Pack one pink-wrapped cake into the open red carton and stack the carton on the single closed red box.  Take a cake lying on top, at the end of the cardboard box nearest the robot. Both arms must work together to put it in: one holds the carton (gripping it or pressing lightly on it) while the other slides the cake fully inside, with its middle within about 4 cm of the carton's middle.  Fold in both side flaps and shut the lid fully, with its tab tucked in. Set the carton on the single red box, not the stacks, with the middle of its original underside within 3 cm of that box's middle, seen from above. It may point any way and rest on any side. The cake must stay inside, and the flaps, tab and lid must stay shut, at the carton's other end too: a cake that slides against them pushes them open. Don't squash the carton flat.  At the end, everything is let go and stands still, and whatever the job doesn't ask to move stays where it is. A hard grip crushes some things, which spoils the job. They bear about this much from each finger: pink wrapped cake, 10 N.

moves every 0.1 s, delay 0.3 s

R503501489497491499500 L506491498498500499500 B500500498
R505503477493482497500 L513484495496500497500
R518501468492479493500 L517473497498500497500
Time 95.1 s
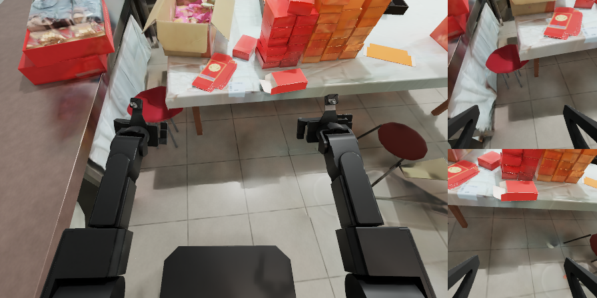C560 R574626351511549587599483497099e582606231 L437631348492554584599513501099e431607231

R517499468493478494500 L520471497499500497500
R512498471494478495500 L522471498499501496500
R512499471493479495500 L520470498499501497500
R513501470493479494500 L519469499499500497500
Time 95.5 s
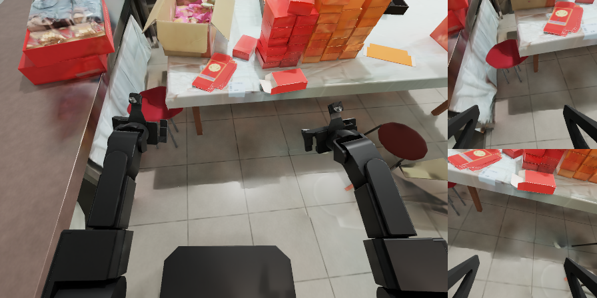C560 R574628342490557581596483524099e592602226 L439626346492560580599512501099e432607231

R511502470493478494500 L521469499499500496500
R509503469492477495500 L520469499498501497500
R511506469491478495500 L518469499499501497500
R514507469491479495500 L517468499499500498500
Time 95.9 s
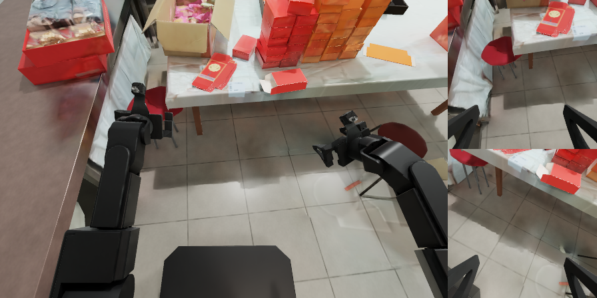C560 R578628331470565570583481553099e610592223 L446618344494564577600508501099e435608233

R515509469490480495500 L519470498498500497500
R515508470490480495500 L520469499499501497500
R515505473491479495500 L519469499499500497500
R516503475492479495500 L518471498499500497500
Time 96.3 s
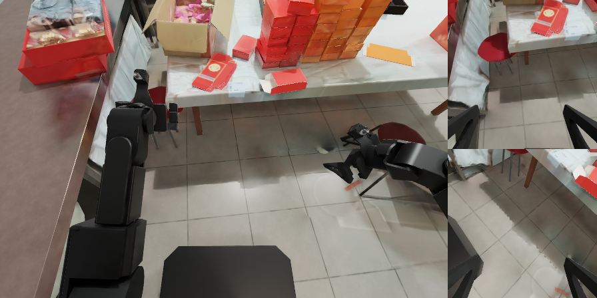C560 R580628318454573550559484579099e623580223 L452609342496569573600505501099e439608236

R518504475492480494500 L519470498499500497500e508496518
R517504474491480494500 L512480499e500496513
R515504473491480495500 L506487502
R515503474492480495500 L501497501
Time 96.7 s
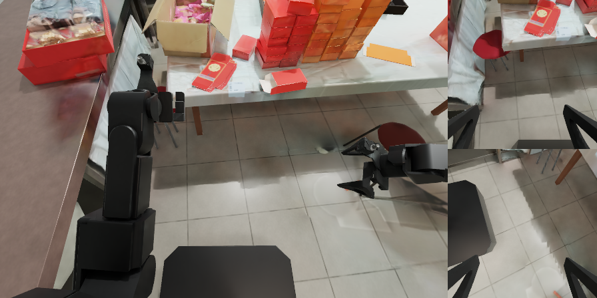C560 R582630306445580525530491595099e630570228 L458600340498572569600501501099e443608241

R515503473492480495500e513469521 L499498501
R514501473492479495500e514463524 L499498500
R519500470492477493500 L499498500
R506497483495486497500 L499498500e494498502
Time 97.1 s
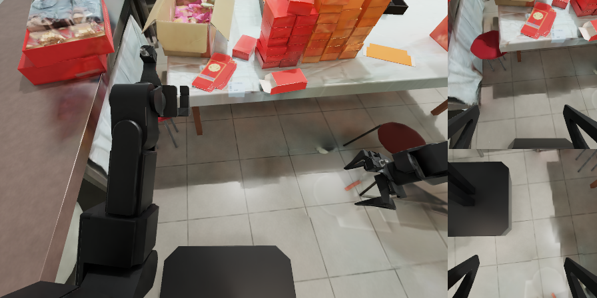C560 R586632294445584499500501600099e633564233 L461596340500572570600500501099e444607244

R499498493498494499500 L499498501e494498502
R498498499 L500497501
L502498501
R501498501 L502499500
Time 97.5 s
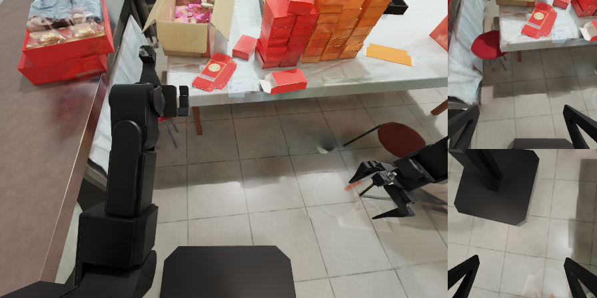C560 R591633286453586480479510597099e637554240 L460596340499572570600501501099e443607244

R501498501
R501498500
R501499500
R502499499
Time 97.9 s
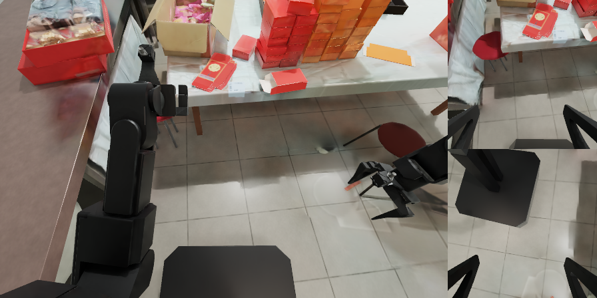C560 R590632286452586480478511597099e637554240 L460596340498572570600501501099e442607245

R502499500
R502499500
hold
hold
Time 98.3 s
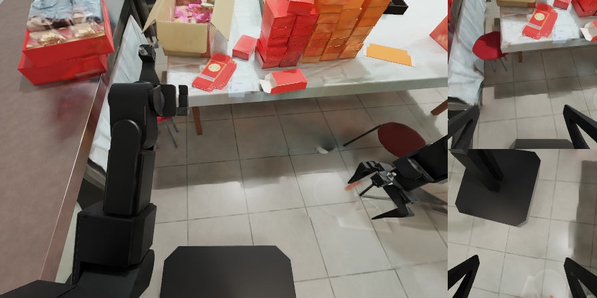C560 R590632286453586480477511597099e637554241 L460596340498572570600501501099e442607245

hold
R500506500e500507499 L500506500e499506500
R500513500e500514499 L500513500e499513500
R499520500e500521499 L500520500e500520500
R499520500e500521499 L500520500e500521500
R499519500e500520499 L500519500e500519500
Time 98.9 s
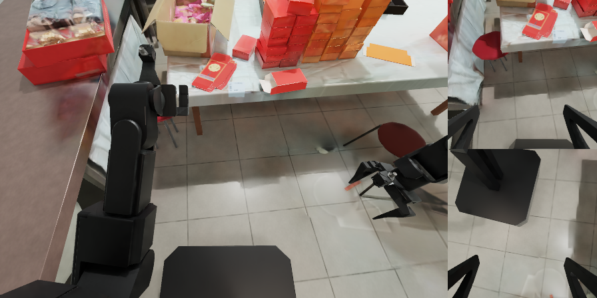C560 R591632286453586480477511597099e637554241 L460596340498571570600501501099e442607245

R499517500e500518499 L499517500e500517500
R499515500e500516499 L500515500e500515500
R499513500e500513499 L500513500e500513500
R499511500e500512499 L500511500e500511500
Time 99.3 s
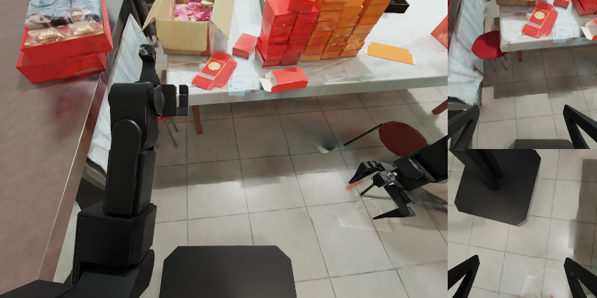C560 R592631288453586480478511597099e638553242 L462595343499572570600501501099e443606247

R499509500e500510499 L500509500e500509500
R497507500e500508499 L500508499e500507500
R496505500e500507499 L500508499e500507500
R496506500e500508499 L500509499e500508500
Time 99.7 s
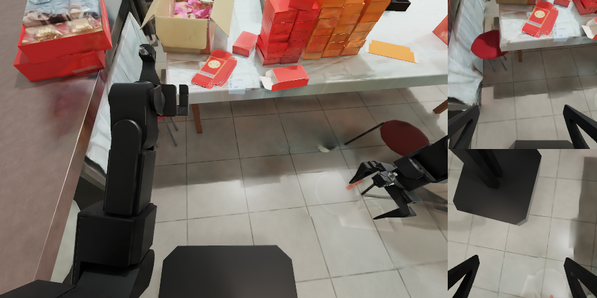C560 R591633284454586480477511597099e636554239 L460596339499571570600501501099e441607244

R496507500e500509499 L500510499e500509500
R498507500e500509499 L499509499e500509500
R496507500e500509499 L499509499e500508500
R498507500e500508499 L499508499e500507500
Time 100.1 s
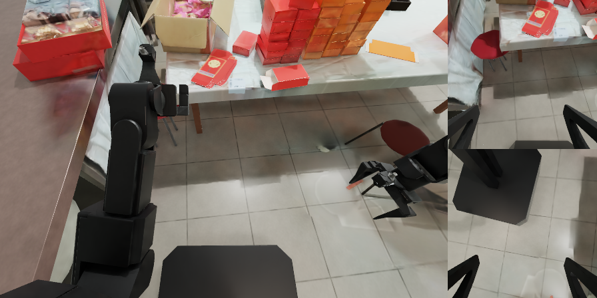C560 R591633287454586480477511597099e637554242 L460596342499571570600501501099e442607247

R496505500e500507499 L499509499e500507500
R496506500e500508499 L499509499e500508500
R496507500e500509499 L499510499e500509500
R498508500e500509499 L499510499e500509500
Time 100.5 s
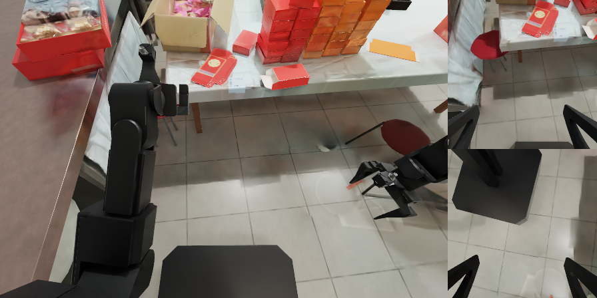C560 R592633287454587480477511597099e637554242 L460596342499571570600501501099e442607247

R497507500e500509499 L499509499e500508500
R498506500e500507499 L499507499e500506500
R497504500e500505499 L499507499e500505500
R497503500e500505499 L499506499e500505500
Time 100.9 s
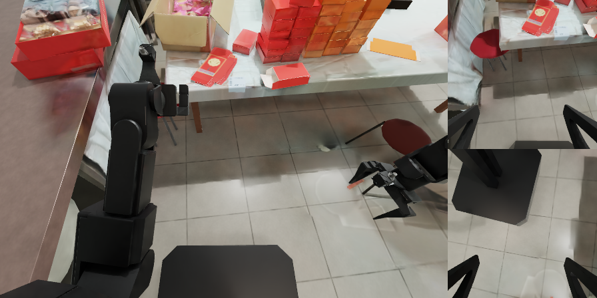C560 R593636285454587480477510597099e638557239 L462599340499571571600501501099e443610244

R497503500e500505499 L499507498e500505500
R497503500e500505499 L499505499e500505500
R496504499 L500505499
R497504499 L500505499
R498503499 L500505499
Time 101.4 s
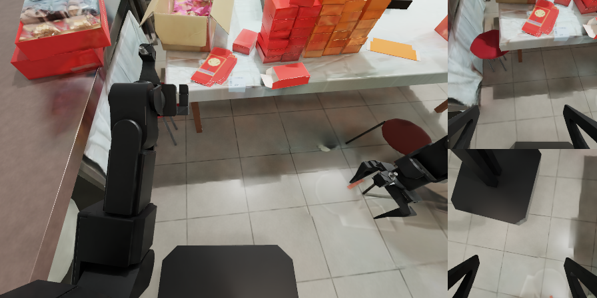C560 R593635285454586480477510597099e638557239 L462598340499571571600501501099e443610244

L500504499
L500503499
L500503500
L500503500
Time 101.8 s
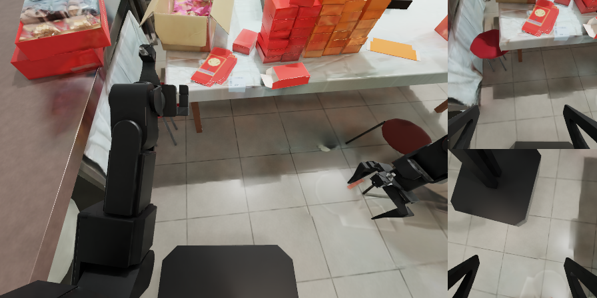C560 R592636285453586480477510597099e638558239 L462599340499571570600501501099e443610244

hold
hold
hold
B505500500
B510500500
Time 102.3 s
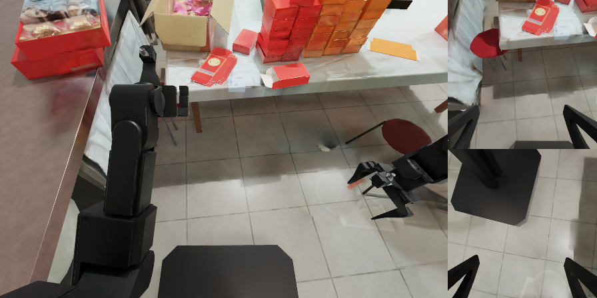C560 R592636285453586480477510597099e638558239 L462599340499571570600501501099e443610244

B515500500
B519501500
B520501500
B521501500
B521501500
B521502500
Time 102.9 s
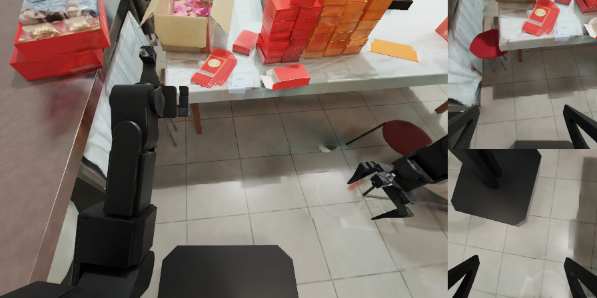C559 R594633289453586480478510597099e639555243 L464597345499571570600501500099e445607249

B521502500
B520502500
B520502500
B520502500
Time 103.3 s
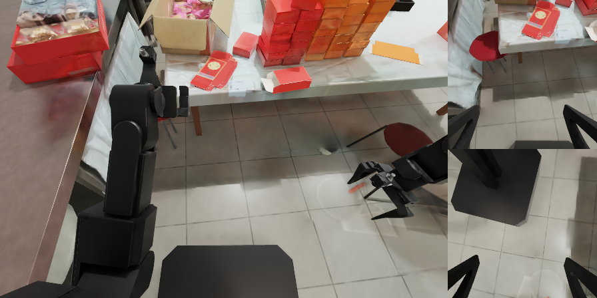C559 R592632289453586479476510597099e639554244 L462596343498571570600501502099e444606247

B520502500
B521502500
B521502500
B521502500
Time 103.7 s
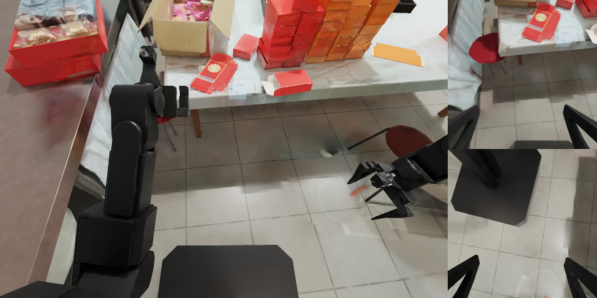C559 R593634289453586480477510597099e639556243 L463597343499571570600501501099e444608247

B521502500
B521502500
B521502500
B521502500
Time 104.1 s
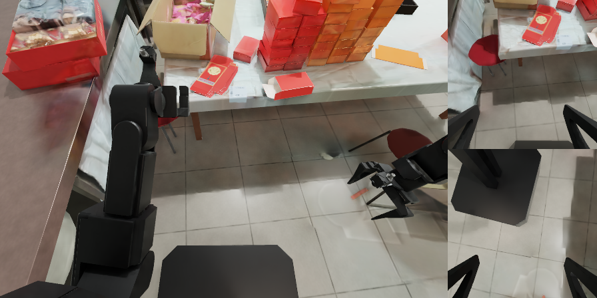C560 R591632287453586480478510597099e637554241 L461596342499571570600501500099e442606246

B520502500
B520502500
B520502500
B521502500
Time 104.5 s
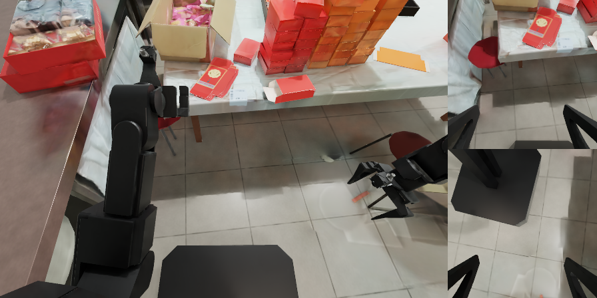C560 R591634288453586480478510597099e637556242 L461597343499571570600501500099e442608247

B521502500
B521502500
B521502500
B521502500
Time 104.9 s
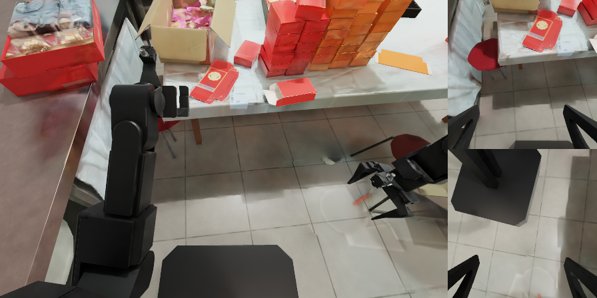C559 R592636288453586480477510597099e637558242 L462600343499571570600501501099e443610247

B521503500
B521503500
B520503500
B520502500
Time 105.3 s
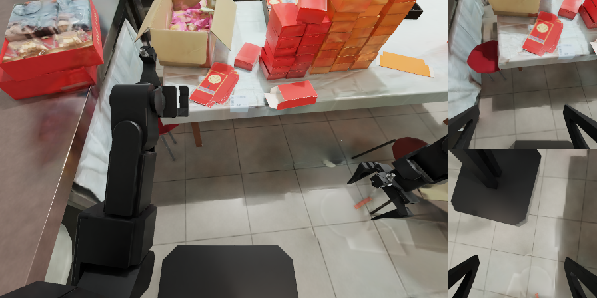C560 R594634288453586480477510597099e640556243 L464598343498571570600501501099e446608246

B520502500
B520502500
B521502500
B521502500
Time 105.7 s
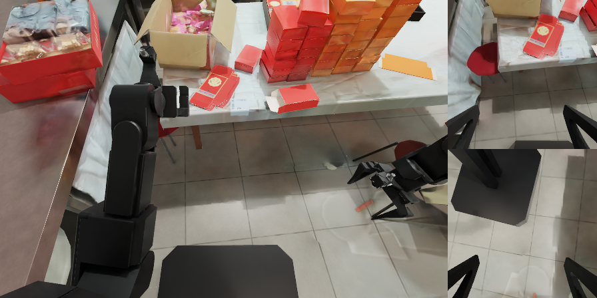C559 R588631290453586480477510597099e634553244 L458595344499571570600501501099e440605248

B521502500
B521502500
B521502500
B521502500
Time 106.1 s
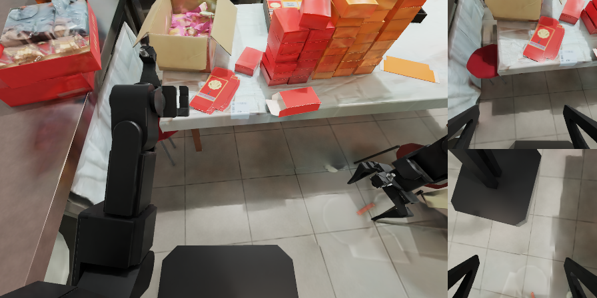C559 R592633290453586480477510597099e638554244 L462596344498571570600501501099e444606248

B521502500
B521502500
B520502500
B520502500
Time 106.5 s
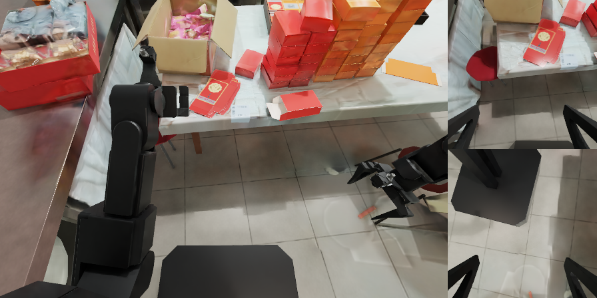C560 R590631288453586480477510597099e636553242 L461595343499571570600501501099e442605247

B520502500
B521502500
B521502500
B521502500
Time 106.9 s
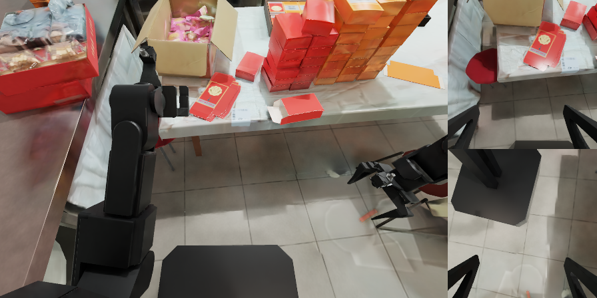C560 R594634286453586480477510597099e640556240 L464597341499571570600501501099e445608245

B521502500
B521502500
B521502500
B521502500
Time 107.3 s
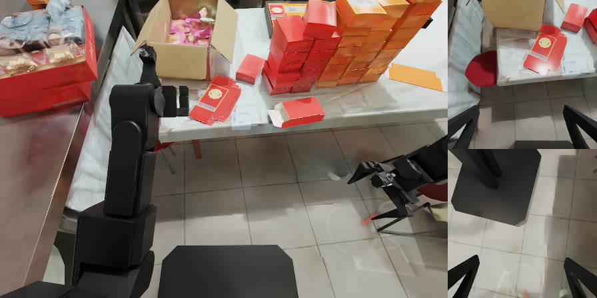C560 R587631285453586480478510597099e632552239 L457594341499571570600501500099e438604245

B520503500
B520503500
B520503500
B521502500
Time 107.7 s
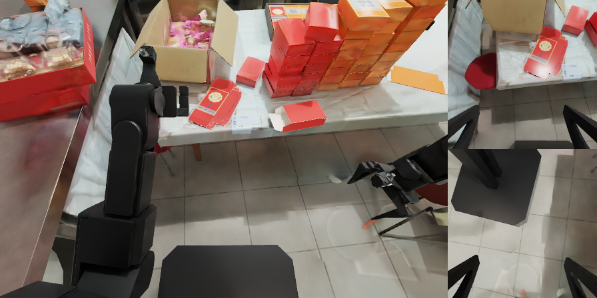C560 R596637289453586479476510597099e643559244 L466601342498571570600501502099e448611246

B521502500
B521502500
B521502500
B521502500
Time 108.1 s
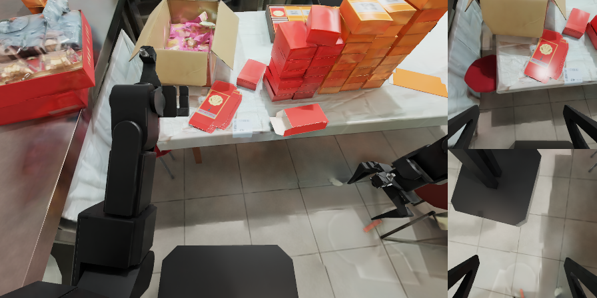C560 R591632287453586480477510597099e637554242 L461595342499571570600501501099e443605246

B521502500
B520502500
B520502500
B520502500
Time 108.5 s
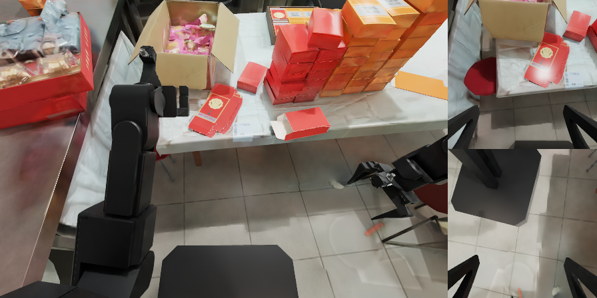C559 R592631286453586480478510597099e637553240 L462595342499571570600501500099e443605246

B521502500
B521502500
B521502500
B521502500
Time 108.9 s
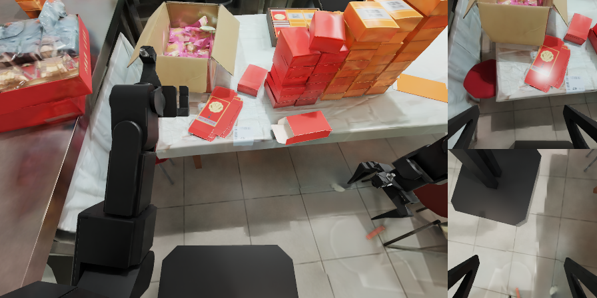C560 R591630285453586480477510597099e637552239 L461593339499571570600501501099e442603243

B521502500
B521502500
B521502500
B521502500
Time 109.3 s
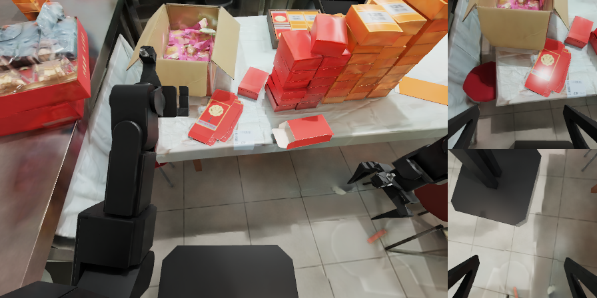C559 R591635289453586480478510597099e637557243 L462599344499571570600501500099e443609248

B520502500
B520502500
B520502500
B520502500
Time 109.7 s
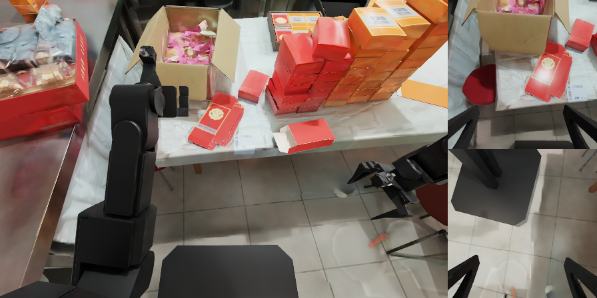C560 R592634287453586480477510597099e638556241 L462598342499571570600501501099e443608245

B521502500
B521503500
B521503500
B521503500
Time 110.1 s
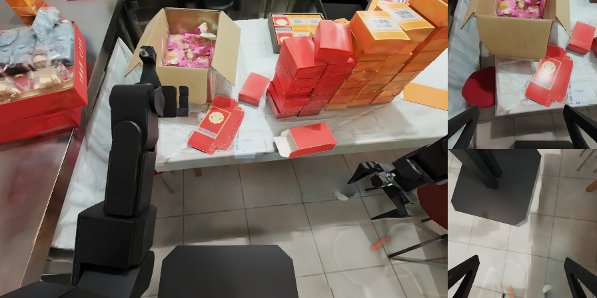C560 R595635287453586480478510597099e640556241 L465598342499571570600501500099e446608246

B521502500
B521502500
B521502500
B520502500
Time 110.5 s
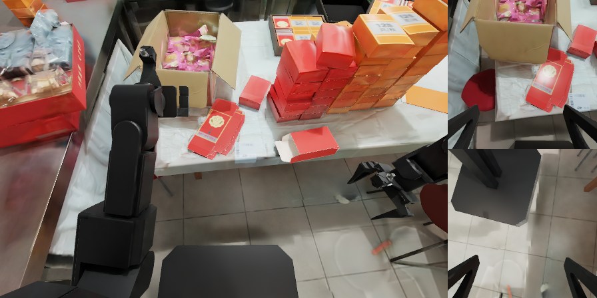C559 R588632289453586480477510597099e634554243 L458595343498571570600501501099e440606247

B520502500
B520502500
B520502500
B521502500
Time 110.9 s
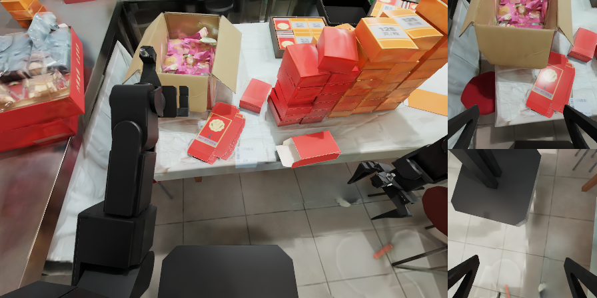C559 R594630284453586480477510597099e640552239 L464593339499571570600501501099e445604243

B521502500
B521502500
B521502500
B521502500
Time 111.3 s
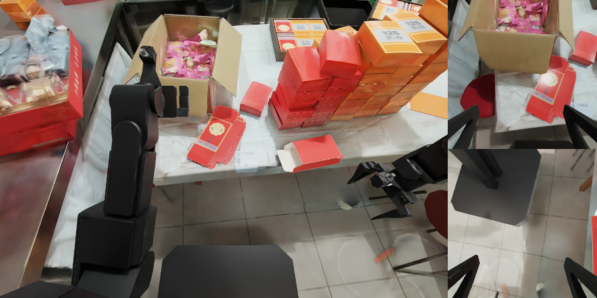C560 R593633289453586479476510597099e640555243 L463597342498571570600501502099e445607246

B521502500
B521502500
B521502500
B520502500
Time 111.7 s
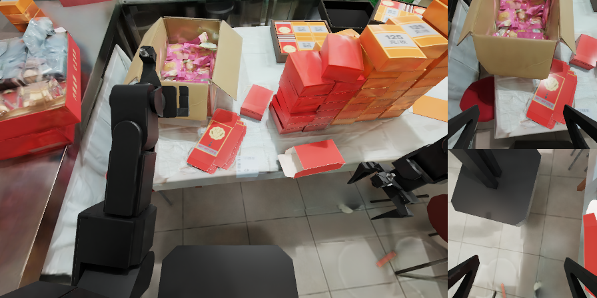C560 R591633288453586480477510597099e637555243 L461597343499571570600501501099e442607247

B520502500
B520502500
B520502500
B521502500
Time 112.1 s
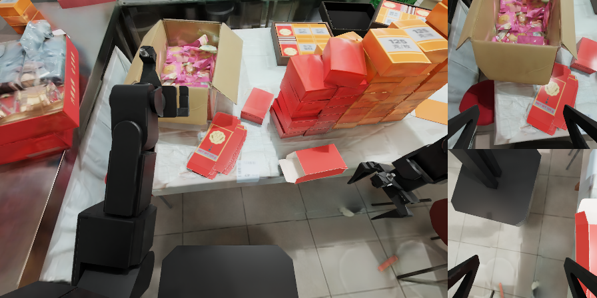C561 R590633288453586480478510597099e636555242 L461596343499571570600501501099e442607247

B521502500
B521503500
B521503500
B521503500
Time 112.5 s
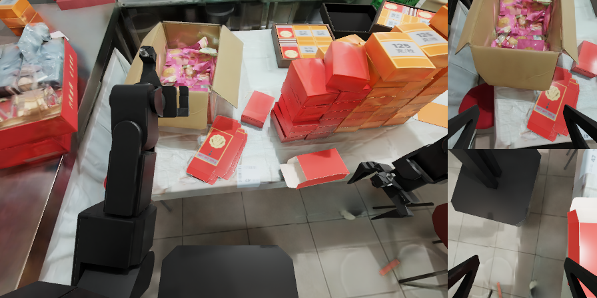C560 R592632289453586480478510597099e637554243 L462596345499571570600501500099e443606249

B521502500
B521502500
B521502500
B521502500
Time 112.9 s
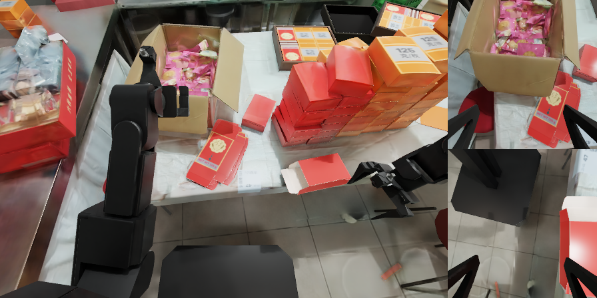C559 R593634291453586480478510597099e638556246 L463597347499571570600501501099e444607251

B520502500
B520502500
B520502500
B520502500
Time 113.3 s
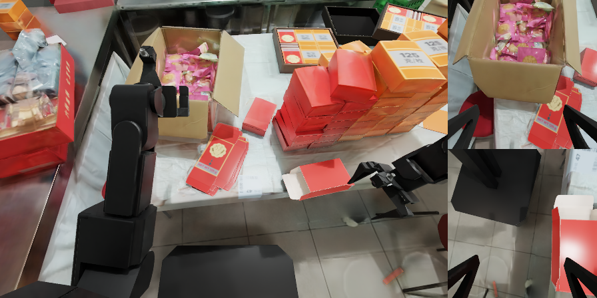C560 R592634286453586480477510597099e637556240 L462598341499571570600501501099e443608245

B521502500
B521502500
B521502500
B521502500
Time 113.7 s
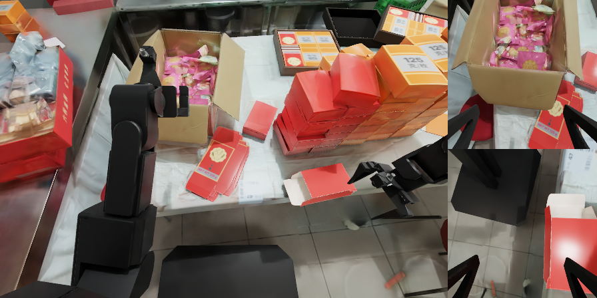C559 R592632291453586479477510597099e638554245 L462596345498571570600501502099e444606248

B521502500
B521502500
B521502500
B521502500
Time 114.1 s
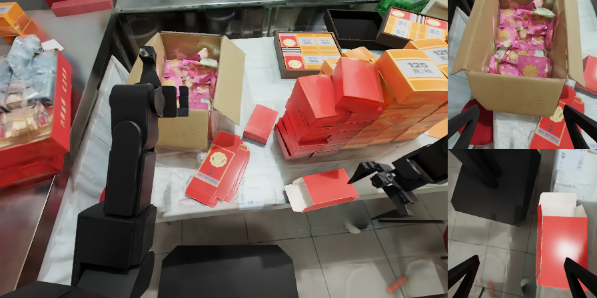C559 R591632290453586480477510597099e637554244 L461596344498571570600501502099e442606247

B521502500
B520502500
B520502500
B520502500
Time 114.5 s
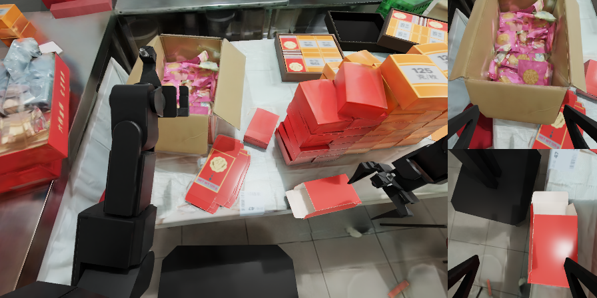C560 R586633289453586480478510597099e631555243 L456596345499571570600501500099e437607249

B520502500
B521503500
B521503500
B521503500
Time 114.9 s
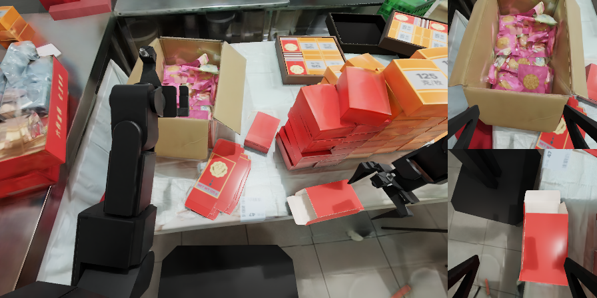C560 R593632284453586480478510597099e639554238 L464596339499571570600501501099e445606243

B521502500
B521502500
B521502500
B521502500
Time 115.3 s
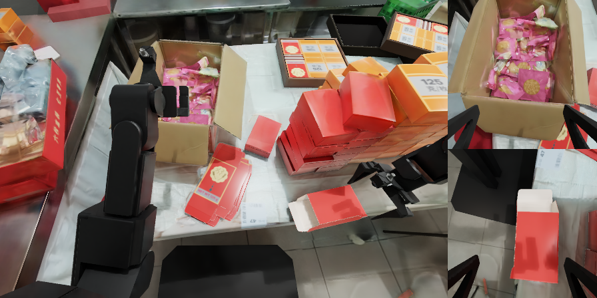C561 R592632287453586481479510597099e638554241 L463596344500571570600501499099e443606248

B516502500
B511502500
B506501500
hold
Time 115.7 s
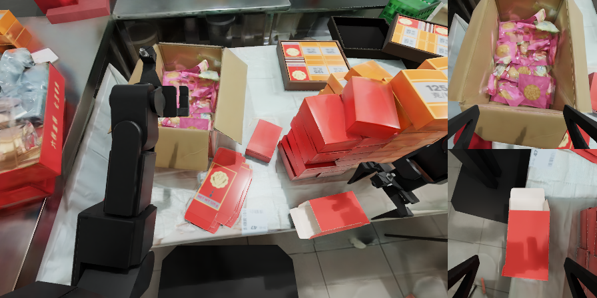C559 R594633290453586480477510597099e640555244 L464596344498571570600501501099e445607248

hold
hold
hold
R499513501496501502500 L504519505494503500500
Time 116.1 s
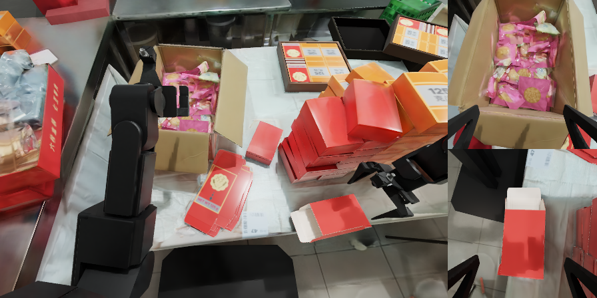C559 R596633285453586480477510597099e641555241 L465596339498571570600501502099e447606243

R497525501493503505500 L508537510487506501500
R498535502491503504500 L510549515483508502495
R500536500490503504500e487508531 L510548516484508503495
R502535502490503504500e485507534 L510549515483507503495
R504534501489503503500 L511550514482508503495
R505524500493502500500 L511550515483508503495
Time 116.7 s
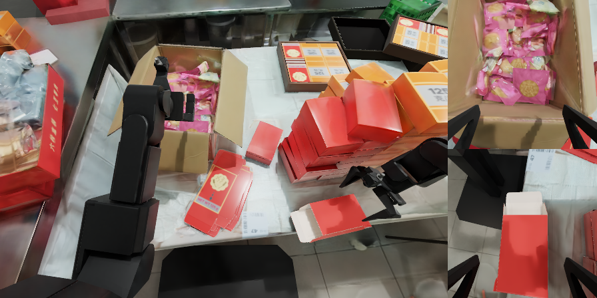C559 R593641285445580473478517596099e638558246 L469609343503581558600501494096e447605247

R504512499497501498500 L511549514483507503495
R506502501 L511551513482507502495e498484535
R506501501 L512550513483508502495e500480539
R506500502 L505532508489505503495
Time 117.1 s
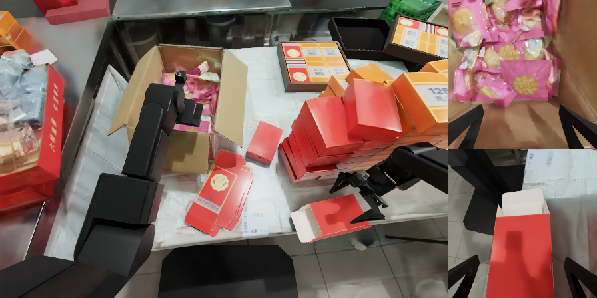C559 R592651285440573466480527594099e632562256 L472627349504592538599502483089e447601257

R505500501e502495503 L499516501494501502500
R505500501 L501504498
R506500500 L502502499
R505502499 L502501500
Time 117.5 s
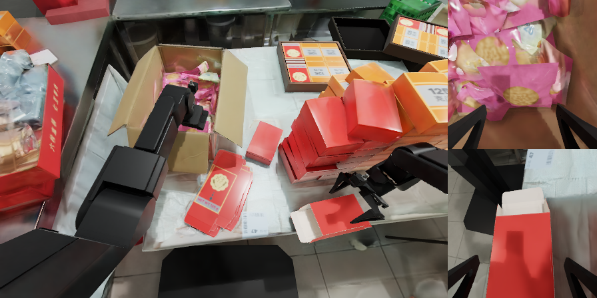C559 R592651285441573467480527594099e632562256 L475641353505598521597501475081e447596268

R501502499 L502501500
hold
hold
hold
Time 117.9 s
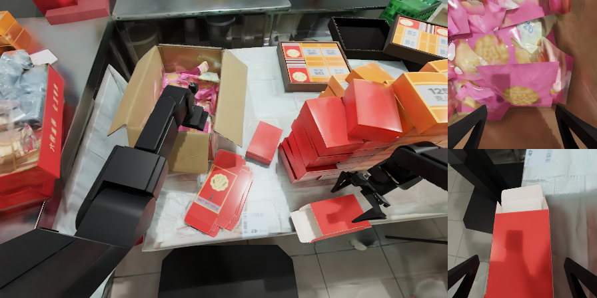C559 R593651286441574467480527594099e633561257 L475641353504598521597501475081e447596268

hold
hold
hold
hold
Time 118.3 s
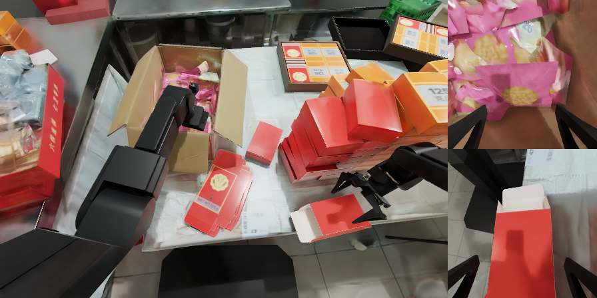C559 R593651285441574466480527594099e633560257 L475642353504598521597501475081e447596268

hold
R501505500
R501509499
R502513498
R500514497500499501500
R497515494
R496515491
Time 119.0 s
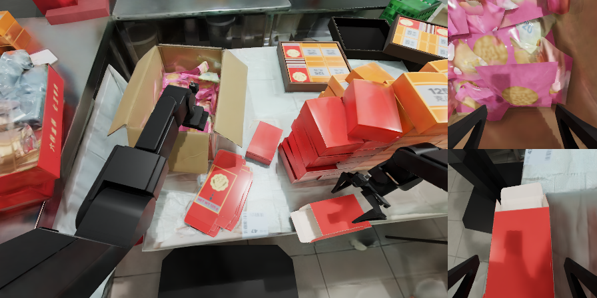C559 R594652286441574468481526595099e633560257 L476641353504598521597501475081e447596268

R497516489
R498517485
R497518482499499500500
R497518482
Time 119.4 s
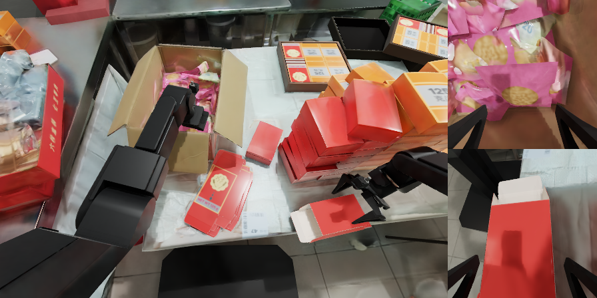C559 R595655286440574469481524595099e632561258 L476641353504598521597501475081e447596268

R497517484
R499516486500499501500
R497512488
R495509488
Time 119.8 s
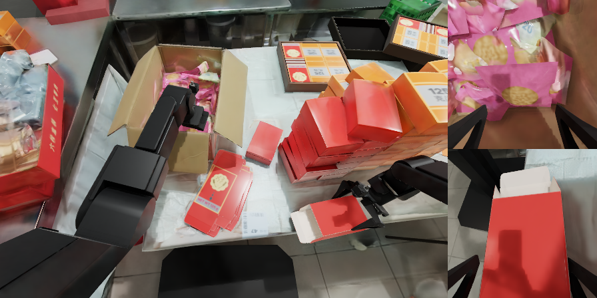C559 R596660282441574469481524595099e632563256 L476641353504598521597501475081e447596268

R495507492
R495506494
R495506493
R495506494
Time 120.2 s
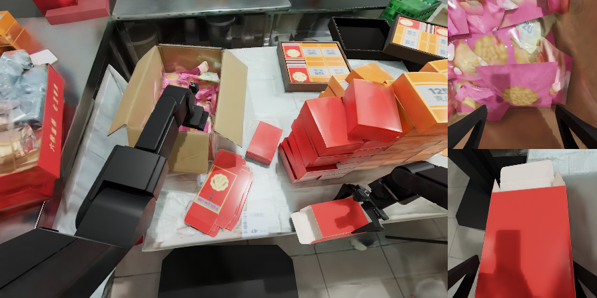C559 R597662280440575470481522596099e632564255 L476641353504598521597501475081e447596268

R495506494
R496504497
R499502498
hold
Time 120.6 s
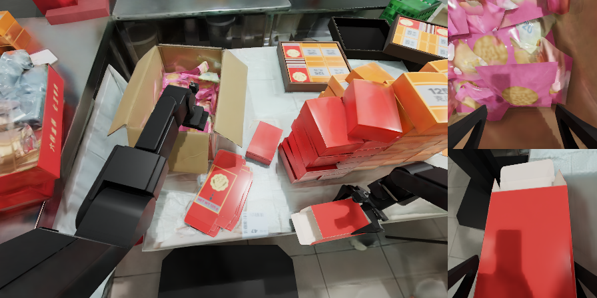C559 R597662279440574470480523595099e631564255 L476641353504598521597501475081e447596268

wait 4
R501503500501502500500 L500513499498500500500
R503504500502503500500 L499525499495500501500
R504505500502505501500 L498534497492500502500
R504503503503506501500 L498536496492500502500
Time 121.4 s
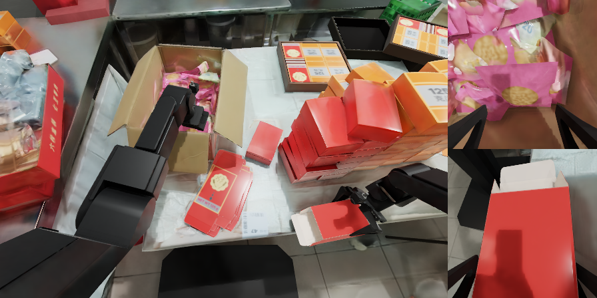C559 R596663278440574469479523595099e631565255 L475642353504598521597501475081e447595268

R505502503502504500500 L502529496494500501500
R505501501 L503524496496500501500
R505501501500501499492 L502519497
R505500501500501499492 L502516498
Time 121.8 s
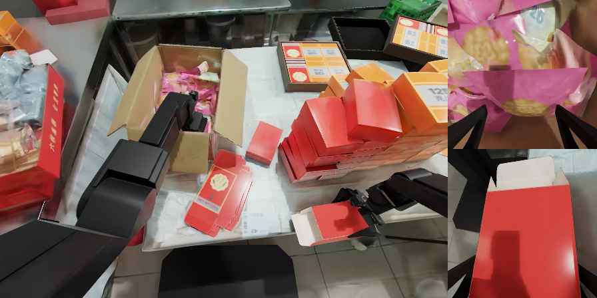C559 R595665278438574473483521596099e631566253 L473652353502599514597501475081e447593272

R506501501501501499485 L502510498
R506501501501502499485 L502507498
R505501500500501499492 L503507495
R505501500500501499492 L503507495
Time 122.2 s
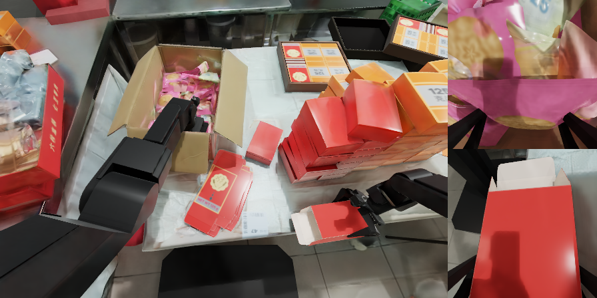C559 R595665278438574473483521596098e631566253 L474658353502599512597501475081e448592274

R504501500500501499492 L503507495
R504501500 L503507495499501500495
R504501500 L503506496499501500495
R503501499 L502505497499500500495
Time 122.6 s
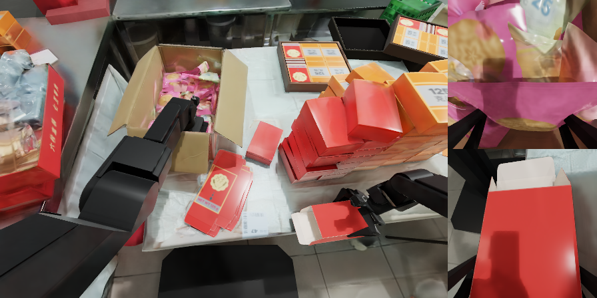C559 R596665278438574474484520597097e632566253 L474658353502599512597501475081e448591275

L500505497
L500505497
L500505497
R498501501 L499505497
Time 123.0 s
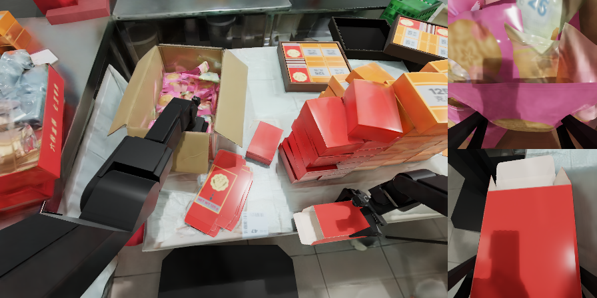C559 R597665278439575474485520597097e632565252 L475658353503599512597500475074e449591275

R498501501 L500505497
R501498501 L500505497499500500495
R504495501 L500505497499500500495
R504489501501500501490 L499505497499500501495
R501484502 L497505497
R494482503503499502490 L498505497e495499501
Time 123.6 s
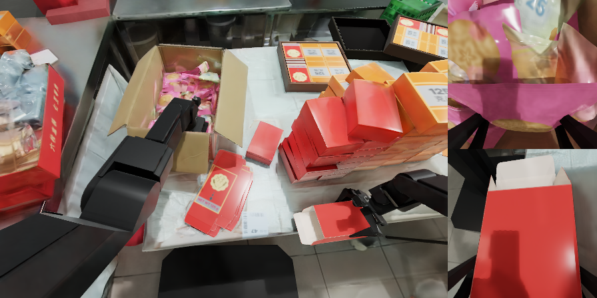C559 R598665278439575475485521597097e632565252 L475658353503599512597500475070e449591275

R487482505504498503490 L498504497e494499501
R478487506503499504490 L497505497499501500495
R472493508502501503490 L496505497500500500495
R467496509501501503490 L497504497499500500495
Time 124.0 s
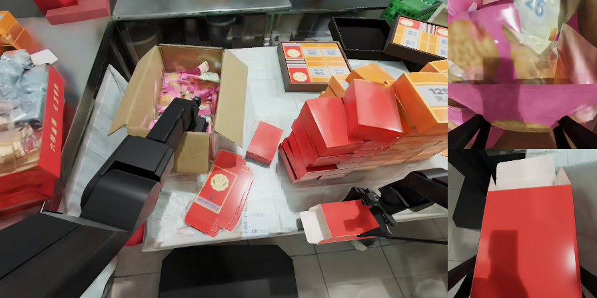C559 R601659278439576477487520597097e635562249 L475658353502599512597501475067e449591275

R463497510501501504490 L497505497499500500509
R458498512502501504490 L497493497
R459498511502501504490 L498483497
R461497509502501504490 L500463500506501498500
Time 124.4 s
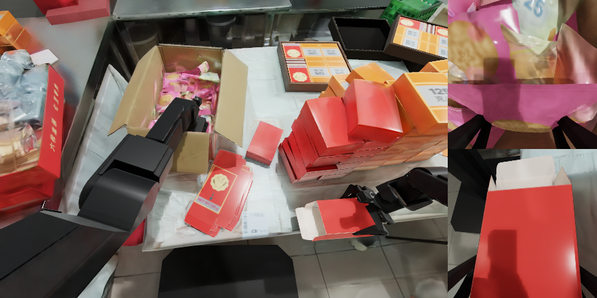C559 R596658279439577479492520598097e636562247 L475658353502599512597501475065e448591275

R462497510502501504490 L500443507514502496500
R462497510502501504490 L499429512519503495500
R462497510501501504490 L499424512520503494500
R469499508501500504490 L501424508519503494500
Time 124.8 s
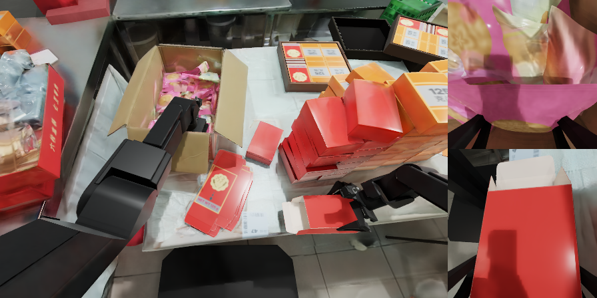C559 R586658282438577482496519598097e634566246 L476653349503600509596500473066e447593272

R476502506502499504490 L500426506519503494500
R484506504502499503490 L503434499519503494500e481502490
R489509503 L506441493519503495500e482503488
R491511501 L516458479514515497500
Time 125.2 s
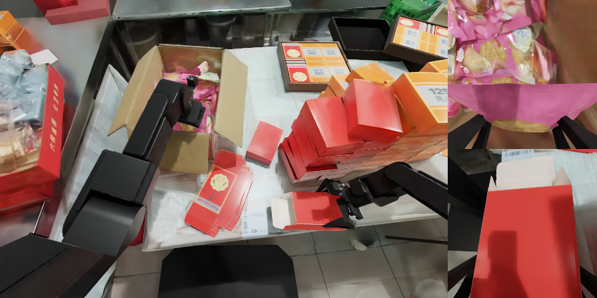C559 R578659285437576484499519598097e631571246 L477629350510595528595499469066e441596264

R493512500 L529470470509525496500
R492508501 L534482462508528497500
R492504502 L534490458508527497500e475497490
R492501503 L536498455507527497500e475495492
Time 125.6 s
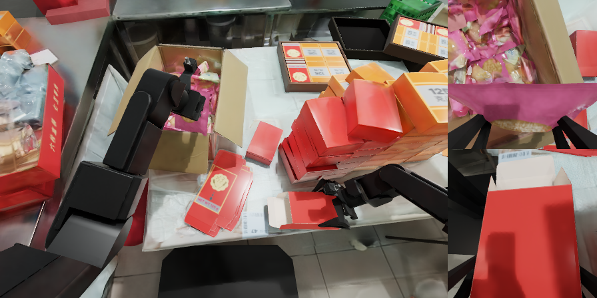C559 R576661285435575485499518598097e629572247 L482613345523588541589498455066e435597260

R492501503 L534501456507529499500
R492501503 L532505461504523500500
R492501503 L530510464502517503500
R493500504 L529516467501514505500e502500503
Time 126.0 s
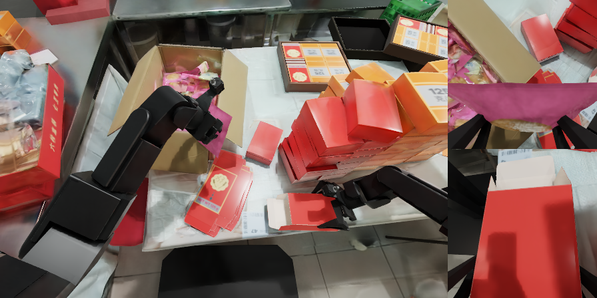C559 R576662285435575485499519598097e629573247 L497613329542584534565498424066e428596256

R497499504 L527520469501512505500e502500505
R499499503 L525522471501512506500
L523523475501511506500
L524525475500512506500
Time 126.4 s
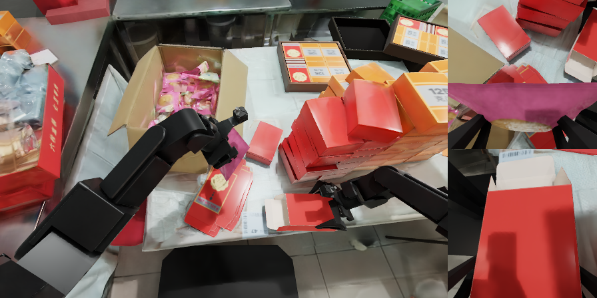C559 R574663285435574485498518598097e628574247 L509620314545587522545499411066e428597255

L528527470498513505500e516504506
L526527472499511506500e516503507
L524527475500511507500
L527524476500512505500
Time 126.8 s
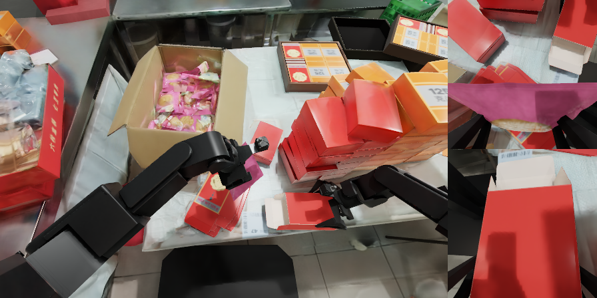C559 R574663285435574485498518598097e628574248 L520632301540591512528501404066e432598257

L527524476500512505500
L525525476500512506500
L525526476500511506500
L517514487500507503500
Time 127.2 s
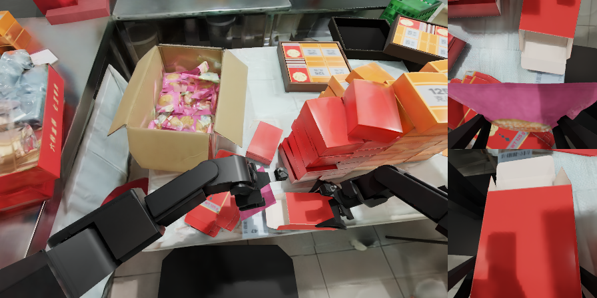C559 R574663285435574485498518598097e628574248 L527643291534594505514501401066e439599259

L508502497
L501496505
L502495505
L501495506
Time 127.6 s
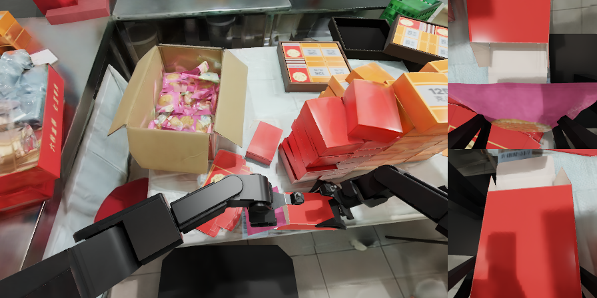C559 R574663285435574485498518598097e628574248 L535652282527596499501499400066e447600260

L501495505
L501496505
L501496505
L501496504
L501497503
L501498502
hold
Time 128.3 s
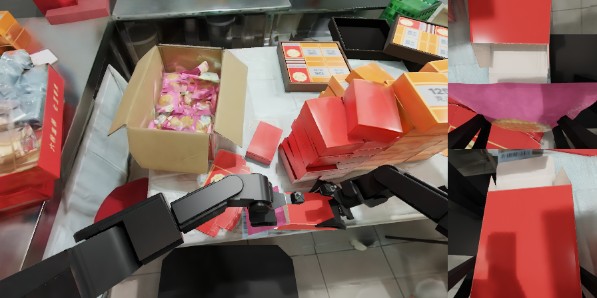C559 R574663285435574485498518598097e628574248 L535652283527596499501499400066e447600260

hold
hold
hold
hold
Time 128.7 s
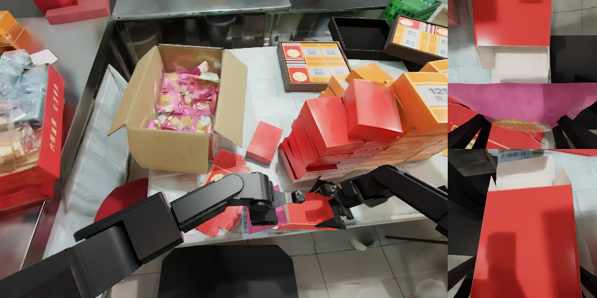C559 R574663285435574485498518598097e628574248 L535651283528596500501500400066e447600260

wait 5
L502511501501500503500
L504521501501500506500
L507529499500500508500
L508531496500501509500
L507528496499501508500
L506525497499500508500
L507521498499500508500
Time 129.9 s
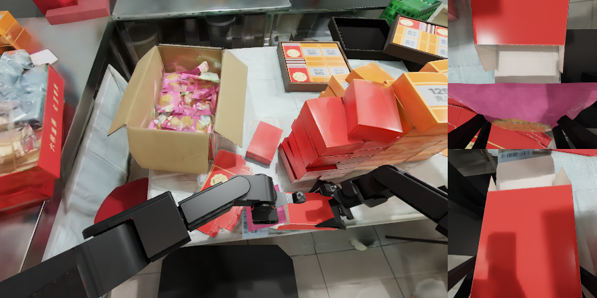C559 R574663285435574485498518598097e628574248 L536657285521598504501503400066e451600261

L511516496499500507500
L510514497499500507500
L508515496499500507500
L503512497499500505514e513496507
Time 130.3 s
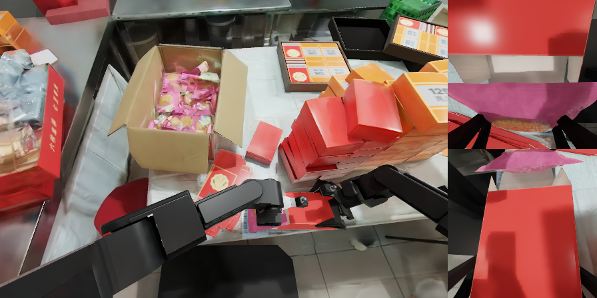C559 R574663285435575485498518598097e628574248 L539664286512599504501504400066e459600263

L500509497499501503512e505497506
L496507498499501502508
L496508496
L496508495
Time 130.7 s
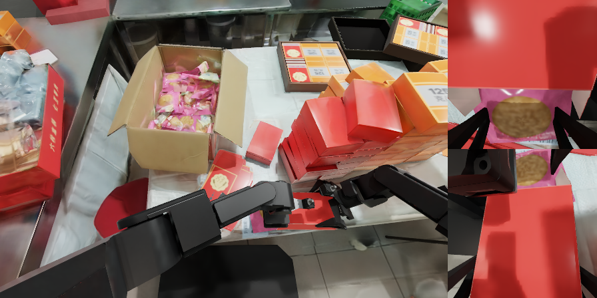C559 R574663285435575485498518598097e628574248 L542666286506600505501505400074e466599264

L497508495
L497507495
L498505496
L490501497499500489500
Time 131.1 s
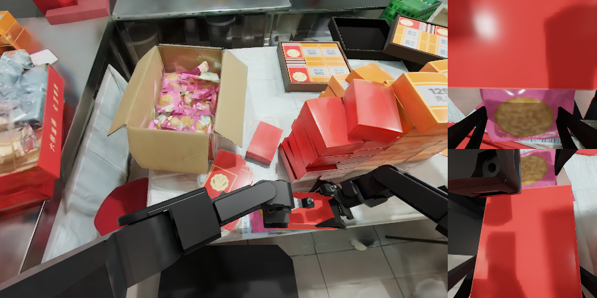C559 R574663285435575485498518598097e628574248 L542667286505600505501505400078e465598265

L481499498499501478500
L469497498500501475500
L469496499500499475500
L480492497500500473495
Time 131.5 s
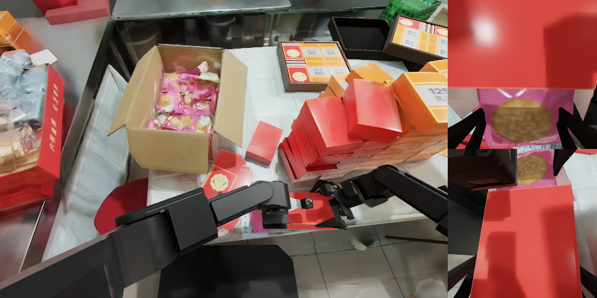C559 R575663285435575485498518598097e628573248 L542667286516599504500504400078e461598265

L482493497500501474495
L483497498500500477495
L484500500500500479495
L489502498500500481495
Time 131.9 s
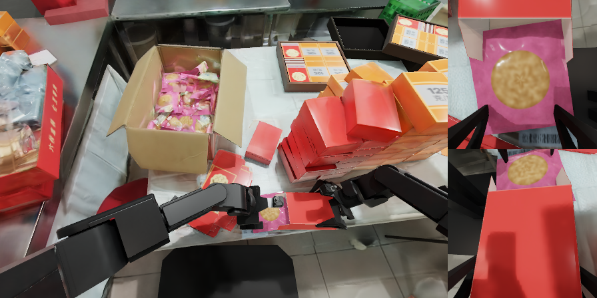C559 R574663285435575485498518598097e628573248 L532666285552585503500503400075e439598260

L490507500500500484495
L490509498499500492495
L491511498499499500495
L496505498500500501495
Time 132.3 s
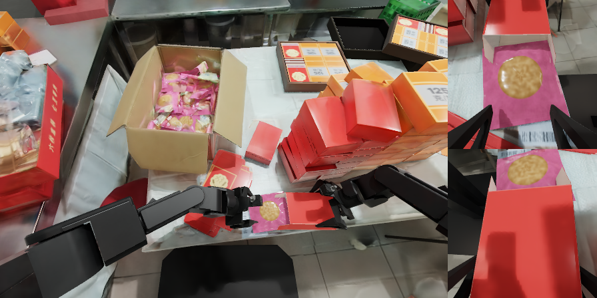C559 R574663285435575485498518598097e628573248 L530662285578563503500504400067e430596258

L498504497500500501495
L498504498500500501495
L498504498500500501495
L498503498500500500495
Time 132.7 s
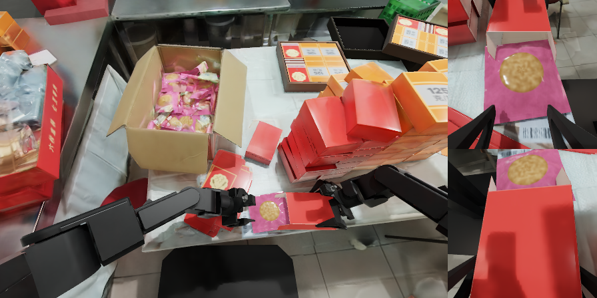C559 R575663285435575485498518598097e628573248 L528664285580559503501503400059e429596258

L499503498500500500495
L498502500500500501495
L499502500500500500495
L499501501500500500495
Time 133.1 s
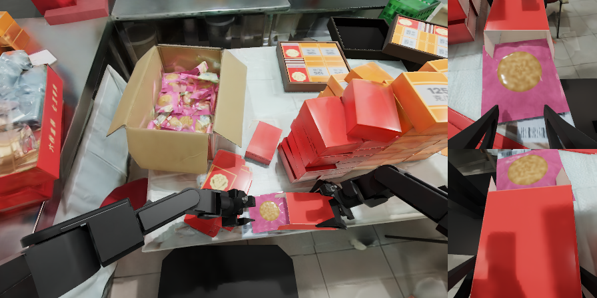C559 R574663285435575485498518598097e628573248 L528664285580560502500503400052e429596257

L499501500500500500495
L500501501500500500495
L500501500500500500495
L501501501500500500495
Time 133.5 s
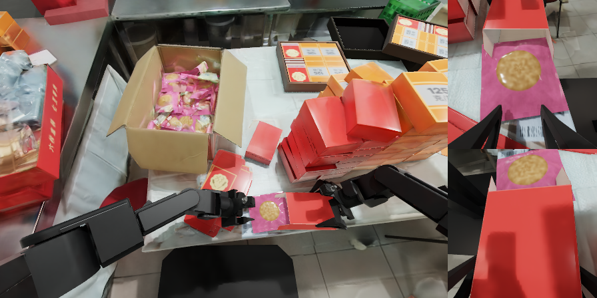C559 R574663285435575485498518598097e628573248 L528664285580560502500503400044e429596257

L501501501500500500495
L501500501500500500495
L501500501500500500495
hold
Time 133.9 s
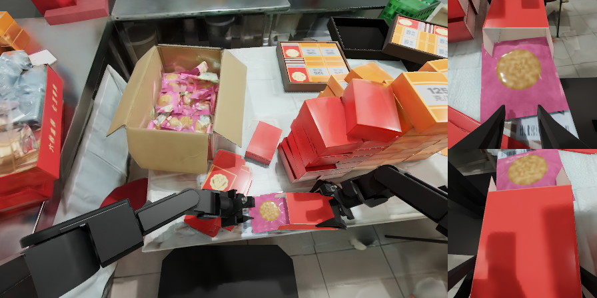C559 R574663285435575485498518598097e628573248 L527665285580560502500503400037e429596257

hold
hold
hold
L509502501500500495500
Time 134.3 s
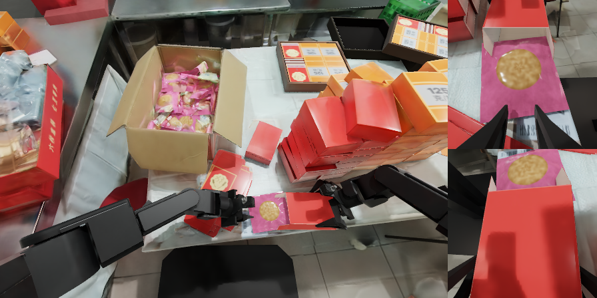C559 R574663285435575485498518598097e628573248 L527665285580560502500503400031e429596257

L517504502499501490500
L519508503499501490500
L523506504500501490500
L522504504500501491500
L522503502500500492500
L525503499501500492500
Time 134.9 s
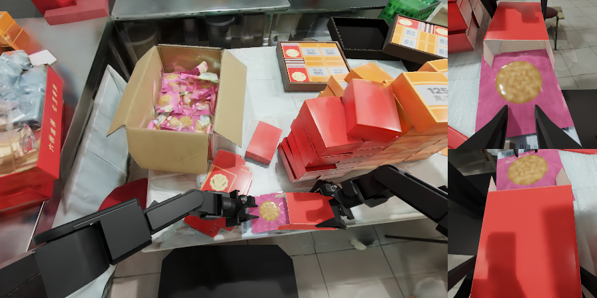C559 R574663285435575485498518598097e628573248 L533665285588548501500502400031e433598258

L527502496500501491500
L526502495500502492500
L524502498500501494500
L524502500500501497495
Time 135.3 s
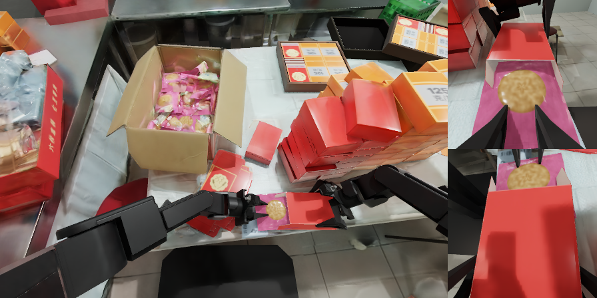C559 R575663285435575485498518598097e628573248 L542664285595533501501502400031e442599260

L526503499501501499495
R497500500 L525503498501501500490
R497500500 L522504497500501501494
R498500501 L517506499501501501491
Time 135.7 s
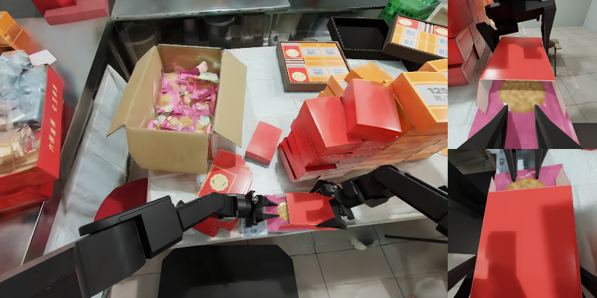C559 R575663285436575485498518598097e628573248 L549663285597526501501501400028e450600262

L515504500501501501494
L515504501501501501491
L515503501501501500495
L511502501
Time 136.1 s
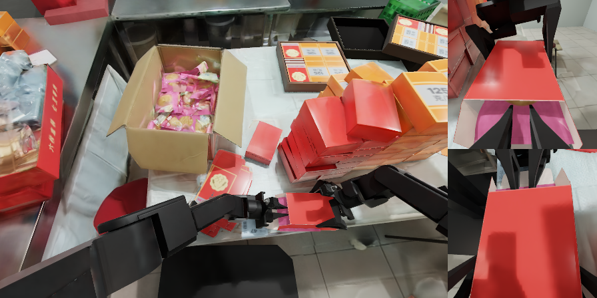C559 R575663285435575485498518598097e628573248 L557665285597526501501501400016e457600262

L506501501
L492499502
R501502500 L482498502
L476495502501500501500
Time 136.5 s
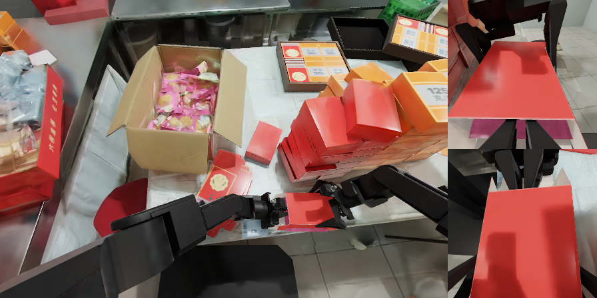C559 R574663285435575485498518598097e628574248 L561665285597526501500501400008e461599263

R502502500 L472497502
R503502500 L477493499500500499495
R503502500 L480492497500500499495
R503495498 L484484498499500501500
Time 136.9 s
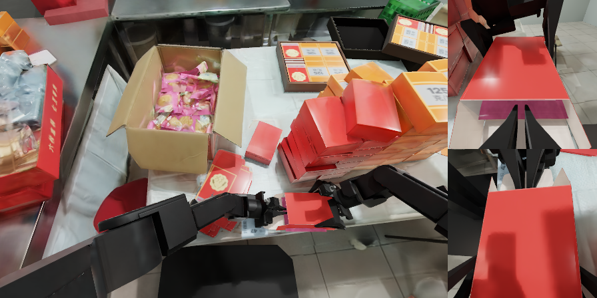C559 R574663285435574485497518598097e628574248 L554665285596529500499503400008e456599263

R503488495499500498490 L486477499499500503500
R502481494 L490468500500500502500
R506481493 L493465499500500502500
R506482491 L494469500500500502500
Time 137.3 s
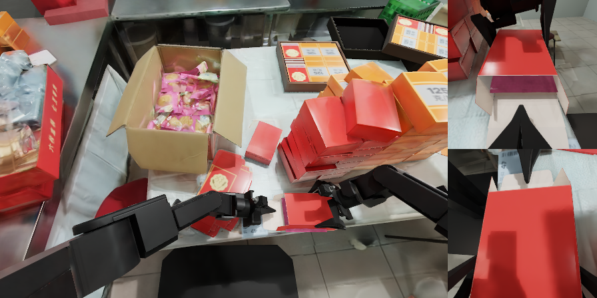C559 R573662285436575484497519598097e628573247 L545663285594534500499502400000e445599262

R504481492499500500490 L494472503499500501500
R504481492 L499482513
R505482494500501499490 L502490522
R506489495 L504496532
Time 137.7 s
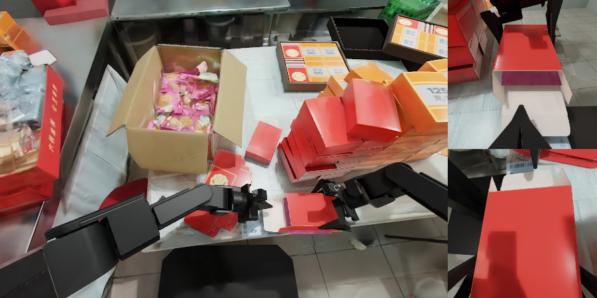C559 R573655282436575483497520598097e632571243 L541654286591541500500500400000e436597260

R505496496 L504499537
R504500499 L505499524e511499510
R504500499 L502500511e505502502
R504500499 L501500503
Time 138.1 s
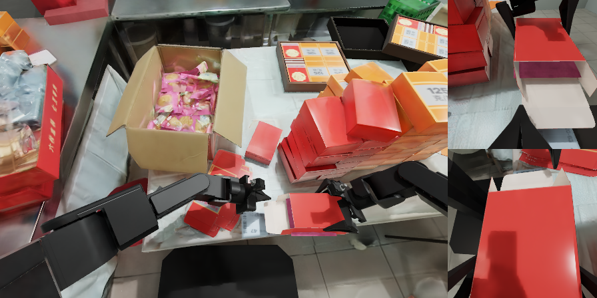C559 R573649280436575483497520598097e634568241 L540651294591541499499500400000e435595264

R504500499 L501503498
R504500499 L501503498
R503501499 L501503498
L501503498
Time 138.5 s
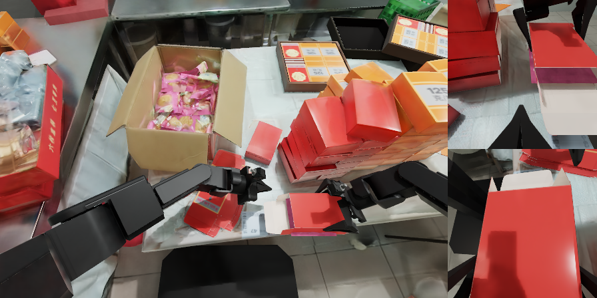C559 R573649280436575483497520598097e634568241 L541649298592540500500500400000e437595266

L501502498
L501501498
hold
hold
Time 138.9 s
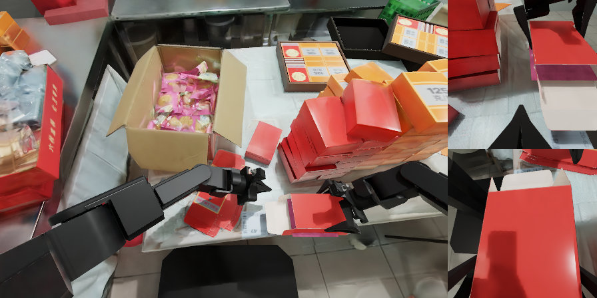C559 R574649280436575483498520598097e635568240 L541650298592540500500500400000e438595266

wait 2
L511500500
L521500500501501499500
L522499493
L513501488
L504503480
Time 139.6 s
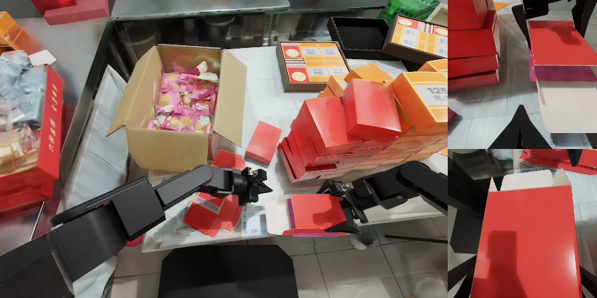C559 R574649280436575483498520598097e635568240 L543650297592540500500500400000e439595266

L502503473
L505500477
L509500482
L514500489
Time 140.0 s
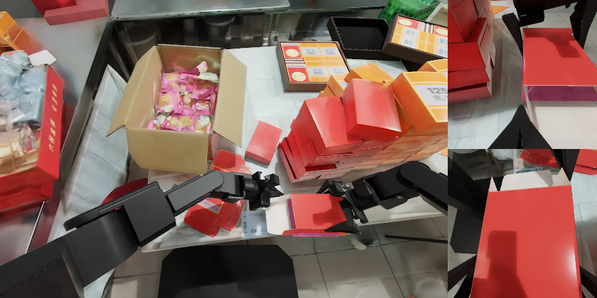C559 R574649280436575483498520598097e635568240 L550650293592539500500500400000e443597264

L517500494
L514498497
L507499497
R497501501 L487500496
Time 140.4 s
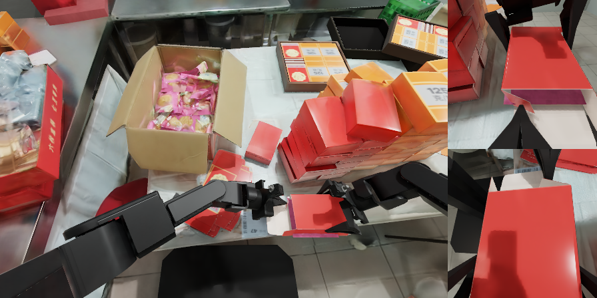C559 R574649280437575483498520598097e635567240 L552650288592540500500500400000e443599261

R497501500 L472501494
R498501500 L465500487
R498502500 L463504484
R498502500 L479499471
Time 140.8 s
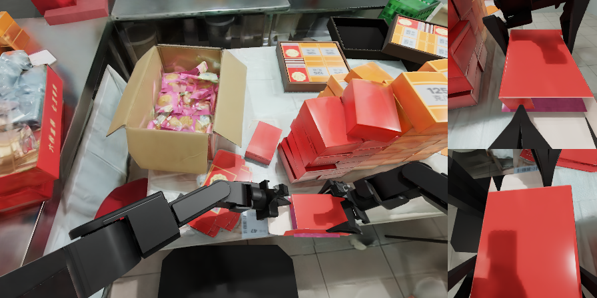C559 R575649280437576483498520598097e635567240 L553649287592539500500501400000e444599260

R498502500 L491496461
L497495454
L497497452
L504498467e497508476
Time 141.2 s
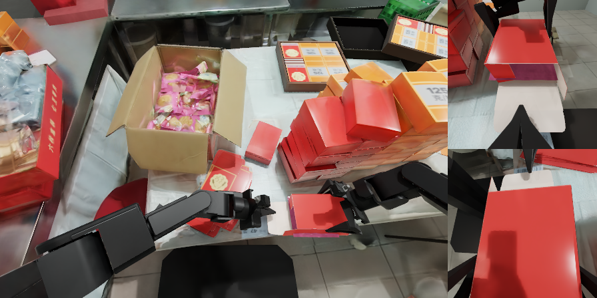C559 R574649280437575483498520598097e635567240 L542651279592540500500500400000e433600253

L513498479e508508485
L517497499
L520495511
L511499522
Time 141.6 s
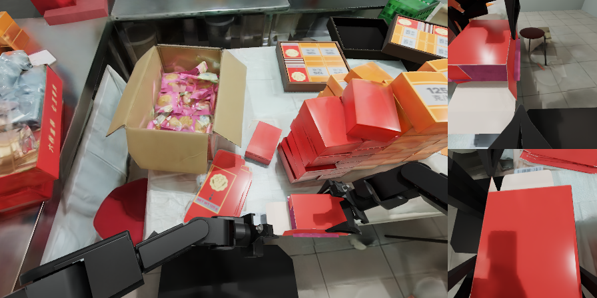C559 R574649280436575483498520598097e635567240 L543652262591541499499499400000e431603243

L502503532
L503503533
L510501527
L517499517
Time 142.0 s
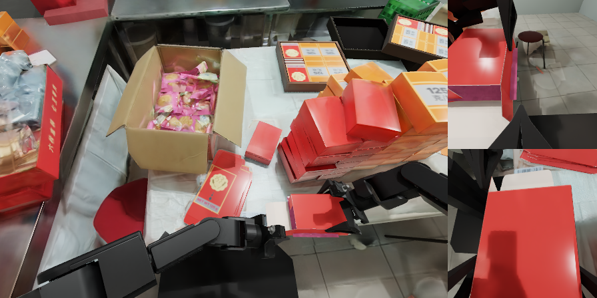C559 R574649280436575483498520598097e635567240 L549650265592539498498500400000e436604244

L518499511
L512498508
L505498507
L491496508500500503500
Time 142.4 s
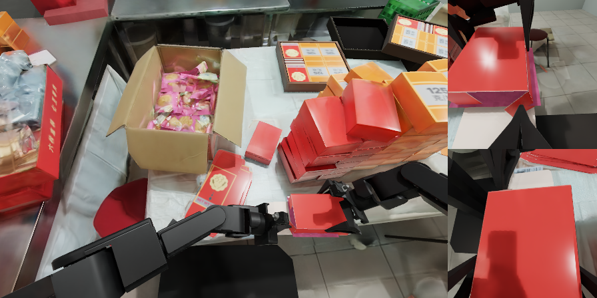C559 R574649280437575483498520598097e635567240 L553651271592540499498501400000e440603249

L479495509501500507500
L467492514502500511500
L457495518502499515500
L456495520502499516500
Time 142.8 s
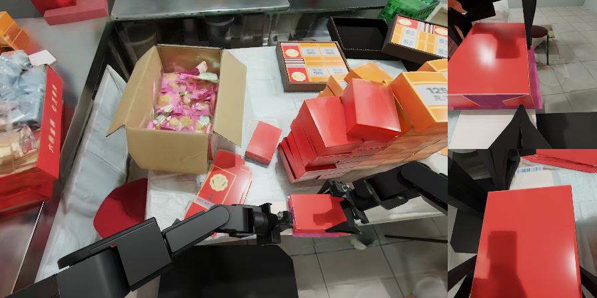C559 R574649280437575483498520598097e635567240 L553652271590544498498499400000e441603249

L460492518502500515500
L473499516503500510500
L484507514502500505500
L495517510
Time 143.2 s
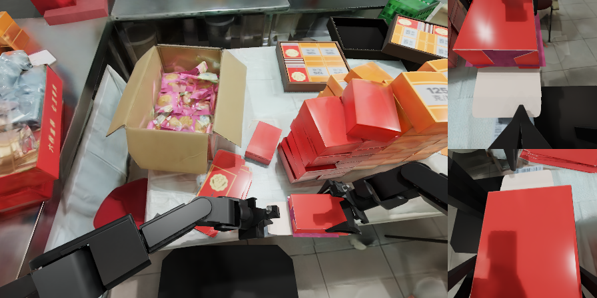C559 R574649280437575483498520598097e635567240 L537653274577564498499498400000e432601249

L499524510
L505520507
L514510504
L517502505
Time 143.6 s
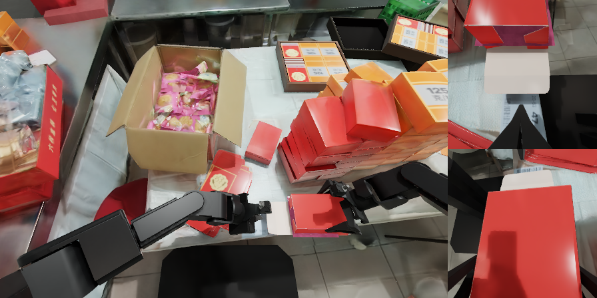C559 R574649280436575483498520598097e635567240 L532655277573569499499500400000e429599251

L517500506e515505503
L514497506e512504502
L518491505
L521486504501500497500
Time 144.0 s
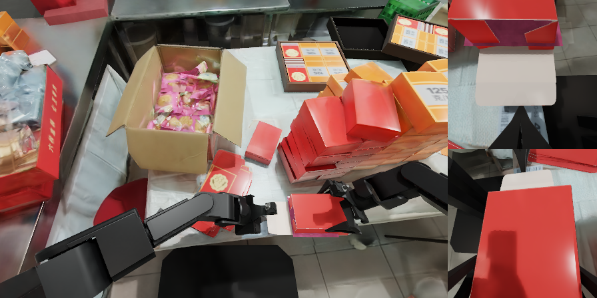C559 R575649280437576483498520598097e635567240 L536659277571570498499499400000e434601252

L525483503501500496500
R499501498 L524483502501500495500
R497501498 L521483502501500494500
R496501498 L517485502501500494500
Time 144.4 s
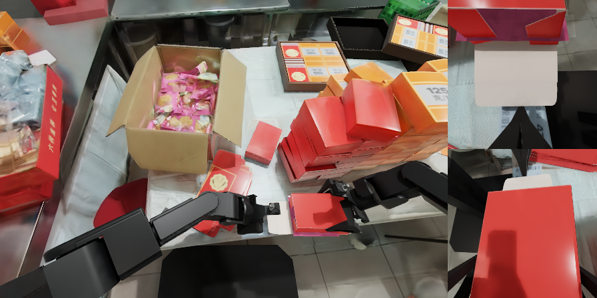C559 R575649280437576484499520598097e635567240 L537661278567574498499499400000e437601252

R498502498 L507492504
R499502498 L502495504
R499502498 L502495504
R499502499 L502496504
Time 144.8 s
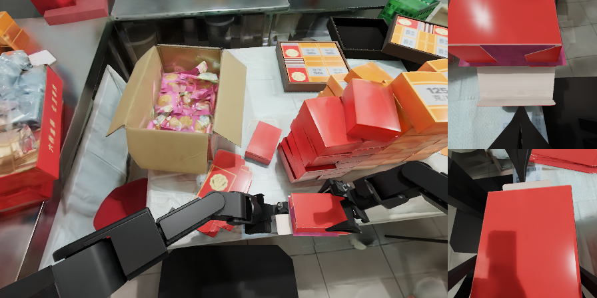C559 R575649280437576484498520598097e635567240 L543658278570571499499500400000e440602252

L502496503
L502497503
L502497503
L502498502
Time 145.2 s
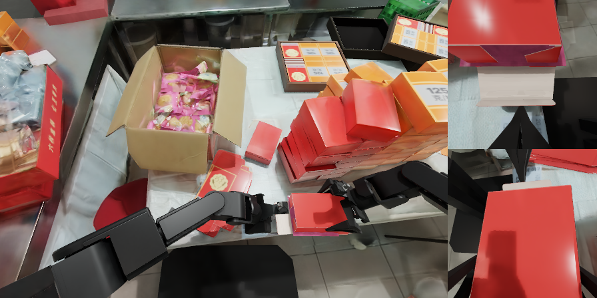C559 R575649280437576484498520598097e635567240 L543658278571571499499500400000e440602252

L502498502
L502499502
L501499501
L501499502
L501499501
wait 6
L504493503
L506486505501500498500
L509481505501500497500
R499501498 L511479503
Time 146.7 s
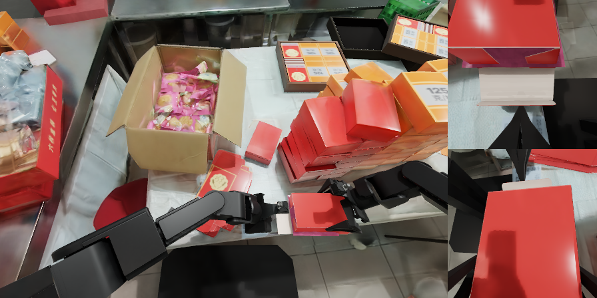C559 R575649281437576484499520598097e635567240 L543657278570571499499500400000e439602252

R498501498 L513481501
R498501498 L514486500
L512493498
L509498497
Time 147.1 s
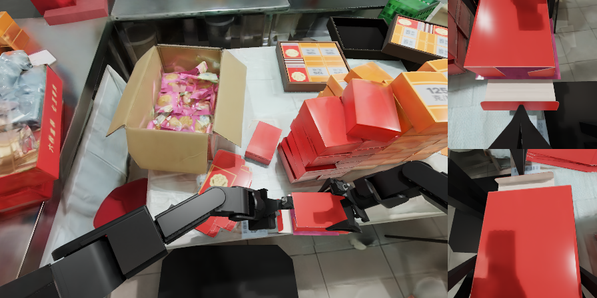C559 R575649281437576484499519598097e635567240 L545650280573569500499501400000e440602253

R504501501 L508501497
R506501502 L508502497
R506502501 L502500497
R506502501 L495498496
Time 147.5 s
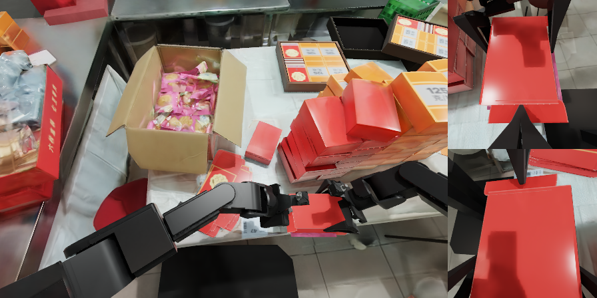C559 R573649280436575483497520598097e634568240 L552643280574567501499502400000e444602254

R505502501 L485500497
R505501501 L480504497
R505501501 L473516498499500503500
R504501501 L470526497498499504500
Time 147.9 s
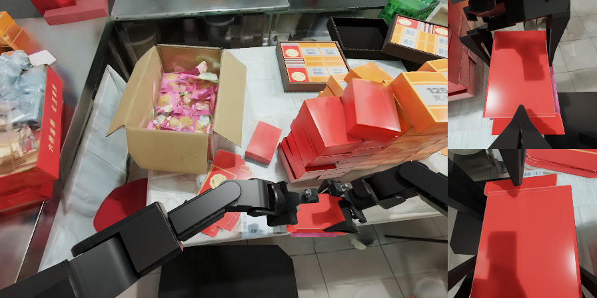C559 R573648280436575483497520598097e634568240 L555638280575567501499502400000e446602254

R503502500 L477535495498500505500
R501502500 L485540493498500504500
R502502500 L494540492497500506500
R502502500 L499536489496500507500
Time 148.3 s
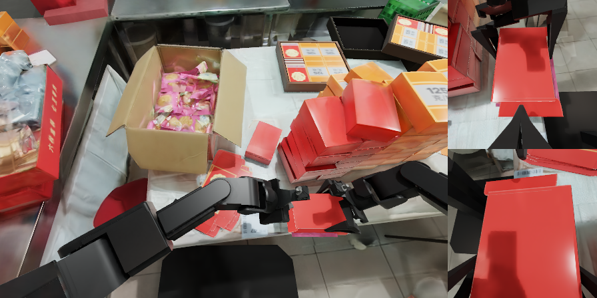C559 R574648280436575483498520598097e635568240 L550637282576565502500503400000e442602254

R501502500 L507526489497501505500
L511519489497501504500
L508519490498501505500
L505519491498501505500
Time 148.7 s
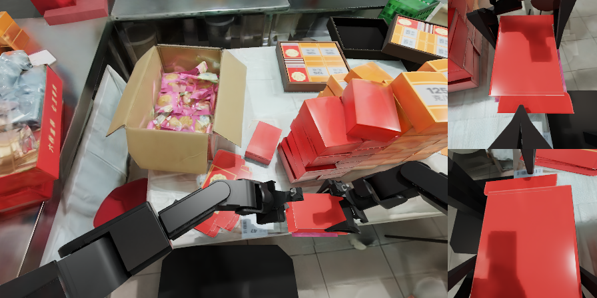C559 R574648280436575483498520598097e635567240 L550643283576565502501503400000e442602254

L499520492498501505500
L494520493498501505500
L491520494498501505500
L491520494499501505500
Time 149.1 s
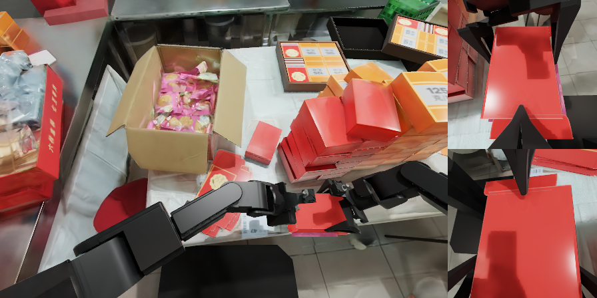C559 R574648280436575483498520598097e635567240 L557642281576564501500502400000e448603255

L491520495499500505500
L491520494499501505500
L491519494498500505500
L493515495498500504500
L493513497499500503500
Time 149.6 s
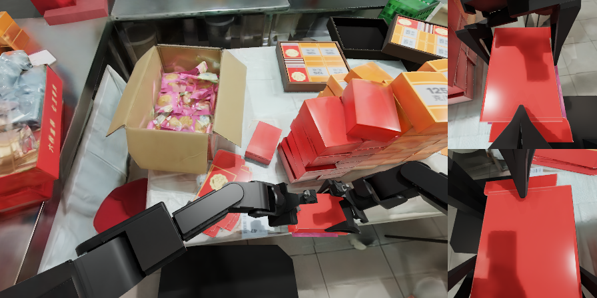C559 R574649280437575483498520598097e635567240 L557643281576565501500502400000e448603255

L494512498
L493511498499500503500
L493511498499500503500
L493511498499500503500
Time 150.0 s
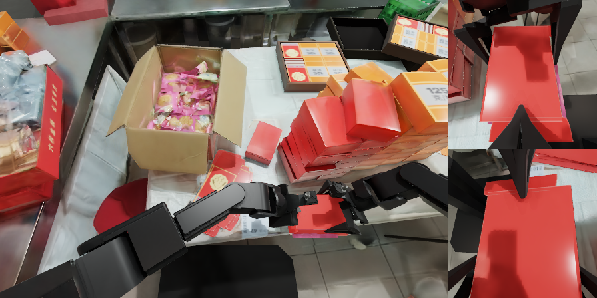C559 R574649279437576483498521598097e635568240 L557644281576565501500501400000e449603255

L493511498499500503500
L493511498499500503500
L493511499499500503500
L493511498499500503500
L493511499499499503500
L493511499499499503500
L495504499
L497498499
L498491500
L500486502
L490487501
L481488500
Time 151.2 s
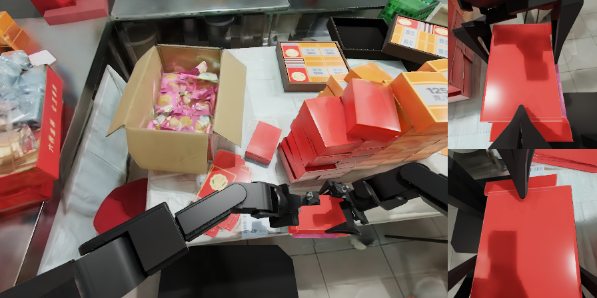C559 R574649279437575483498521598097e635568240 L557643280573568501500502400000e449603255

L471491499501500498500
R500502498 L471491497
R500502498 L482495495500500497500
R499502498 L491503496500500497500
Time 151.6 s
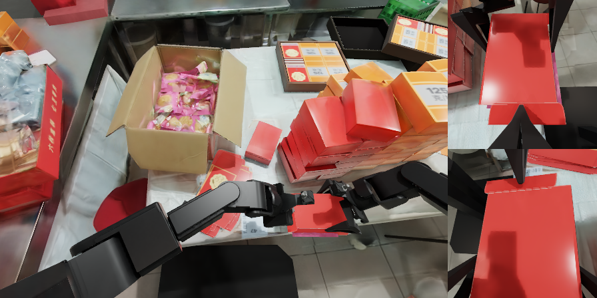C559 R574649280436575483498520598097e635568240 L551644280570571501500501400000e445602254

R499502498 L499511497500500497500
L500520498
L500516497
L502505496
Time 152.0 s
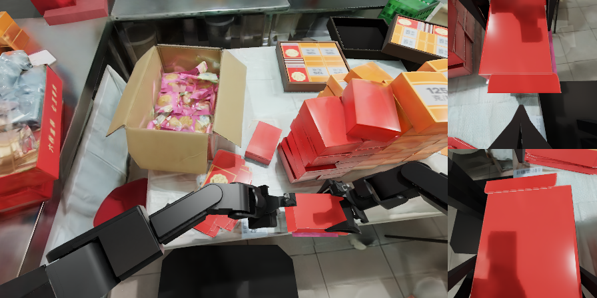C559 R574649280436575483498520598097e635568240 L543645280571570501500502400000e438602252

L505495497
L505493497500500497500
L505493497500500497500
L504494498
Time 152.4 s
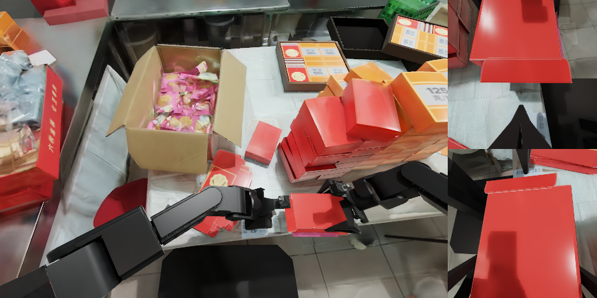C559 R574649280436575483498520598097e635568240 L542651280570571501500501400000e438602252

L504494499
L503496500
L502498500
hold
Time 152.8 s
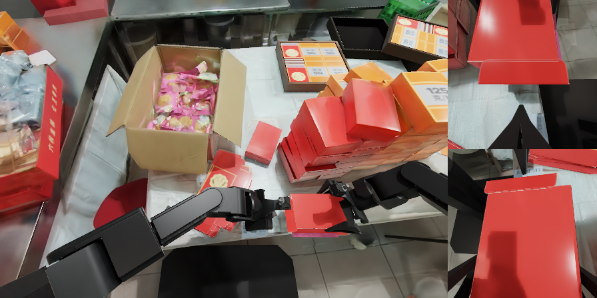C559 R574649280436575483498520598097e635568240 L542651279571571501500501400000e438602252

hold
L507501500499501499500
L513500499
L516500501499500500500
L515501502
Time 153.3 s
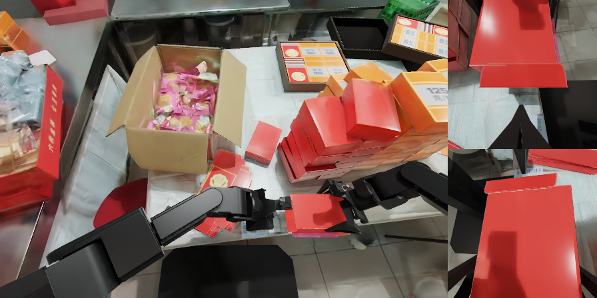C559 R574649280436575483498520598097e635568240 L543650279572570501500501400000e438602252

L510504503
L507505503
L508504502
L509503502
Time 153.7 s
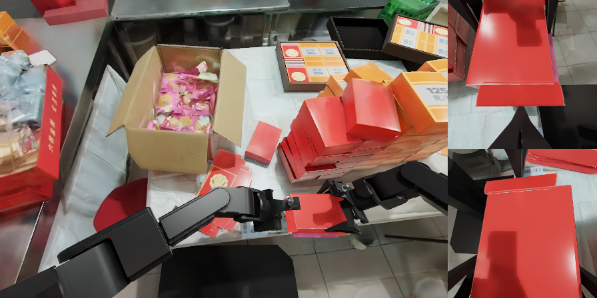C559 R574649280436575483498520598097e635568240 L548649278573569499499500400000e442603252

L507503502
L503503503
L500503504
L500503504
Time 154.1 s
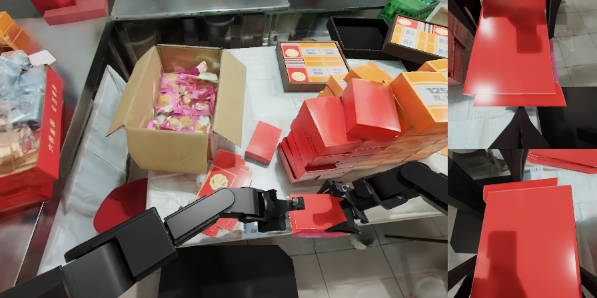C559 R574649280436575483498520598097e635568240 L551649278573568499500499400000e444603252

L500503504
L500503504
L500502504
L501501503
L501502501
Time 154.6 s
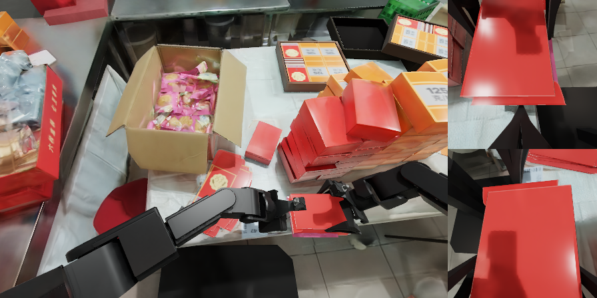C559 R574649280436575483498520598097e635568240 L551649278573569499499499400000e445603252

hold
hold
hold
hold
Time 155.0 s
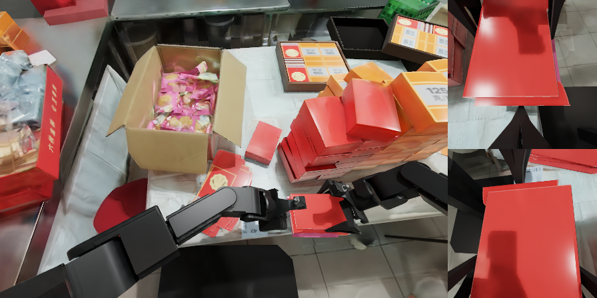C559 R574649280436575483498520598097e635568240 L551650279572569499499499400000e445603253

L502500500
L505499500
L508498500
L509498500
L506499500
L504499499
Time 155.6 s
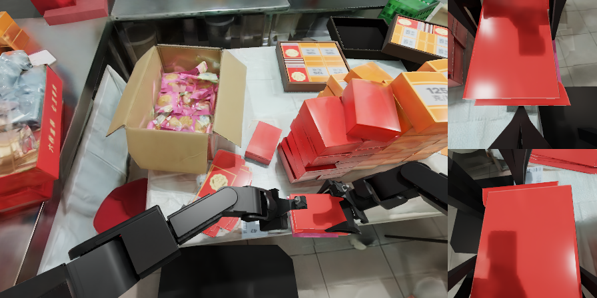C559 R574649280436575483498520598097e635568240 L552649279572569499500499400000e446603253

L504499499
L504499499
L504499499
L504499499
L503499499
L502499499
L502499499
L502499499
L502499499
L502499499
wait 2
L485496500
L469492500
R498499501 L452486501500498498500
R497498502 L439489504500494499500
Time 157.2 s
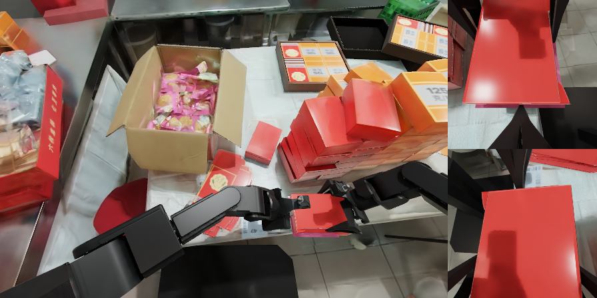C559 R575649280437576483498520598097e635567240 L553649279572570499500499400000e446603253

R487497505500509500490 L432488500500489498500
R478497507500518500490 L432483495501487496500
R473499501500522501490 L431478493501486494500
R473502494499522501490 L431478495501486495500
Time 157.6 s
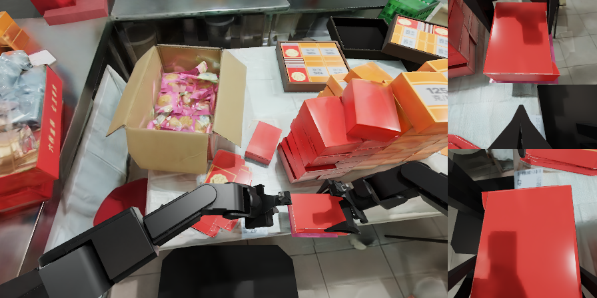C559 R573648281436575485501521598097e635568239 L539643280574567503503500400000e432601249

R473499497500522501490 L431478497501486496500
R471495501500522502490 L431478496501487496500
R469495501500522502490 L454488496501492499500
R469496501500522502490 L478498496e486491484
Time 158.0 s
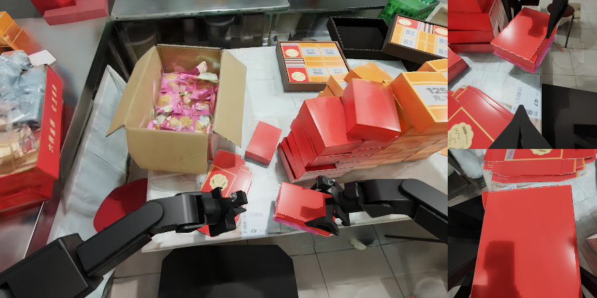C559 R563648284435576506532520592097e634572231 L515634279578560518523500403000e411595234

R468495500500522503490 L496499498e499501493
R470494501500523502490 L497500498
R473495503501523502490 L493503497
R473495503501522502490 L492504498
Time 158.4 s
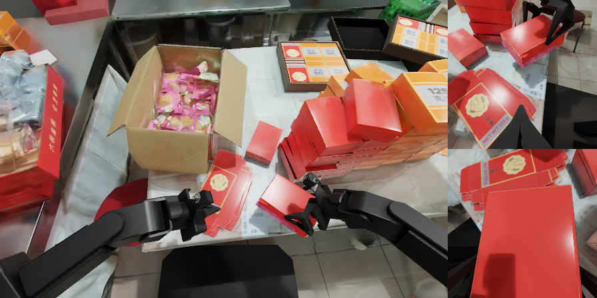C559 R553647286441576527561520577097e628580220 L502629278578557526532501405000e400588225

R477497504500522501490 L494503498
R479498506500521501490 L496502499
R483499507500520501490 L496502499
R486500508500519501490 L497502500
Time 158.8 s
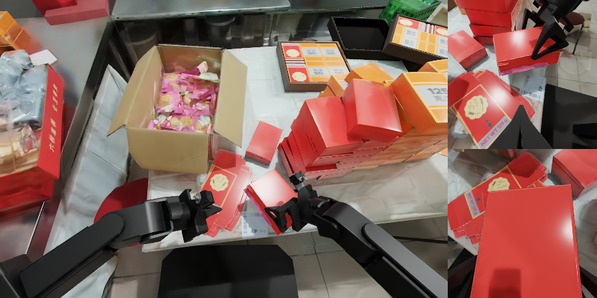C559 R543646289452575546583521552097e615591210 L502629278578557526532500405000e400588224

R489501509500519500490 L498502500
R489503509499520500490
R489504509499520500490
R490508508498519500490
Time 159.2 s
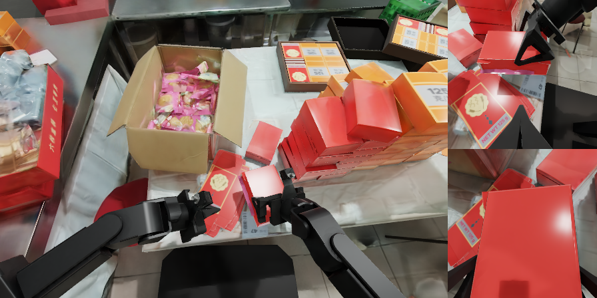C559 R536645293467574558594521527097e598600204 L501629278577558526532500405000e400588224

R492511508497519500490
R493512508497519499490
R491509511498520499490
R491508513499520499490
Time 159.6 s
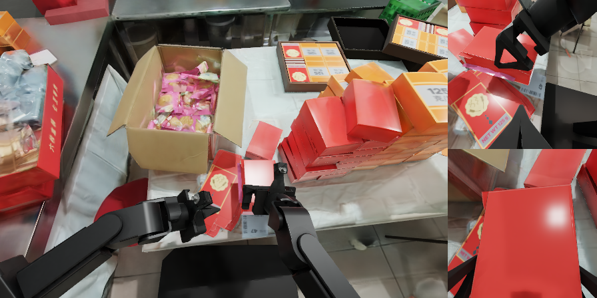C559 R530643298483573566597522501097e580606202 L501629278577558526532500405000e400588224

R494509508498511499490
R499510501497503499490e496502506
R508509498498500497490
R507508498499499497490
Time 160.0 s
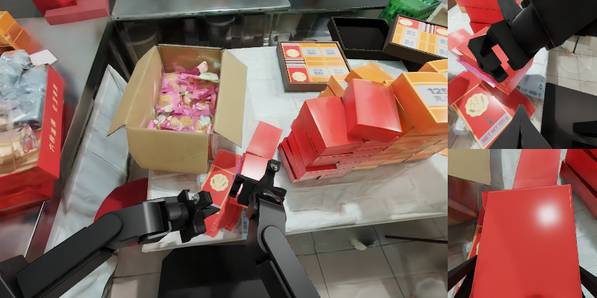C559 R526643302500573568594523475097e562609203 L501629278577558526532500405000e400588224

R503508498
R502507498
R503507498
R503504500
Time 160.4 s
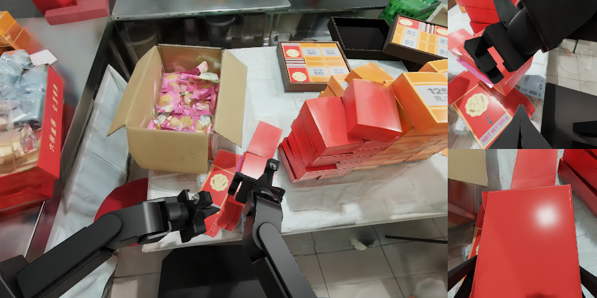C559 R526644302502574567593523472097e560609204 L501629278577558526532500405000e400588224

R501503500
hold
hold
hold
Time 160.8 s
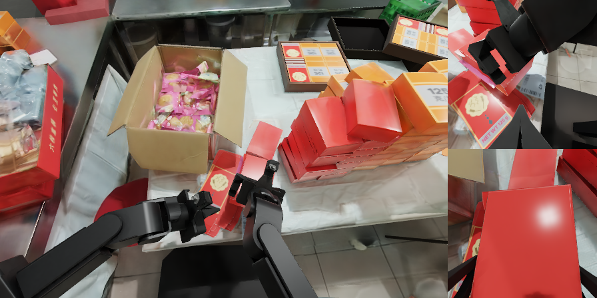C559 R527645302502575567594521473097e561609205 L501629278577558526532500405000e400588224

hold
R504501515
R509502529
R514499542
R519500542502502498490e513503539
R518504537e514502538
R518504537501501497490
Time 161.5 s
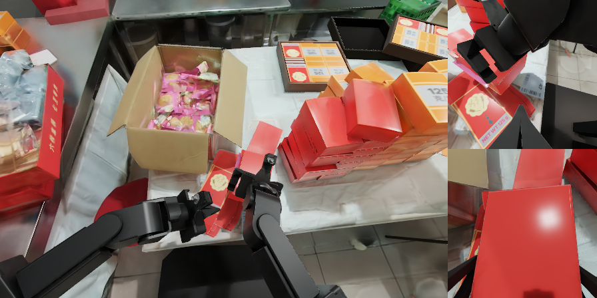C559 R527645309501575566594522475097e562610211 L501629278577558526532500405000e400588224

R514504537
R514504538
R518505537
R519506535
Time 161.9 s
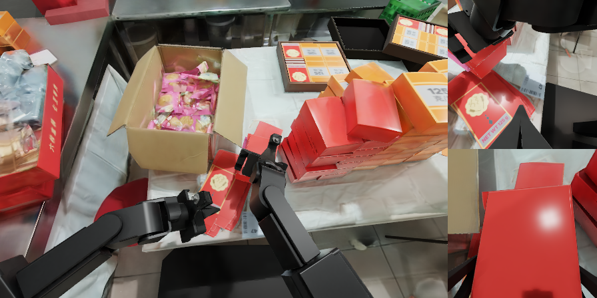C559 R532645324502574567594521474097e566610225 L501629278577558526532500405000e400588224

R517508529e509495528
R515509524e509495524
R514508521
R508508519
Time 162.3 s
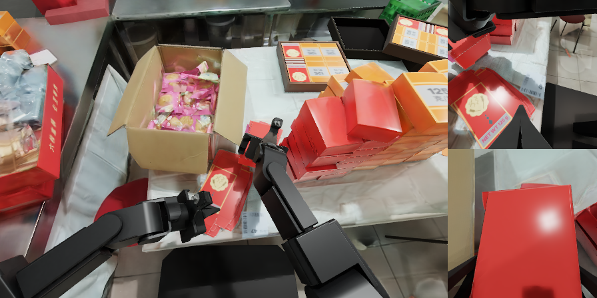C559 R535646337501573568594522474097e567609237 L501629278577558526532500405000e400588224

R506508514
R507508511
R506510506
R505510503
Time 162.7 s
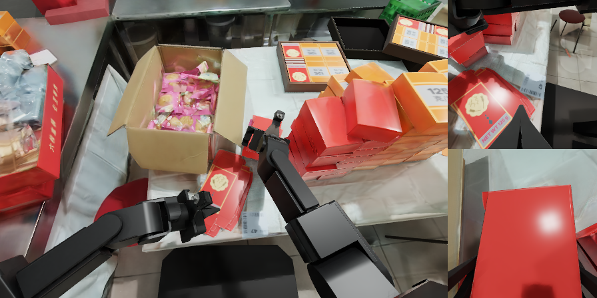C559 R538649345502574568595520474097e569607245 L501629278577558526532500405000e400588224

R503506502
R502502502
R501500502500501501514
hold
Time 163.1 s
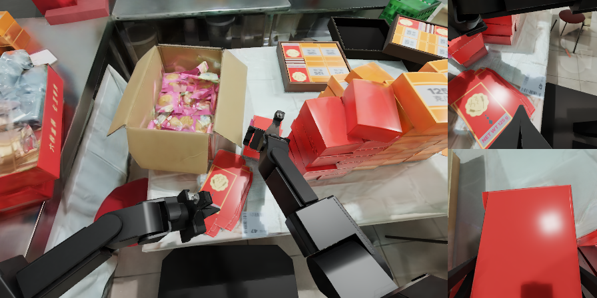C559 R540652347503574567595520474097e569606247 L501629278577558526532500405000e400588224

hold
hold
hold
R499503499
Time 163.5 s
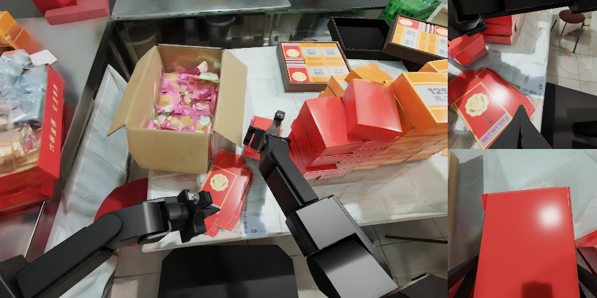C559 R540652348503574567594520474099e569606247 L501629278577558526532500405000e400588224

R498502499501502505500
R498502499502503509500
R499503497501502506500e502502496
R499504495e503502497
R499504495
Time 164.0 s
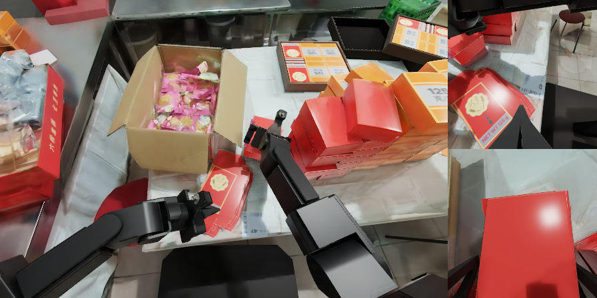C559 R540651349501573569593525472099e569606247 L501629278577558526532500405000e400588224

R501503496
R501503496
R501503496
R501503496
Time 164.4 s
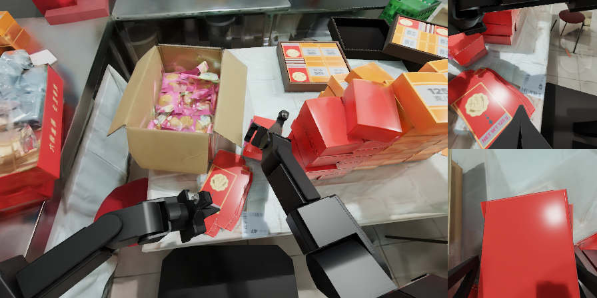C559 R540651349499573569591529470099e569606247 L501629278577558526532500405000e400588224

R501503497
hold
hold
hold
R501491493
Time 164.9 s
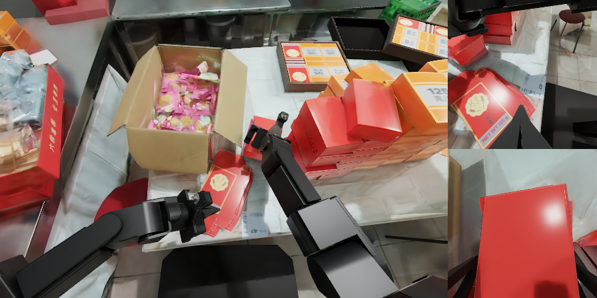C559 R540652348499573568591528471099e569606246 L501629278577558526532500405000e400588224

R501481487
R501475484
R500473485
R496470485
R492468484
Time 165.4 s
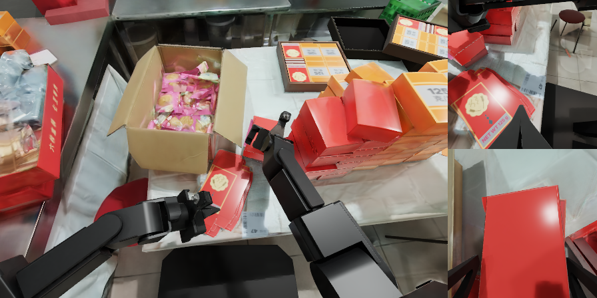C559 R541648345500574568592527471099e571607244 L501629278577558526532500405000e400588224

R485466481
R482464478
R480463477
R478462478
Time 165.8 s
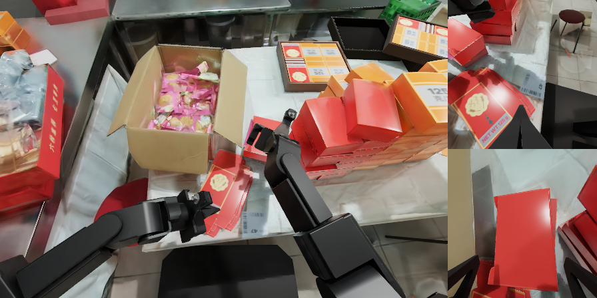C559 R540636337501574568592526470099e572608238 L501629278577558526532500405000e400588224

R483476488
R488489497502499502500
R494500499
R495501499
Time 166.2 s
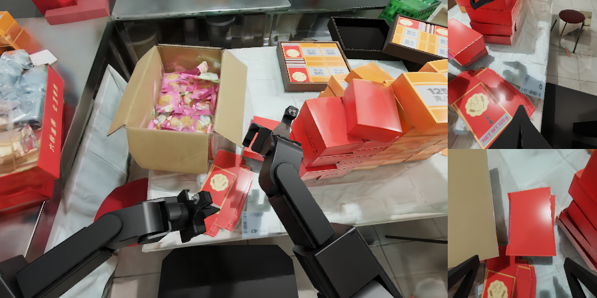C559 R536625329501573568592526471099e572608236 L501629278577558526532500405000e400588224

R495501500
R495501500
R496501500
R498502500
R499502500
R499502500
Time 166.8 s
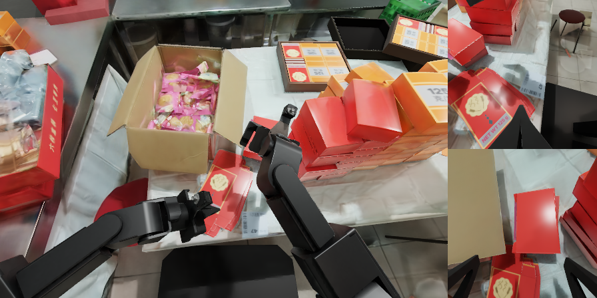C559 R534623328500572569592527471099e571609236 L501629278577558526532500405000e400588224

R500502500
R501502500
R501502500
R500502500
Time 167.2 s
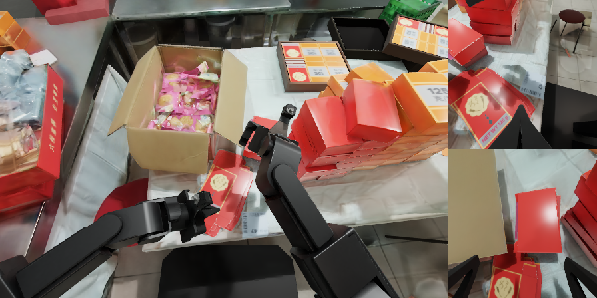C559 R533623328500572569592527471099e571609236 L501629278577558526532500405000e400588224

R500502500
hold
hold
hold
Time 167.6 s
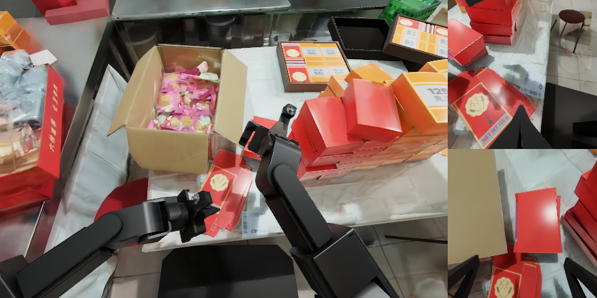C559 R533623328500572569592527471099e571609236 L501629278577558526532500405000e400588224

hold
hold
hold
hold
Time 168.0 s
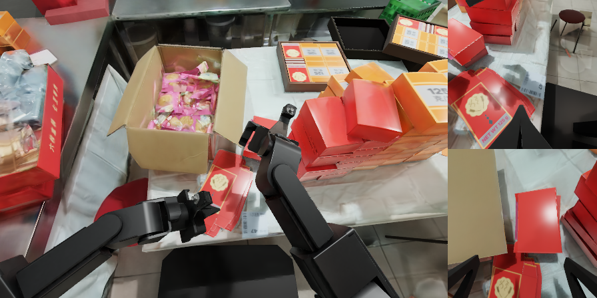C559 R533623328500572569592527471099e571609236 L501629278577558526532500405000e400588224

hold
hold
hold
hold
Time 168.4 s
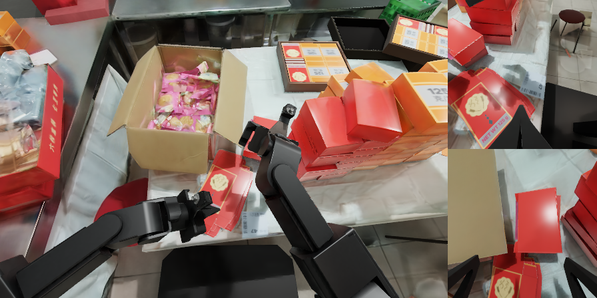C559 R533623328500572569592528471099e571609236 L501629278577558526532500405000e400588224

done
